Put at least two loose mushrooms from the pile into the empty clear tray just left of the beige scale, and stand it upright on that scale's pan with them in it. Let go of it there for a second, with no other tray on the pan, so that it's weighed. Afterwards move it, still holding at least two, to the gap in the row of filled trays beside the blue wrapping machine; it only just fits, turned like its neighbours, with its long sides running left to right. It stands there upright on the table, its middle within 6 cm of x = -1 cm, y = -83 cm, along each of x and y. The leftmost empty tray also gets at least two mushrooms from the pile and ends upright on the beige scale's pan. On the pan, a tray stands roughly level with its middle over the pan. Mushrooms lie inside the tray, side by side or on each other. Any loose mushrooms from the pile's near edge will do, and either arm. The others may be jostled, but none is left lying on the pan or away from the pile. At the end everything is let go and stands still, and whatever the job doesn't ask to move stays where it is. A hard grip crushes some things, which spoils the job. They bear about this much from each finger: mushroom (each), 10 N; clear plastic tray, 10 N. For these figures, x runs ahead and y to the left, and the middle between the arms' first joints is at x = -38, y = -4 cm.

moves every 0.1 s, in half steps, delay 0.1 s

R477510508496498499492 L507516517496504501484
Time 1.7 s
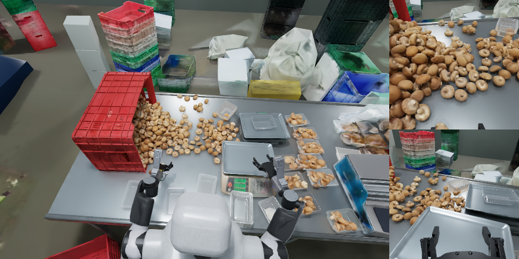C552 R596730387481525595598497521071e578759265 L460764398514558581598501482070e434757273

R456520515494498499492 L511532535492510501484
R438522519492496499495 L513542545490514503490
R432524520492496499500 L511544549490512503500
R432522520491496497500 L514544551488512504500
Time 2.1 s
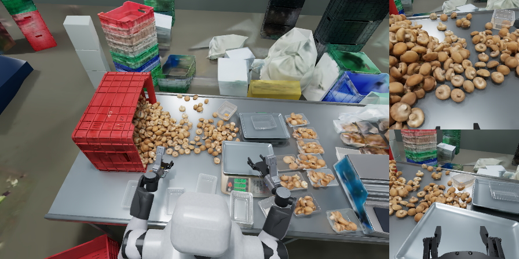C552 R588735390480530593598497522064e576760266 L463771404519562576597501475055e431756281

R432522518491496497500 L516544550488514504500e468478568
R432520520491494497500 L511534543492512503500e468478557
R430522521492494499500 L503528534495508505500
R433524522492496499500 L506518523496506503500
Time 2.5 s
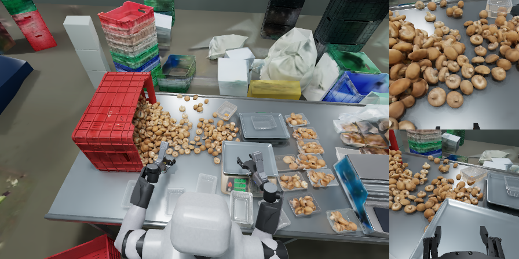C552 R575740393479537590597496524064e574760269 L466779413524568570594501467055e426753292

R432526520490496500500e495500521 L503512518496504501500
R432524520490496500500e495500523 L500512516
R435524522491496497500 L502512514498504500500
R433526522491496497500 L504512514496504503500e483484523
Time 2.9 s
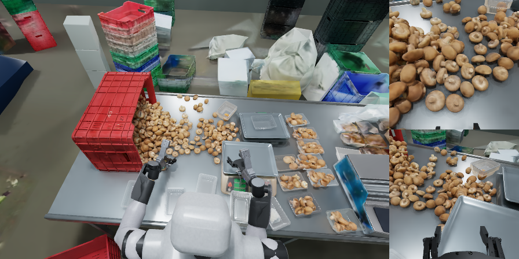C552 R562746398478544587596497526064e572760273 L467782416526569567593500464055e425751297

R433528522491496497500 L500510514496502503500e483484525
R435528524490494500500 L500504510
R437530526490494500500 L499502504
R444532529491496497500
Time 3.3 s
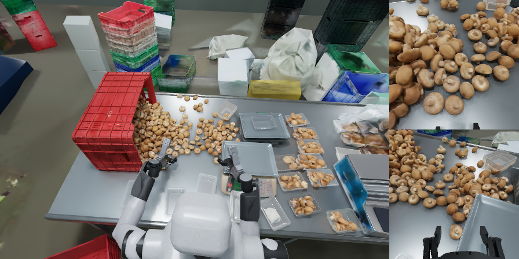C552 R549753402476550583596497529064e567760279 L467784418527571565593500462055e423749300

R442534529490496498500
R444536529490498498500
R444536531492496499500e489492536 Le486492504
R446540532490496500500e495490537 Le484490504
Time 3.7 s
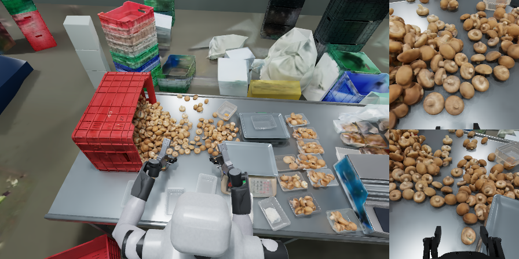C552 R538760408475556579595498531064e563759285 L468784418527571565593499462055e423749300

R454542533491496495500 L496500501
R452540533491496497500
R453542535490496498500
R455542537490496498500
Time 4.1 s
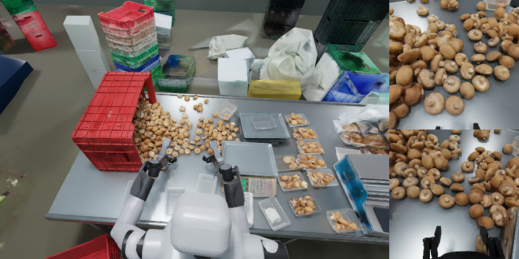C552 R528770414474563574594498534064e560757292 L467784418526571565593500462055e422748301

R459540535491498497500
R473524522e506488529
R476518518496498501500e516490528 Le484490504
R487522522495498497500 Le482488505
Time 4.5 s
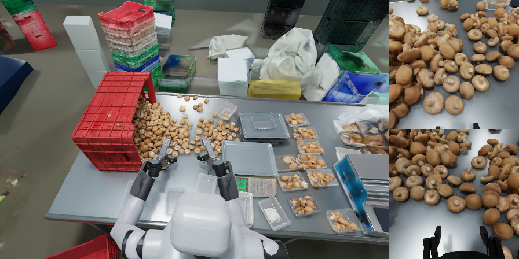C552 R521777419474567570594500535064e557754299 L468784418527571565593499462055e421748301

R481522519495498497500
R484510513
R489506510e513492516
R491508509498498500500e517492518
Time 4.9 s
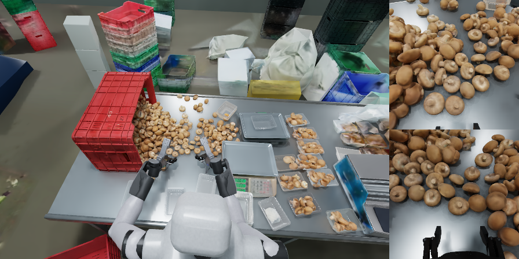C552 R518781422474569568593500536064e557752303 L467784418526571565593500462055e420746301

R499508508
R495504507
R491506507 Le484488504
R491508507498500498500e515492516 Le484488504
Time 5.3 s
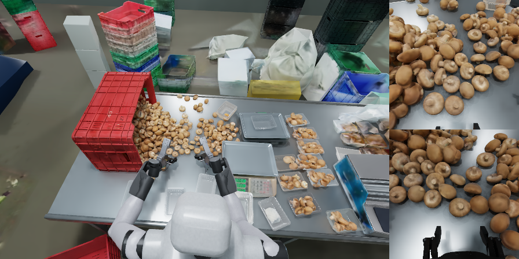C552 R517782424474569567593500537064e559751305 L468784418527571565593499462055e419746301

R491506507e519490519 L496500501
R500506510
R495506507
R497504505
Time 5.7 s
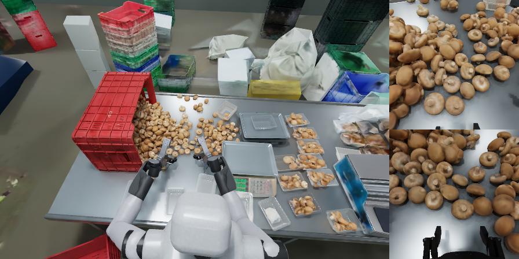C552 R515784425474570566593500537064e561750307 L467784418526571565593500462055e418745302

Re507496507
Re509496507
R504498501
hold
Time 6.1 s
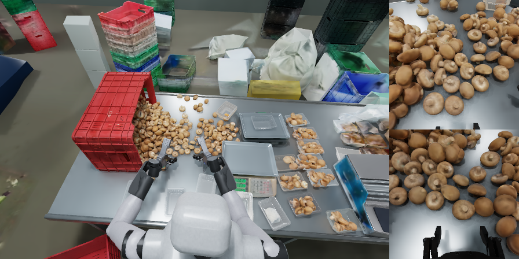C552 R514784425474570566593500537064e562750308 L467784418527571565593500462055e418745302

hold
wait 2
R500516510 L504500501500488500500
R497536521 L510500500500474500500
R496552525 L528500496499470496500
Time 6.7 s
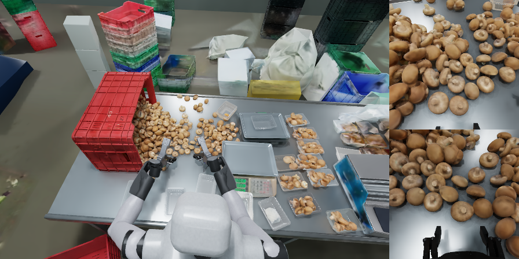C552 R515786427474570567593499537064e562749309 L466784419520571567595502469055e421747302

R494552527e505478532 L530500496499468496500
R492540527e505474536 L526500496499470496500
R501528530 L524500496499474496500e558518497
R495514531 L520500497500472498500e559512501
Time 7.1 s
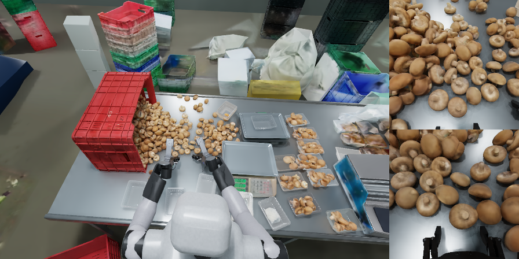C552 R513795432474570566593500537064e562745314 L470784419505571570600501492055e438754300

R488508528 L522500499500468500500
R486502526 L530500498499466496500
R488502526 L526500498499466496500
R492500515498498500485e502474524 L524500500500466498500e557494518
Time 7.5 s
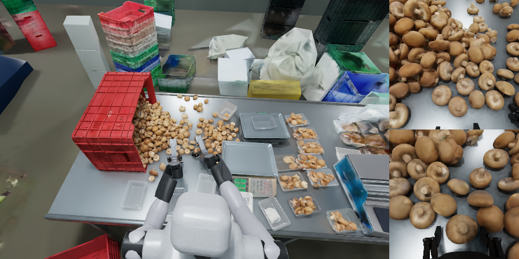C552 R512797438474570566593500537064e559740319 L473784418488571570599501516055e452756301

R497500505498498500485e510486515 L524500500500466498500e548488523
R509500505501500496491 L516498502500484500500
R504502501 L514500500
R505480493
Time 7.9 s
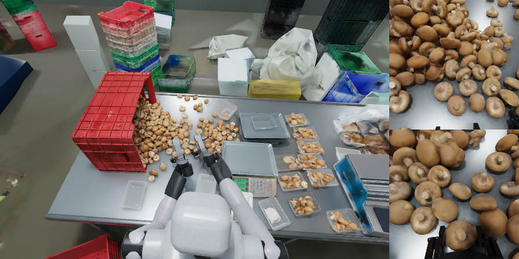C552 R511797439474570566593500537051e560738322 L476784418476571566594501534055e461755304

R506460487
R509454476e540518484 Le483498507
R513464468e543520479 Le481498509
R517474467 L496496503
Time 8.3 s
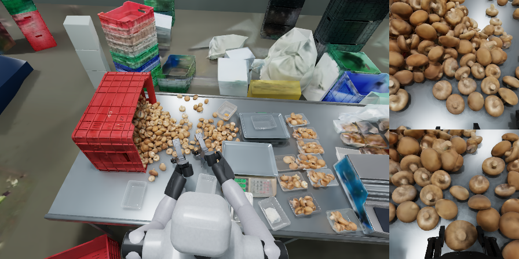C552 R512789436474571566593500537051e564740320 L476784418476571566594500533055e460755304

R510480472
R505486481
R506490485
R506490485
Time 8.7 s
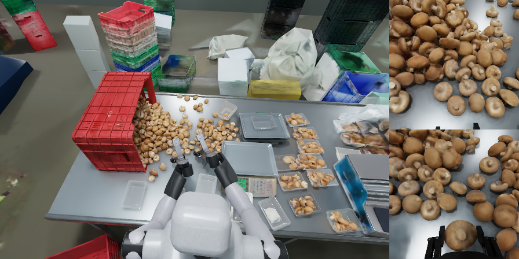C552 R514785431474570566593499537051e568743317 L476784418476571566594501533055e459755305

R506492487e524500496 Le483498507
R506494489e524498500 Le483498507
R509490493
R505488491
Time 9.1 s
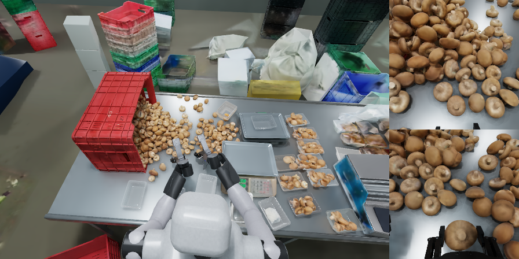C552 R515783429474571566593500537051e571744316 L476784418476571566594501533055e457754305

R502492490
R505498493
R501500496e512496502
R502502498e510496502
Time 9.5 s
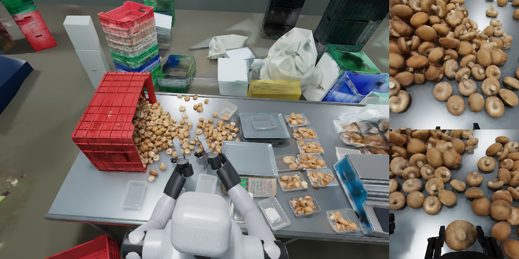C552 R515782427474571566593500537051e573744315 L476784418476571566594500533055e457754306

R502498502
hold
hold
hold
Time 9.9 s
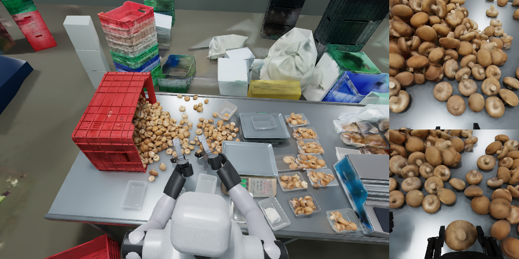C552 R516782427474571566593499537051e574744315 L476784418476571566594501533055e457754306

hold
R505496477 L496518511
R507494452 L493536521
R513502435496500499500 L488548526
R512504429 L486550528
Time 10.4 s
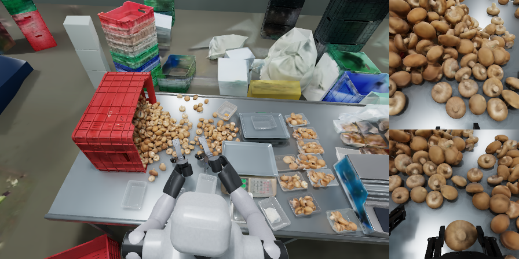C552 R516780421474571566593499537051e576746311 L475789421477571566594500533055e456754307

R512502431 L486538528
R512508429e529520451 L486526526
R514512429496500499500e531516453 L488512528e484484529
R516512429 L488508528e482482531
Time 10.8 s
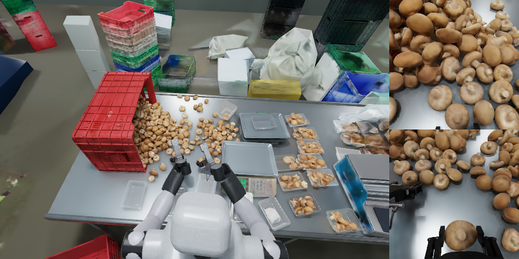C552 R519780408474572565593500537051e580751301 L473796427477571566594500533055e455752311

R512512429 L486500530
R512514429496500499500 L490502528
R513516427 L494500517502500500485
R512514429e535502452 L499498506500500500485
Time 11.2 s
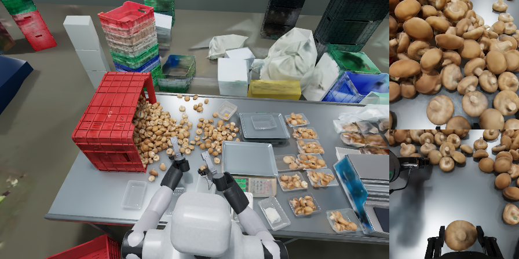C552 R521781394475573564593499537051e584754291 L471797432476571566594500533052e453749316

R511514440e539496464 L502500500500500500491
R511512452498500498500 Le487494508
R507510465 L505478493e484496504
R504508473 L502456490
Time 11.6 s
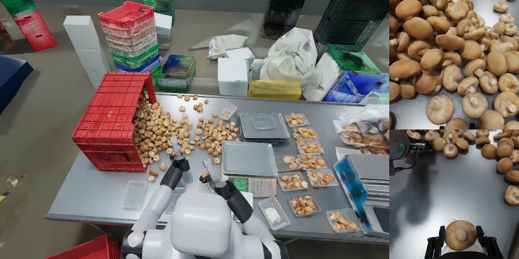C552 R522783383475573563593500537051e589755283 L471796432476571566594500534042e452748317

R506504483e527488502 L513452476
R504504487e530486510 L513462466
R507502493 L515472467
R503502493 L514478474
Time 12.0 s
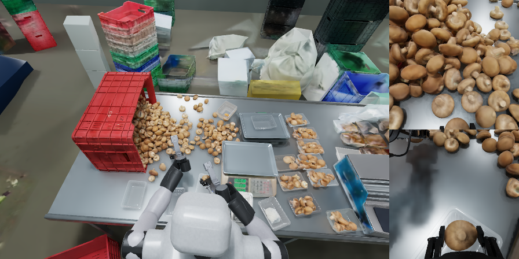C552 R523783380475574563593500537051e593753282 L472787427475570567594501534042e451750314

R501502494 L511486480
R501504492498500498500e520486515 L512490484
R501504492e527484518 L510490484
R506500499 L512492486
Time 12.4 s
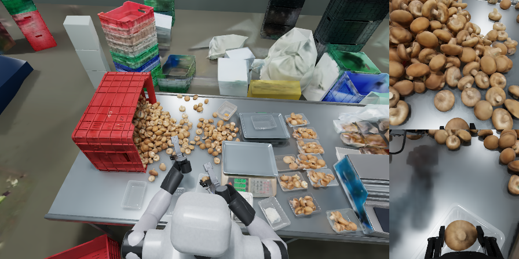C552 R523784378475574562593501537051e595752283 L473784424475570567594501534042e451751312

R504500497 L512492486
R501500496 L510494486
R501502494e518488509 L510492488
R501504494e522484513 L510492488
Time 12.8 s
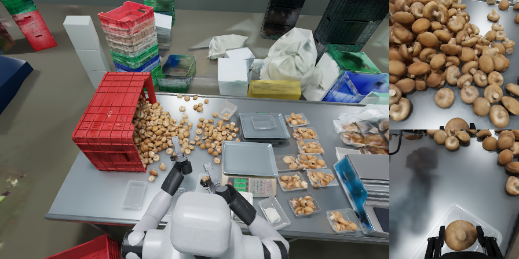C552 R523784378475574562593501537051e597751284 L474782421475570567594501534042e451752311

R506500499 L509496491
L507500495e511504492
L506502497e511504494
L508504497
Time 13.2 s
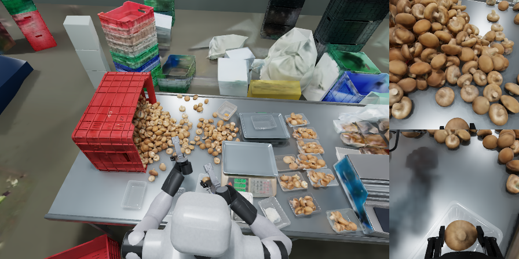C552 R524784378475574562593500537051e600749285 L474781421475570567594501534042e452752310

L506502497
L504502497
L504500497
hold
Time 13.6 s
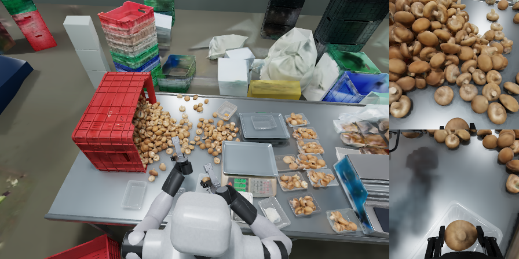C552 R524784377475574562593500537051e600749285 L475781420476571567594500534042e453753310

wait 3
Re480516485
Re459530468
R495504495e447534459
R497504496e443532458
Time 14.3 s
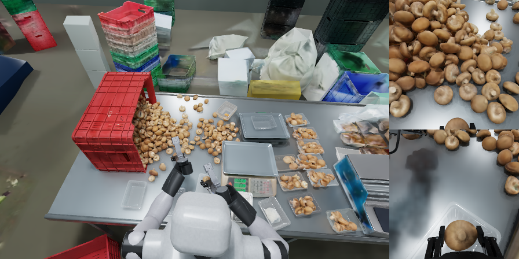C552 R524783378475574563593499537051e595752282 L475781420476571566594500534042e453753309

R502504498e435532455
R505506495e426532452
R507508493e420530449
R509510495e422524455
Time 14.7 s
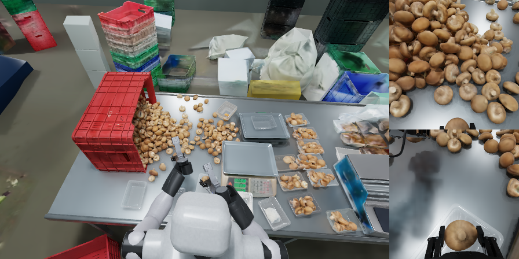C552 R522783378474573563592500538051e587757276 L475781420476571566594500534042e453753309

R511510494
R512510496
R510506499e463510479
R508504499e469508482
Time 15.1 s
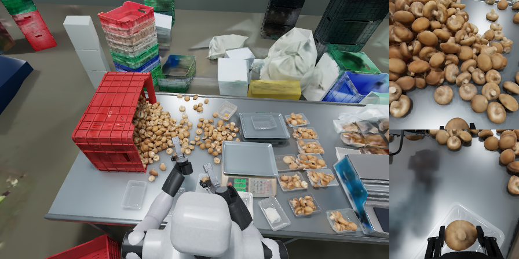C552 R523783378474574563593500538051e581758273 L475781420476571566594500534042e453753309

R506504499
R506502501
R504500501
hold
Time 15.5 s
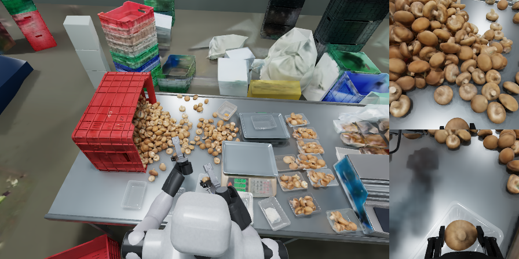C552 R523784378475574562593500537051e578759271 L475781420476571566594500534042e453753309

hold
hold
hold
hold
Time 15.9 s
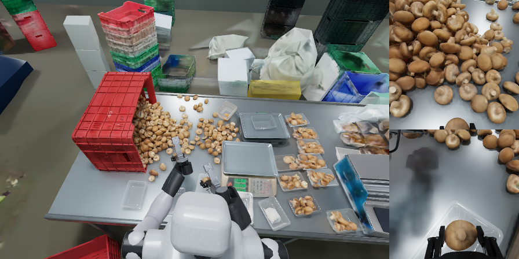C552 R523784378475574562593500537051e578759271 L475781420476571566594500534042e452753309

R504520499 L481496485500508500500
R506540499 L463490469498518500500
R509552495 L443488460498520502500
R507548495 L441484458500522502500
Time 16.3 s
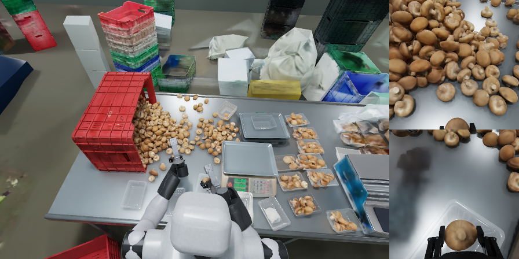C552 R524788378475574563593500537051e580759270 L472780416482572568597500525042e446754305

R505530495498498498509e525494502 L441488454500522500500e426502440
R503512495498498498509e521494507 L437490455500522502500e420492441
R501472508502500498506 L438494453498522502500
R498444510 L436494453498522502500
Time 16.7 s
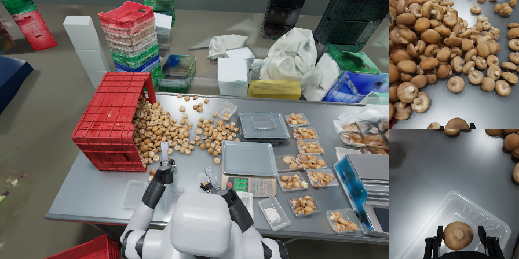C552 R525793377475575561593500537058e583758270 L462778407495572569600500507042e429753294

R483440535507498503495 L437498455498522502500
R474452555509498503495 L437502455499522504500e383428449
R471468561507496503500 L436506453499522504500e383412449
R467474564507496503500e503488570 L434508453499524506500
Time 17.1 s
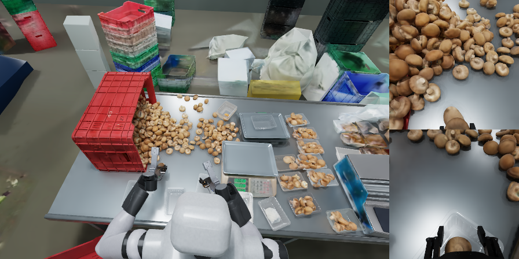C552 R521783383473573563592500539055e580758277 L451778398508572569599499490042e408742283

R469484565506496501500e509484571 L436510451499524504500
R474488569508496499500 L436510451499522504500
R470498567508496501500 L436512451497522505500
R467502566507496503500 L438514451497524505500
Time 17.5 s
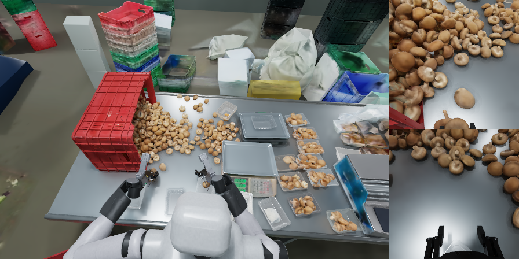C552 R515781396470569566591500541055e579756290 L441779388520572566596499472042e392723273

R469506563506496501500 L434516453497522507500
R469504565506496501500 L436520451497522505500
R467506564506496501500e495474559 L436518451496522503500
R473506561506498501500e494472555 L439516455496518503500
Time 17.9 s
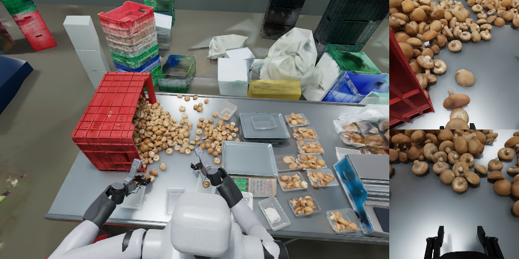C552 R508782408466566567590501544055e577753300 L430781379531573561589500455042e386708265

R486504541 L457510470498510502500
R487502532504498499500 L466506477498508502500
R483502533 L468504478500510500500
R486502530502498500500 L467506483500508500500
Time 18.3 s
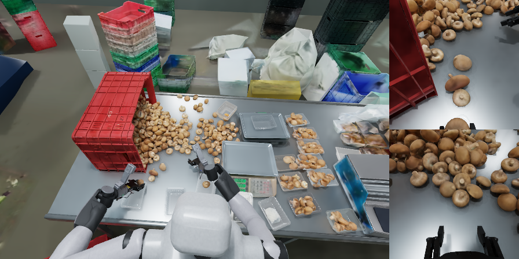C552 R504783417465564569589500545055e575749307 L423782372537574556584500445042e387705259

R489500524 L474506486498506502500
R493500521502500500500 L478502489
R496500513 L485500494
R496500511502498500500 L487502494500502500500
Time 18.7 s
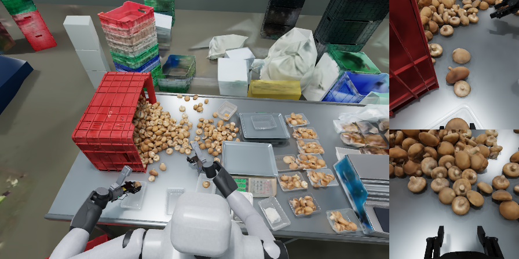C552 R502784421465563569589500546055e573747311 L419783369539574554581500442042e387704258

R494500513e506488513 L487502494500506500500
R496500513 L485502494
R498498514504500499500 L485500494500502502500
R498500514 L487500494500504502500
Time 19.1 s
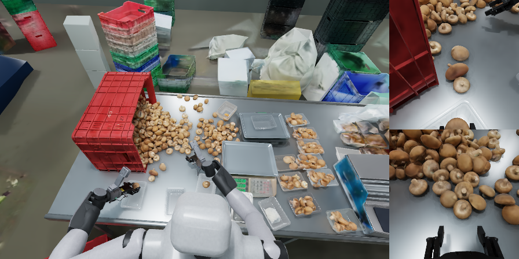C552 R501784423463562569589500546055e573746313 L417783368541574553580500439042e387704257

R496502513 L485502494
R497500509 L490500498
R499498504 L494500499
L496500501
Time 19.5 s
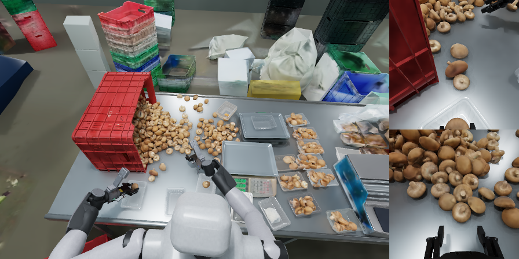C552 R500784424463562570589500546055e572745314 L416784367541575552579500438042e387703256

L496500501
L496500501
L496500501
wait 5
R500518510500486500500 L502520500
R497534523500474500500 L506538499
R513546534499472496500 L510546497
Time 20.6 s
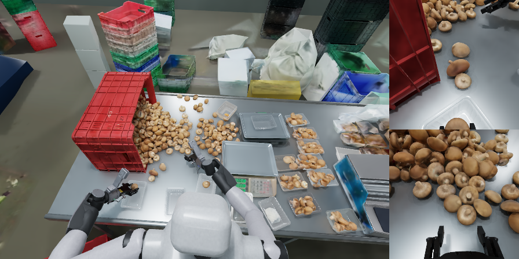C552 R498786425457561567585501553055e573743316 L415786367541574553579501439042e387704257

R509546535501468496500 L512544498
R507538535502474498500 L508526499500502498509
R501530532500482498500 L504508499500502498509
R488518530500490498500 L505472505500500500513
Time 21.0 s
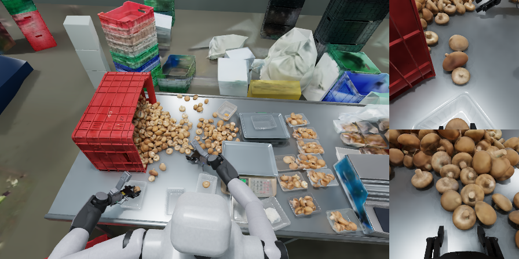C552 R498795431444561557571500570055e571735324 L417793366541574553579500438047e386704260

R482508529 L511446504500500500509
R477502524 L531448520502492500505
R477502522 L547466529502484500500
R488502512500502500487 L564472533502486498500
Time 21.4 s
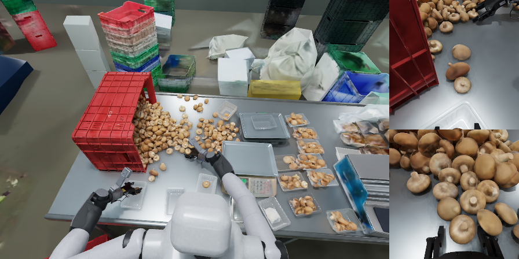C552 R495797437443561555569500572055e561729329 L420785369538574555582501443057e387704258

R497498505500502498487 L566478533502486498500
R502500500500500500492 L566480537502486500500
L568482538502486500500
R505480495 L565482543502486500500e501532548
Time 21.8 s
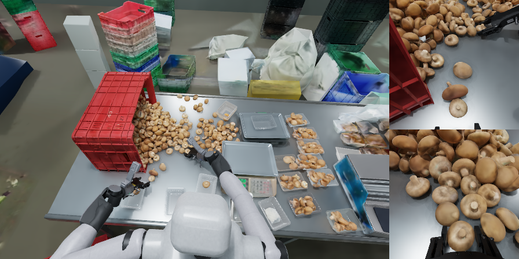C552 R493797438443561555570499572044e559727330 L431781377530574560589501454057e387708263

R511460490 L561486545502486498500e510546551
R525450478 L556486548504486497500
R535452466e596516479 L547490545502488498500
R536462468e578508482 L540490536502492498500
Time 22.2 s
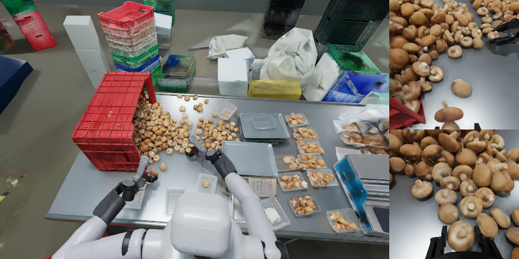C552 R496788435443561555570500572044e569730328 L441779385523573564594501465057e389717273

R532470471 L537496547504488497500
R528468470 L539502555502484498500
R520480483 L544504562502484498500
R509496495 L542502564504484497500
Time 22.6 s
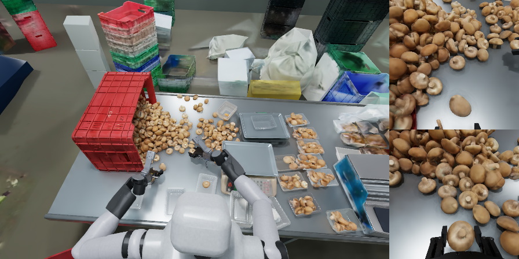C552 R502782429443561555569499572044e582732325 L447780395516573567597501475057e397731281

L540506565502484498500
L538508563502484498500
L536508563502484498500
L535508557500486498500
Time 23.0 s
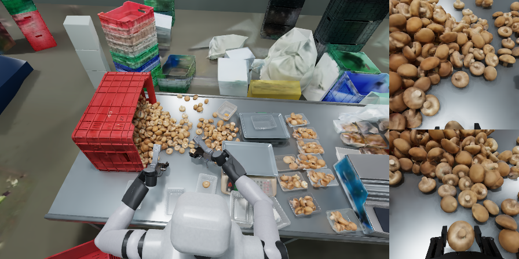C552 R503781429443561555569499572044e583732324 L454781408508571569599501488057e410743292

L526504539500490498500
L521502531502492500500
L515506530502492500500e525504529
L518506526500494500500e520500527
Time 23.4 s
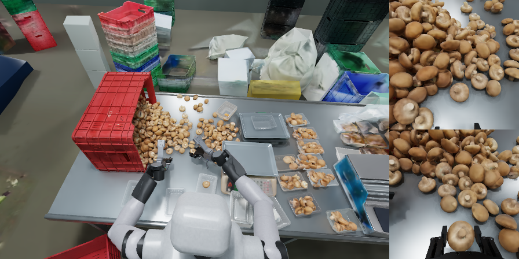C552 R503782429443561555569500572044e583732324 L458783416503571570600500496057e420747300

L511504521500496500500
L513502516500496498500
L507502509
L509500509
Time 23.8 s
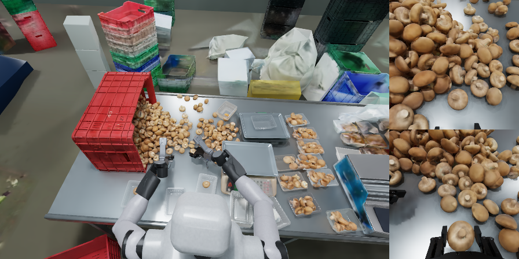C552 R503782429443561555569500572044e583732324 L460783420500571571600500500057e423747304

L506502511500498502500
L505502509
L507502509500498500500
L508502511500496500500
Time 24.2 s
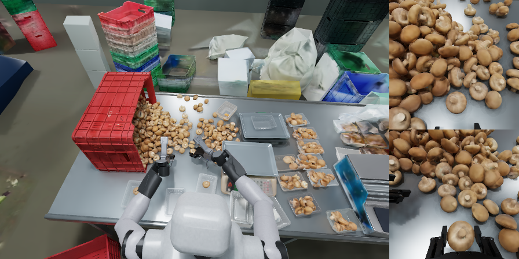C552 R503782429443561555569500572044e583732324 L461784422499571571600500501057e425748306

L508502511
L507502505
hold
hold
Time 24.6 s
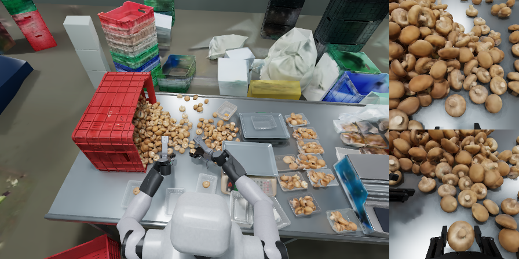C552 R503782429443561555569500572044e583732324 L462784424498571571600500503057e427748307

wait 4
R506496475498502498500 L500518510
R513494452495504497500 L499536522
R517496437495504497500 L498548527
R518498433498506498500 L499550531
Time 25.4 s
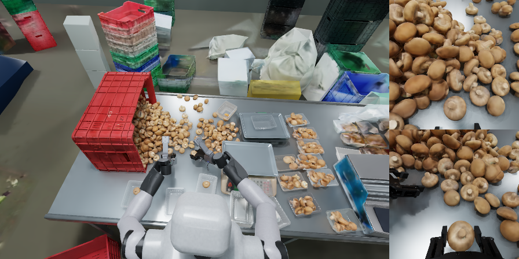C552 R505781423446563555571500570044e587734320 L462789427498571571600500503057e428747309

R518498431498506498500 L499540531
R518502429495504497500 L498528529
R518502431495504497500 L499514531
R520502430496506499500 L498508529
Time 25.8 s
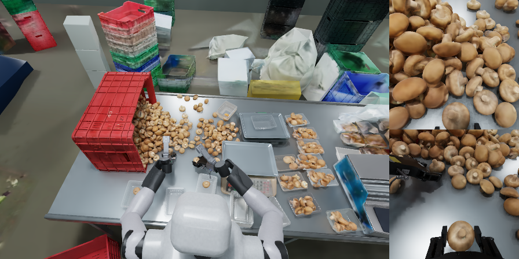C552 R509780409450566556574500567044e595739311 L462796433498571571600500503057e431746313

R520504428496506499500 L498502529
R518508429495506497500 L498502529
R518508429495504497500 L499500518500500500488
R518508429496504499500 L501500506500500500488
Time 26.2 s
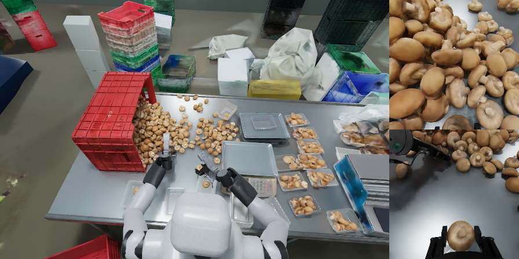C552 R513781395454569557578500563044e600743301 L461797439498571571600500503055e433744318

R520508430496506499500 L500500500500500500493
R518510429495506497500
R518510429495506497500 L501480492
R518510429494504499500e527496453 L500458486
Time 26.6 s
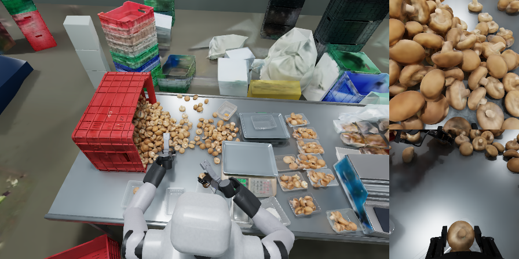C552 R518782381459571557580499560044e603745290 L462796439498571570600500503048e433744318

R514508443496504499500e527490468 L499446470
R512504462 L498452458
R503504469498500498500 L500464458
R503504481 L498480474
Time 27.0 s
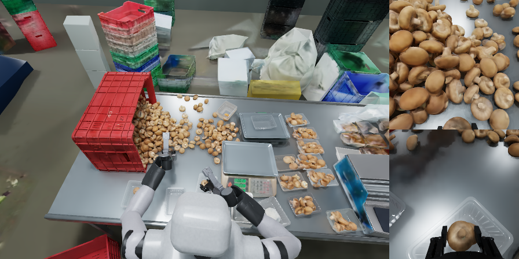C552 R521783371461573556582500557044e608744283 L462787432498571571600500503048e430745314

R502502488 L497482480e501512482
R503500491e514488502 L496482476
R503500491500502500500e515486506 L501482478
R501498496 L501486482
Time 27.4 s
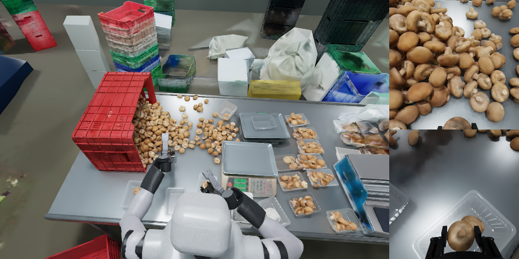C552 R521784368462574556582500557044e609743282 L462783428498571571600501503048e430747310

L499490490
R499498494 L497496496
R502500490
R502502488498502500500
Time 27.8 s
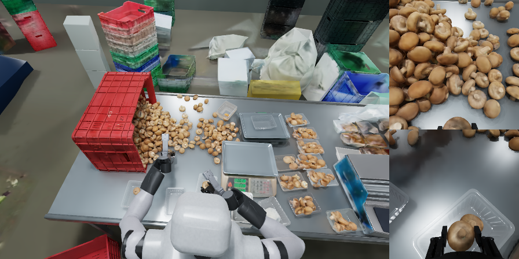C552 R522783367462574556582499557044e610742282 L462781426498571571600500503048e429748309

R502502488e513488504
R500500488e515486506 Le488494504
R505500491 Le488492504
R501500496
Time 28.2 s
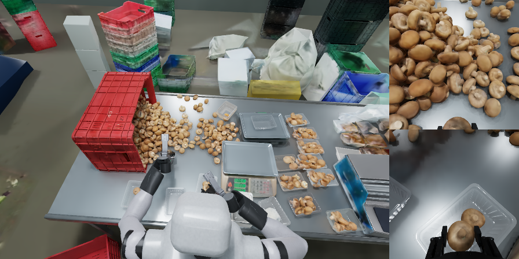C552 R522784365462574556583500556044e612741282 L462782426498571570600500503048e429748309

hold
hold
hold
hold
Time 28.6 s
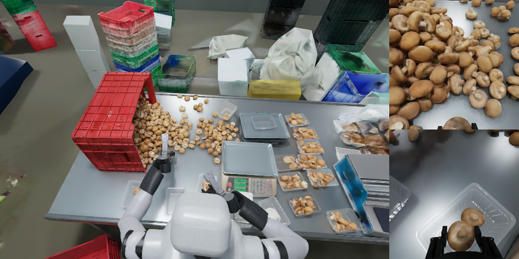C552 R523784364463574556583500556044e613740281 L462781426498571571600500503048e428747309

hold
hold
R504518499 L487496480500504500500
R506538499 L474490461500510500500
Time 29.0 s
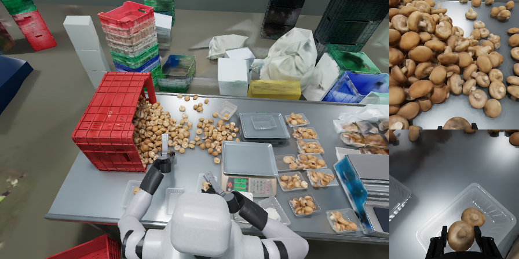C552 R522784365462574556583500556044e613740281 L462781425499571571600500502048e427747308

R512548496 L460490447498514500500
R510546497 L457490444498514502500
R506526497498500498509 L455492444498514502500
R504510497498500498509 L459494441498516500500
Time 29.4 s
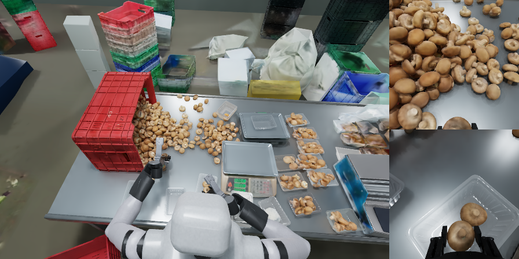C552 R524792364462574556583500556045e614739280 L455778416506571570600500492048e415744299

R500474498500500500506 L455494442498514502500
R499444494 L457498442498514502500
R495446493505490491473 L459502439498514502500e429434446
R494464489507478481473 L455504440498514502500e431424448
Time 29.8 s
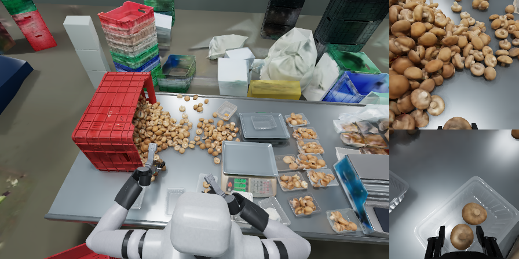C552 R524787363463575555582499557047e614739281 L448777404514571569598499481048e401735288

R494474485507474479483 L455508440497516505500
R492476485507474479500 L455510440497514505500
R491484481507472477500e513468549 L457512440496514503500
R489486479507470479500e514462553 L458516438496514503500
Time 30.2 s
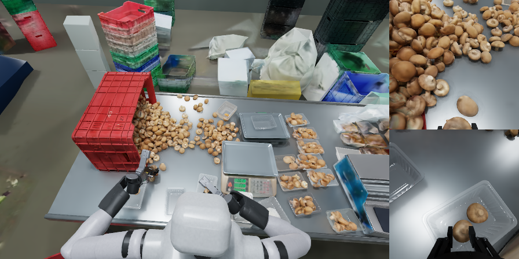C552 R522783358465579551569485571025e616736286 L440777393521572567595500470048e390719278

R493492481509470476500 L456518436497514505500
R493498479509472476500 L458520434496516503500
R491502479507476479500 L458520436496516503500
R489504483506478483500e499468549 L454518436494512501500
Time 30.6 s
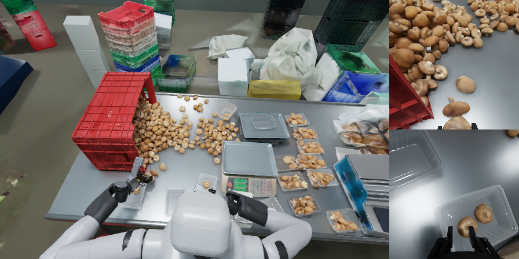C552 R521782353469582548550471582025e617730295 L433779381528572563591501458048e385704269

R490504485504480487500e501464548 L454516438496510501500
R497500494506482485500 L451514441498510502500
R497502490506484485500 L453514440498512500500
R492502489504484487500 L455512446498510500500
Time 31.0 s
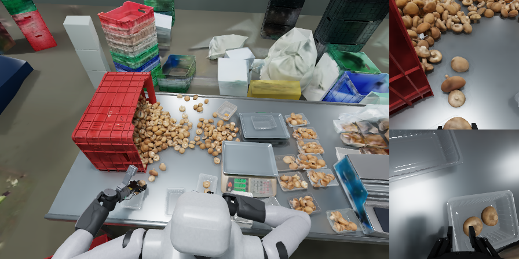C552 R520784350471584546534464587025e617725302 L426781369535573559585501448048e388704256

R493502491501490494500e495472533 L466510465496504501500
R495500495503492493500e495468535 L473508472498504500500
R498500498506488489500 L473506472500506502500
R495500495505488491500 L473508470498504502500
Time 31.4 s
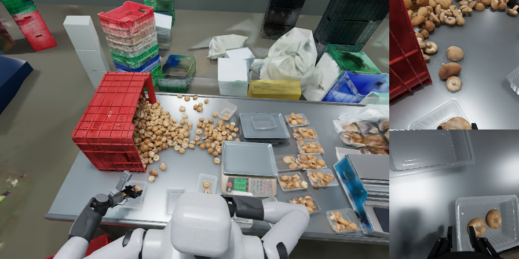C552 R519785348473585545525461589025e616721308 L420782362539573556582500443048e389703250

R497498496501494496500 L483504482
Re497476521 L486504488498502500500e510514486
Re497472523 L486504486e512516484
R499494508 L487502492
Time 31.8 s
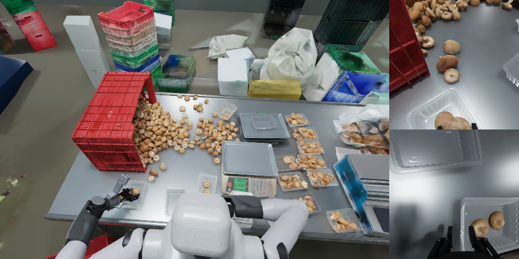C552 R519786346474586544521460589025e615718311 L418783358540574554580500440048e391703247

R499498506 L489502492500502500500
L488502490
Re497470523 L486504490
Re496464527 L488504488500502502500
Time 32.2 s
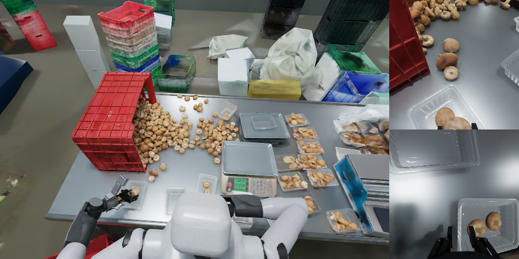C552 R518785346473586545521460589025e614716313 L417783356541574553579500439048e392703245

R503494510 L486504488e510510486
L486504488e510514488
L491500495
Re496476517 L496502499
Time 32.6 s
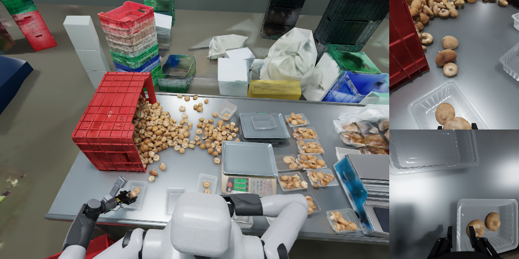C552 R518785347474585545520459589025e614713315 L415783354541574553578501438048e393704243

Re496478515 L496500499
R501498504 L496502499
L496502499
hold
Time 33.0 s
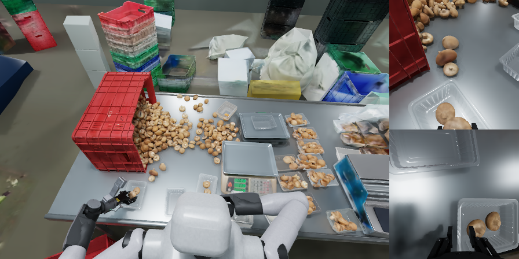C552 R518785347474585545520459589025e614711317 L415783354541574553579501438048e393705243

hold
hold
hold
hold
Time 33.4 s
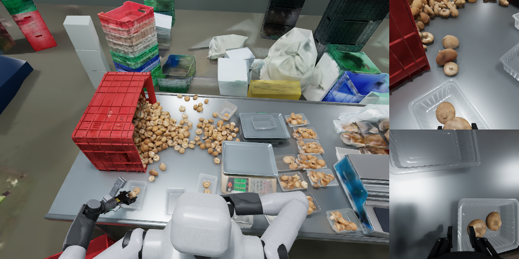C552 R518785347474585545520459589025e613711317 L415784354541574553579501438048e393705243

hold
R502504502 L500520500
R505506503 L500540502
R507518509504502499500 L504546501
R506528515510502497500e488492516 L504540501
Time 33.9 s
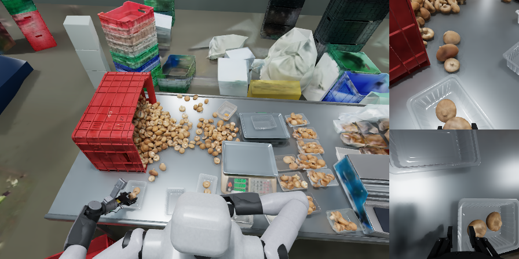C552 R519786348474585546521458589025e613710318 L414789354541574553579501439048e393706245

R505536509510500497500e483492521 L504522501498502498509
R504530514512498496500 L504506501498502498509
R506530515510500497500 L499470504500502500473
R503532510508500497500 L495444505500500500468
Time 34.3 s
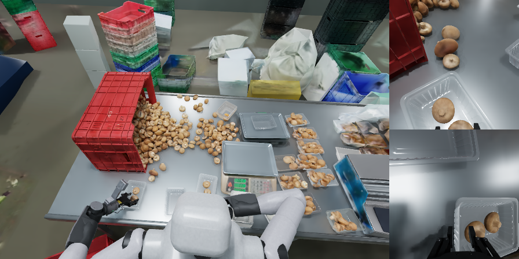C552 R520792352475581553520451585025e611710320 L414792354541575552579500438050e392706246

R502520502504500497483 L489446510499488490479
R501508496500500500483e494492511 L485464508495478482495
R500502498500500500490e494484513 L475478510493474479500
L470480515493472479500
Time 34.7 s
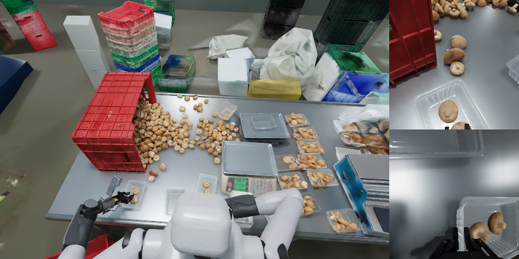C552 R520795352476580555520449583008e610711321 L412783355542573554584491447024e393706244

R499480506 L466488517493470479500
R500462512 L466494517492470477500
R496450527 L470502515493474481500
R495450535 L477508511494482487500e509526505
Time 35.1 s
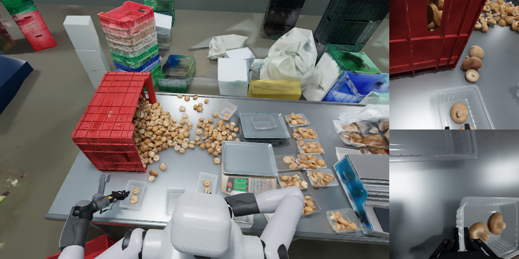C552 R520791354477580555520449584007e610708322 L405781358542570559591474467024e395710244

R497458535e496452517 L485506508497488490500e507522503
R498466529e494454517 L489504508499488492500
R498470525 L491504505497490492500
R497476519 L495504505497494492500
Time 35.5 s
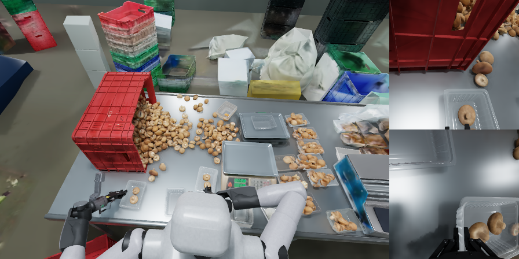C552 R520783359476580555520449583007e609701324 L402783360540569561591467477024e396713244

R498482514 L495502505499496496500
R499490508e493474509 L495504505499494494500
R501496504e493474509 L491504505497490492500
R501498504 L491506505497490492500
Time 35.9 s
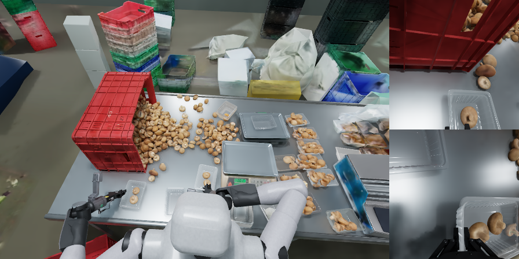C552 R519781361476580555520449583007e609697325 L400783360540568561591462482024e396715245

L493504505499492492500
L491506505497490492500
L491506505497490492500
Re495484505 L497502505
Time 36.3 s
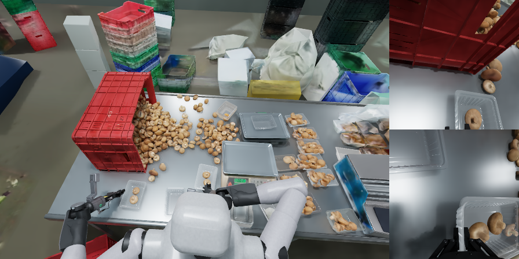C552 R519781362476580555520448583007e608696326 L398784361540567563590457489024e396716246

Re495484505
R501498504
hold
hold
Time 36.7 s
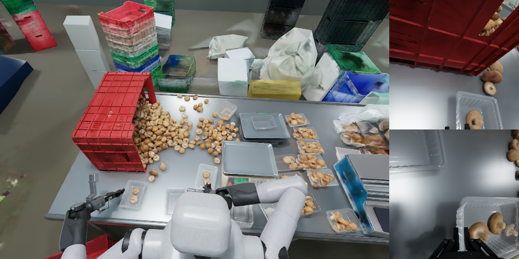C552 R519781362477580555520448583007e608694327 L397784362540567563589456490024e397717246

hold
R504480514
R510462529500502500500
R518436552502506500500
R519424562502508500500
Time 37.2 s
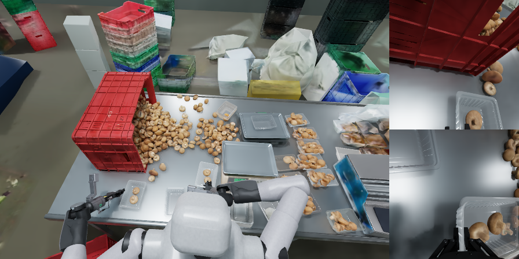C552 R521776365477581554520449584007e609690326 L397784362540567563589456490024e397717246

R526420567504508501500
R532428562504506501500
R546446552504506499500e520448473
R555460542502508500500e524456468
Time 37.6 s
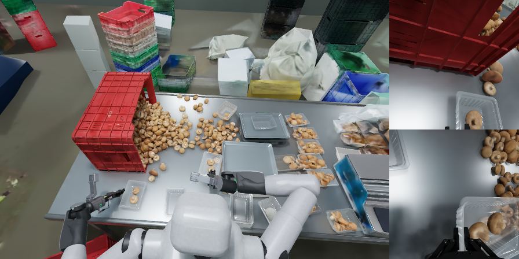C552 R526763376479580555524449583007e613681322 L397784362540567563589456490024e397717246

R565478531502508500500
R568488524502506500500
R571500516500506500500
R571498516500506500500
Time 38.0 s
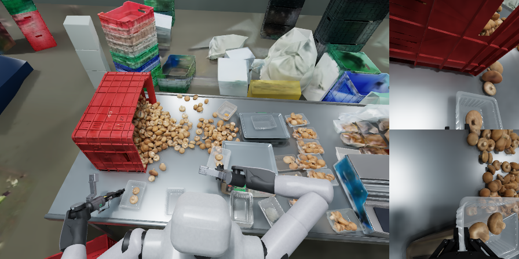C552 R538759382481580557527448581007e619675315 L397784362540567563589456490024e397717246

R573500515500506500500
R573498517500506500500
R573500515500508500500
R571498516502508500500
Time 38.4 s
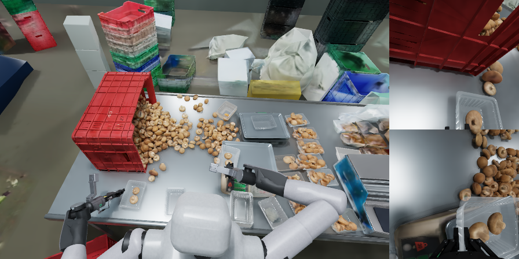C552 R552759384483580557529449581007e625675305 L397784362540567563589456490024e397717246

R571500514
R571500514500506502500e525524454
R569502516500508502500e524528456
R560510511498508502500
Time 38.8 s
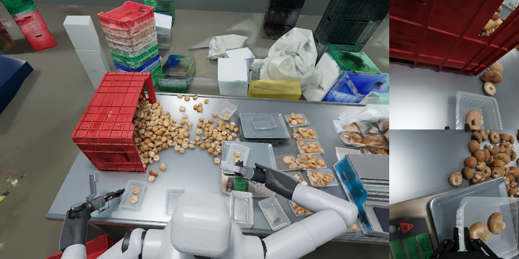C552 R567759388485580558532448579007e630677297 L397784362540567563589456490024e397717246

R541508506
R527516504
R519520505
R514520500
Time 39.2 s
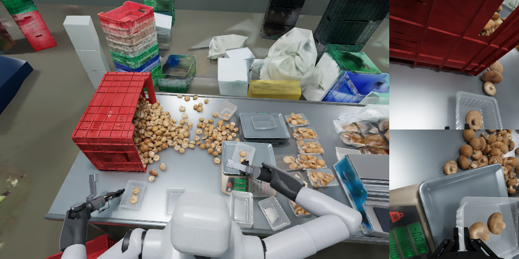C552 R574761389486580559534448579007e632679293 L397784362540567563589456490024e397717246

R508518499e503518495
R504518499e502520498
R503522495
R502518498
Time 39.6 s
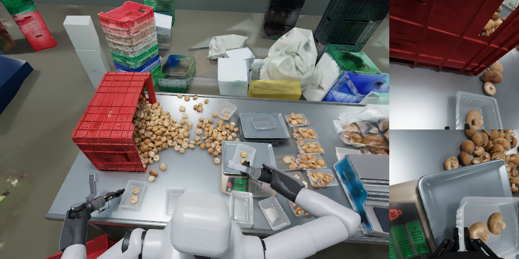C552 R576765389486580558534449579007e632681293 L397784362540567563589456490024e397717246

R500512500
R500514498
R500516498
R500516498
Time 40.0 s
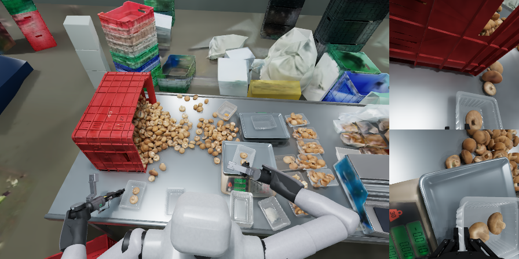C552 R576767389486580559534448578007e632682293 L397784362540567563589456490024e397717246

R500510498500500500517
R500504498500500500517
R498502498500500500512
hold
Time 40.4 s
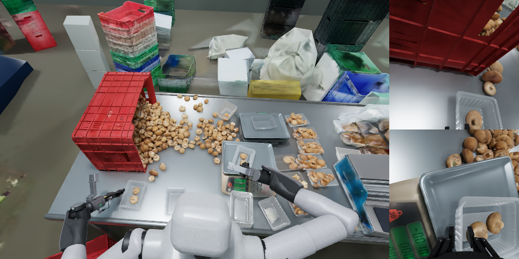C552 R576768390486580559535448578022e632683294 L397784362540567563589456490024e397717246

R500504498
R500502498
R498502498
hold
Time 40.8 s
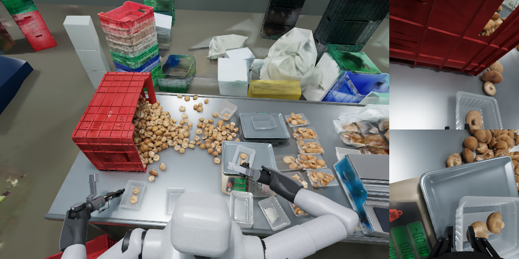C552 R576768389487580559534448578024e632683293 L397784362540567563589456490024e397717246

R495486491
R492470485
R492458485
R490456487
R493462491490504500500
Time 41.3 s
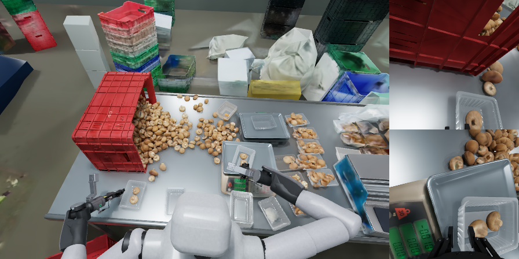C552 R574764386487580558534449579024e632682291 L397784362540567563589456490024e397717246

R495468495480508499500
R499474508490504498500
R500484510
R503494504
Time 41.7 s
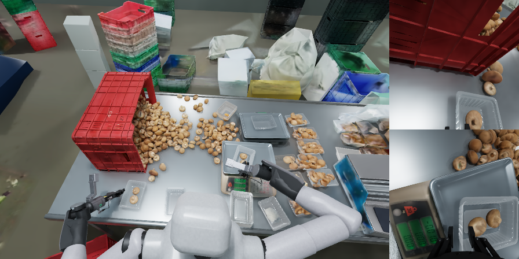C552 R573759384489586550536457582024e632679293 L397785362540567563589456490024e396717246

R503496504
R503496504
R503496504
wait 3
R500504502 L506504497500506500500
R502508502 L510510497500510500500
R505520507504500499500 L514520496500508498500
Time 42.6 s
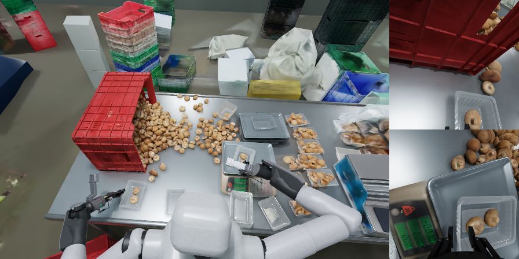C552 R574759385489586551537456582024e631679293 L398785362541566562589456488024e396717247

R506530513506500497500 L516528496499502494500
R507540509506500497500 L516532498497500492500
R505538509506498497500 L518530497499500492500
R507540507504500497500 L516528500499500492500
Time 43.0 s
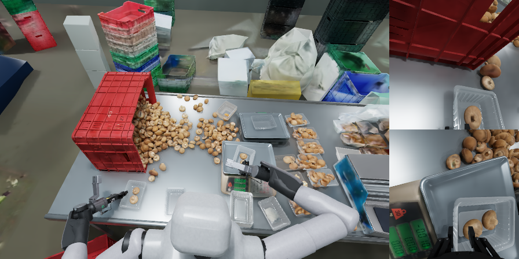C552 R575763388490583555536451580024e631680295 L401791361545565561587452487024e396718248

R505536509504500497500 L516526498499500492500
R502524502502500498484 L510514499499500496483
R500512498500500500484 L504504499500500498483
R500506498500500500490 L500500502502500500490
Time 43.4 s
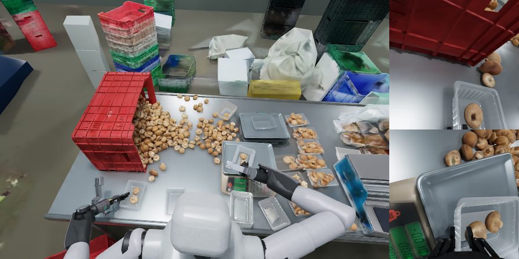C552 R576768390492581558535448578013e631682297 L404795360548564560585449487012e396719250

R500504498
R500484498 L504480501
R499462496 L508462501
R498446502 L520442509
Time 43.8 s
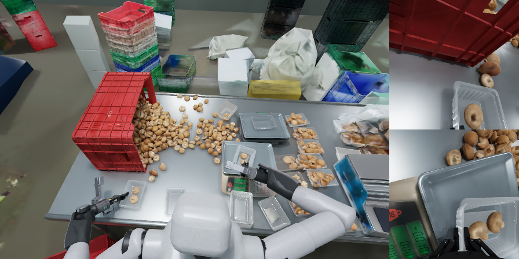C552 R576767389492582557535449579007e631681296 L404792361548564560585449487007e396719249

R497442505 L530434512
R499464504 L526448510
R499484504 L515472506
L506486501
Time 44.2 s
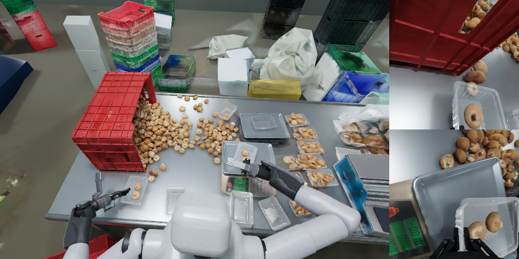C552 R576759390492581558535448578007e631679294 L409782362548564561585449487007e397718246

L507484503
L507484503
L507484503
L506488501
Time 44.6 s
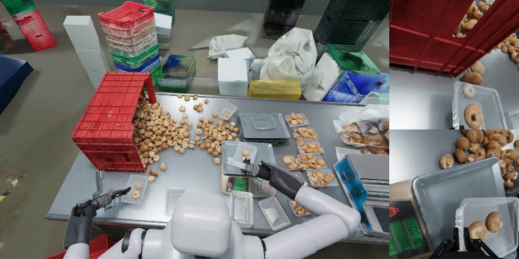C552 R576759390492581558535448578007e631679294 L410780363548564560585449487007e397718246

L504492501
hold
hold
hold
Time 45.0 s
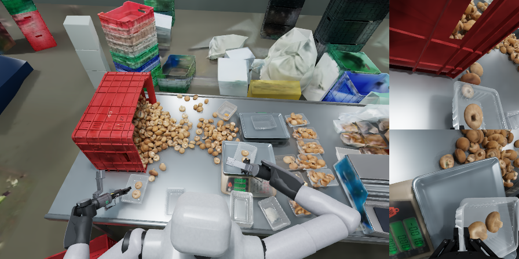C552 R576758390492581558535448578007e632680293 L410779363548564561585449487007e397718246

R523500492500506500500 L523498507
R546500485500512500500 L546498513500502500500
R563500478500516500500 L567496518
R567500476500516500500 L570494522
R569500477500518500500 L574494523502504498500
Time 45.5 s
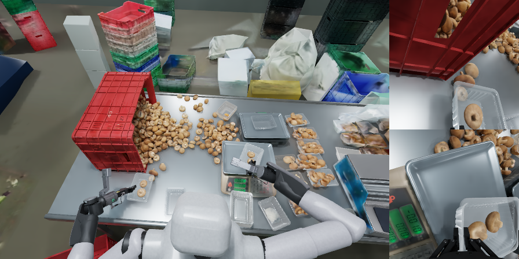C552 R585758387497581558541448575007e634682286 L419779366547564560585449487007e398721247

R571500477500518500500 L574494523
R569500477500516500500 L574494521500504500500
R569502475500518500500 L574492521
R569502475500518500500 L574492523502504498500
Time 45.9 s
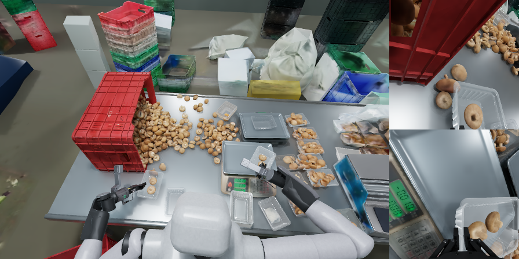C552 R600758382504581559549447569007e636685276 L433778370548565559585449486007e400727250

R569502475500518500500 L574492523
R571500477500518500500 L574492523502504498500
R571500477500518500500 L576492523
R574498479502518498500 L574494521502504500500
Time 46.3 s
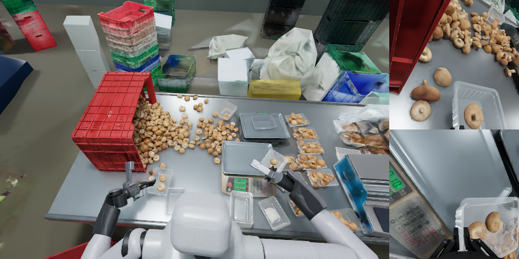C552 R613758377511581558557447563007e636690266 L447778374549564559585449485007e402733256

R571500477502518498500 L576492521e508522539
R571500477502520500500 L574490523e508522541
R573500477500520500500 L574492521502506500500
R573502475500518500500 L574488523
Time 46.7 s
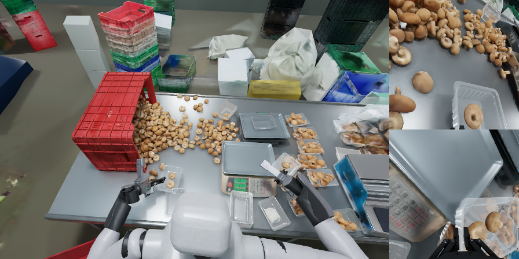C552 R628757373519580557564446555007e635693259 L461777378550565558585449484007e405738263

R573502475500518500500e496496474 L574486523
R571508475500518500500e497492478 L572476522
R573514473500518498500 L572470522502504498500
R572516471500518500500 L568462522e518518554
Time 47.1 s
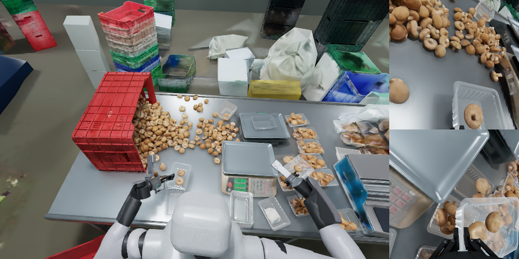C552 R642757369526580554570445546007e634694254 L475775382551565557584449483007e411745272

R571514475500518500500 L564456521502504498500e515512556
R569516475500518498500 L560450519
R563518476500516498500 L560446519502504500500
R542514484498512500500 L545460514
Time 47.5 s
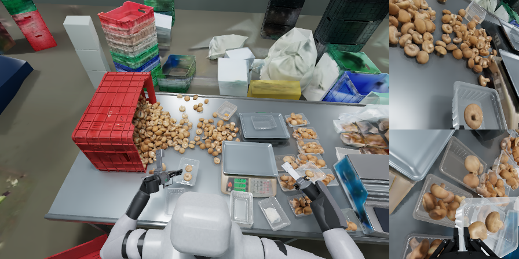C552 R656760364533579551575444537007e633695251 L487767386552565556584449482007e415748282

R546516483500512500500 L545466516e509498545
R560520481500514500500 L555468516502502500500e514498554
R569526475500518500500e502490502 L564472521502504500500
R569526477500518498500e503488506 L568478522
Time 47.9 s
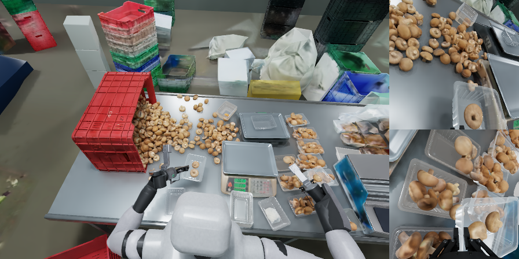C552 R666763361538579548578445529007e633695250 L497760389553564556584449480007e420750292

R567530474498518498500 L572488522500504498500
R567528474500518498500 L574494521
R567528476500516498500 L570498522
R567526478500516498500 L572498522502502500500
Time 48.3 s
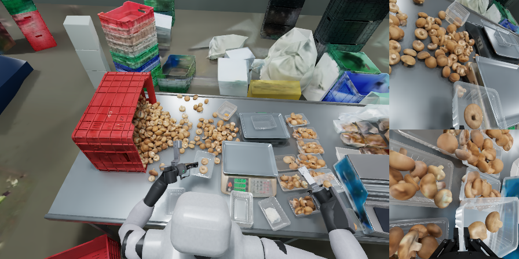C552 R680768356544579543581444519007e634694252 L511759393554564555583448478007e430751302

R560522479500516498500 L572498522
R550518482500514498500 L572500520500504500500
R535514489500508500500 L572500520
R523510492498504500500 L570500522
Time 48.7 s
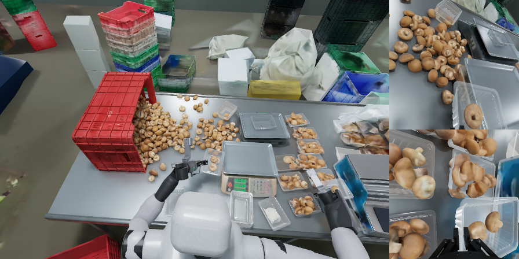C552 R690772352549578539582444510007e634693254 L525759397555564554583449477007e441751309

R519508493498504500500 L572498522500502500500
R518508495500504498500 L570498522
R519508493500506498500 L570498522500504500500
R519506493 L572500520
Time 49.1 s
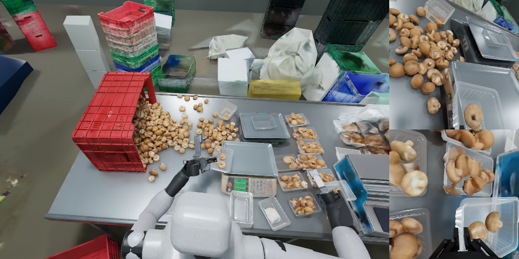C552 R694774351550578537582444508007e635693256 L539759402555564553582449476007e451749315

R514502496 L570500522e533472542
R506502497 L565498518e525468543
L539498514502502502500
L534498511
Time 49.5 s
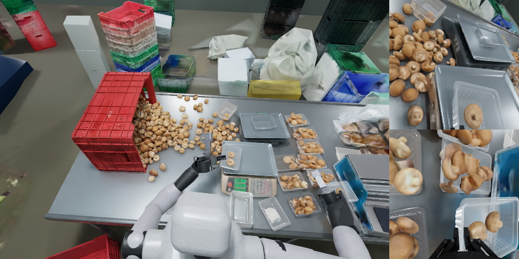C552 R696774350551578536582443507007e635693256 L552759405556564553582448475007e458744323

L534502513
L536500509500502500500e508474527
L519498505e492476527
L506500511
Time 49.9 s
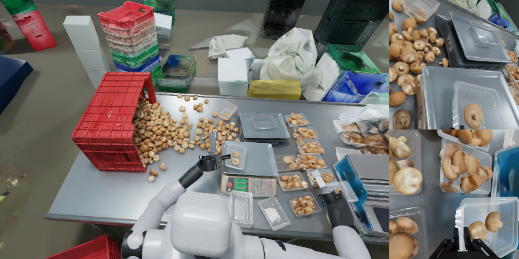C552 R696774350551578536582443507007e635693256 L559759407557564551581448474007e461741326

L510502511
L511500504
L513498504e493482519
L511500506e491478522
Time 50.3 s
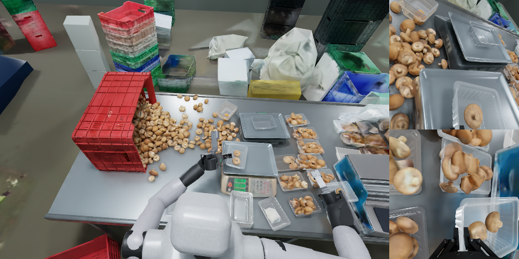C552 R696774350551578536582443507007e635693256 L561759408557564551581448474007e461739328

L503500510
L507502507
L513502506
L513498504e496480517
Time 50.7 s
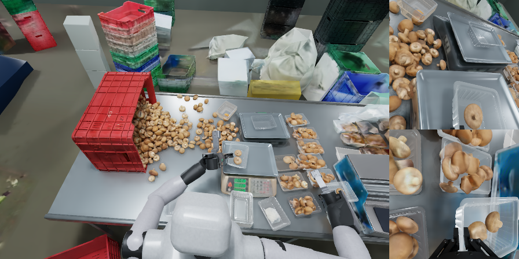C552 R696774350551578536582443507007e635693256 L563759409557564552582448474007e461736331

L507498503e492482515
L495500507
L495502505
L497502505
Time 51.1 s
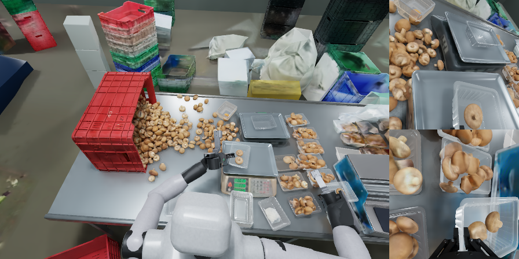C552 R696774350551578536582443507007e635693256 L564759409557564552582448474007e461734333

L497500505
L498500502
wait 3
R508522499 L500516502500504500500
R518542497500502502500 L500530502
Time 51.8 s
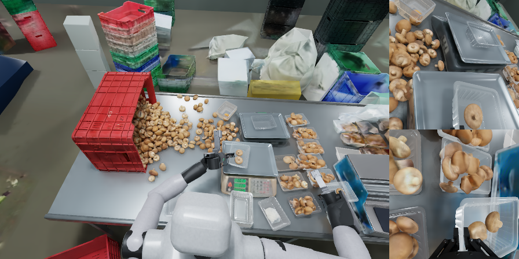C552 R696775350551578537582443507007e635692257 L564759409557563552581448473007e461734333

R517546493499502504500 L494532503
R513538494497500507500 L498526498500502500500
R505534495498500510500 L500522498e487492508
R502532498498500512500 L498522500498502500500e487488510
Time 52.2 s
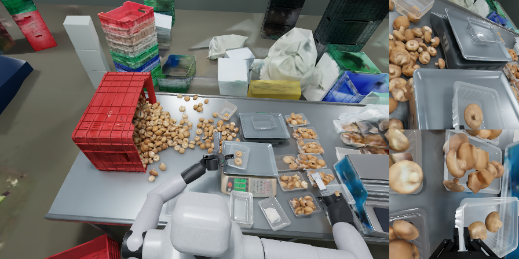C552 R699783350547580536585448507007e636691263 L564764409559563551581448472007e460734333

R500528498498500512500 L496518503
R502524498498500510500 L498518502500502502500
R502520498497500509500 L500512500500502502517
R500518498499500508500 L500506498500502500517
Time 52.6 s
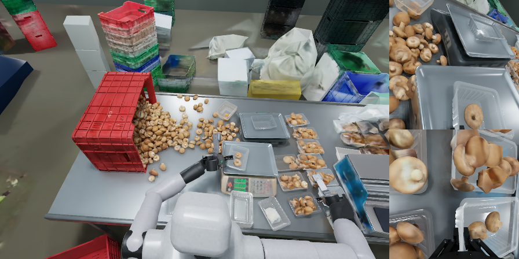C552 R698789350539585536589455507007e636690268 L564768410559564550581449471009e458733334

R500516498 L502500498500502500512
R501516496499500504500 Le491488509
R500514498 Le492486511
R500512498498500502500
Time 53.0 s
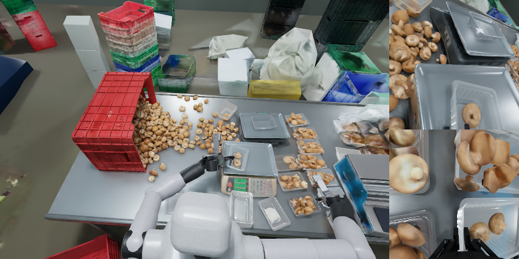C552 R698792350536586536591459507007e636689271 L564768410559564549580449470023e458732335

R500514498499500504500
R500512498
R499506496498500500510e499510496
R497502496498500500510e501510492
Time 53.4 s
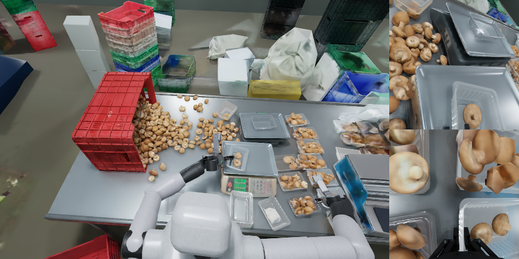C552 R698794350534587536592461508009e636689274 L564768410559564549581449470023e457731335

R499506492498502502507
R499506492 Le493490507
Le493490507
hold
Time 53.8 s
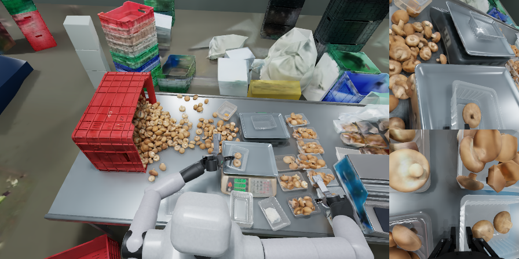C552 R698794349534587535592461507016e636690273 L564768410559564549580449470023e457731336

hold
hold
hold
hold
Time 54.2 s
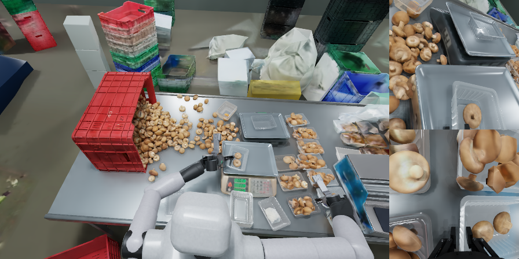C552 R698794350534587535592461507016e636690273 L564768410559564549581449470023e457730336

hold
R494482499500500502500 L490484503
R488464500499500506500 L481468507500498500500
R485450506501502508500 L474454512
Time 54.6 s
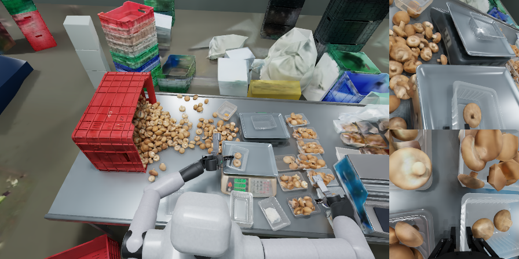C552 R697793348533588533592463508016e636690271 L563767410559564549581449471023e455730337

R483444509 L473452510502498498500
R473432506 L459444508
R462420506 L446438502
R463424510 L446440504
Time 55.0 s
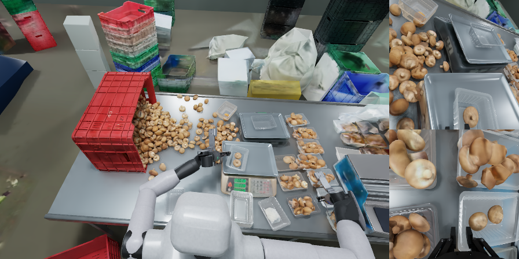C552 R693781348531590532593465508016e636690263 L555757411558564550581449471023e450728338

R469436509 L454450503
R483464507 L476472502
R495486507 L492488501
hold
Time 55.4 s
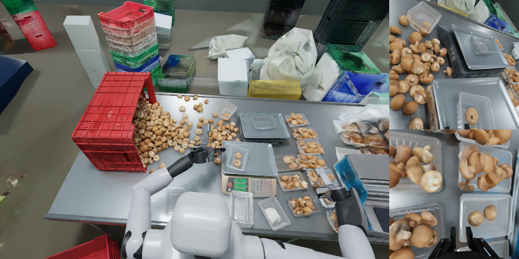C552 R688771348531589533593465507016e635691256 L548749412558563551581448471023e444726338

hold
hold
hold
hold
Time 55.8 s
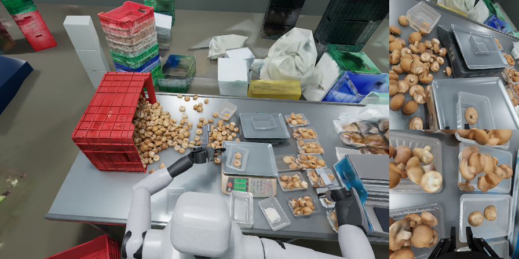C552 R688771349531589534593465507016e635691256 L548749411559563551581448471023e444726338

hold
hold
hold
hold
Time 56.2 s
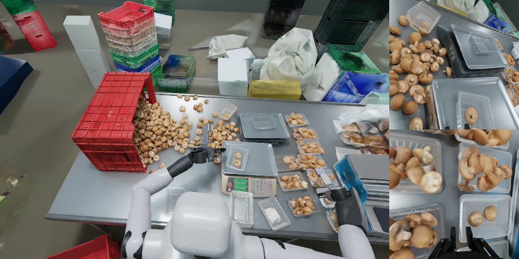C552 R688771349531589534593465507016e635691256 L548749411559563551581448471023e444726338

hold
hold
hold
hold
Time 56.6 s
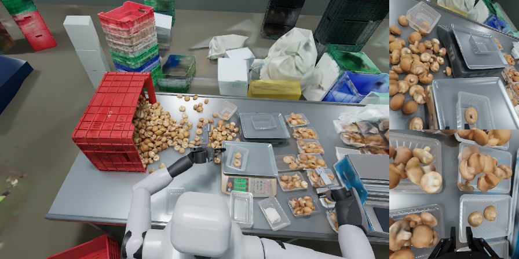C552 R688771349531589534593465507016e635691256 L548749411559563551581448471023e444726338

done
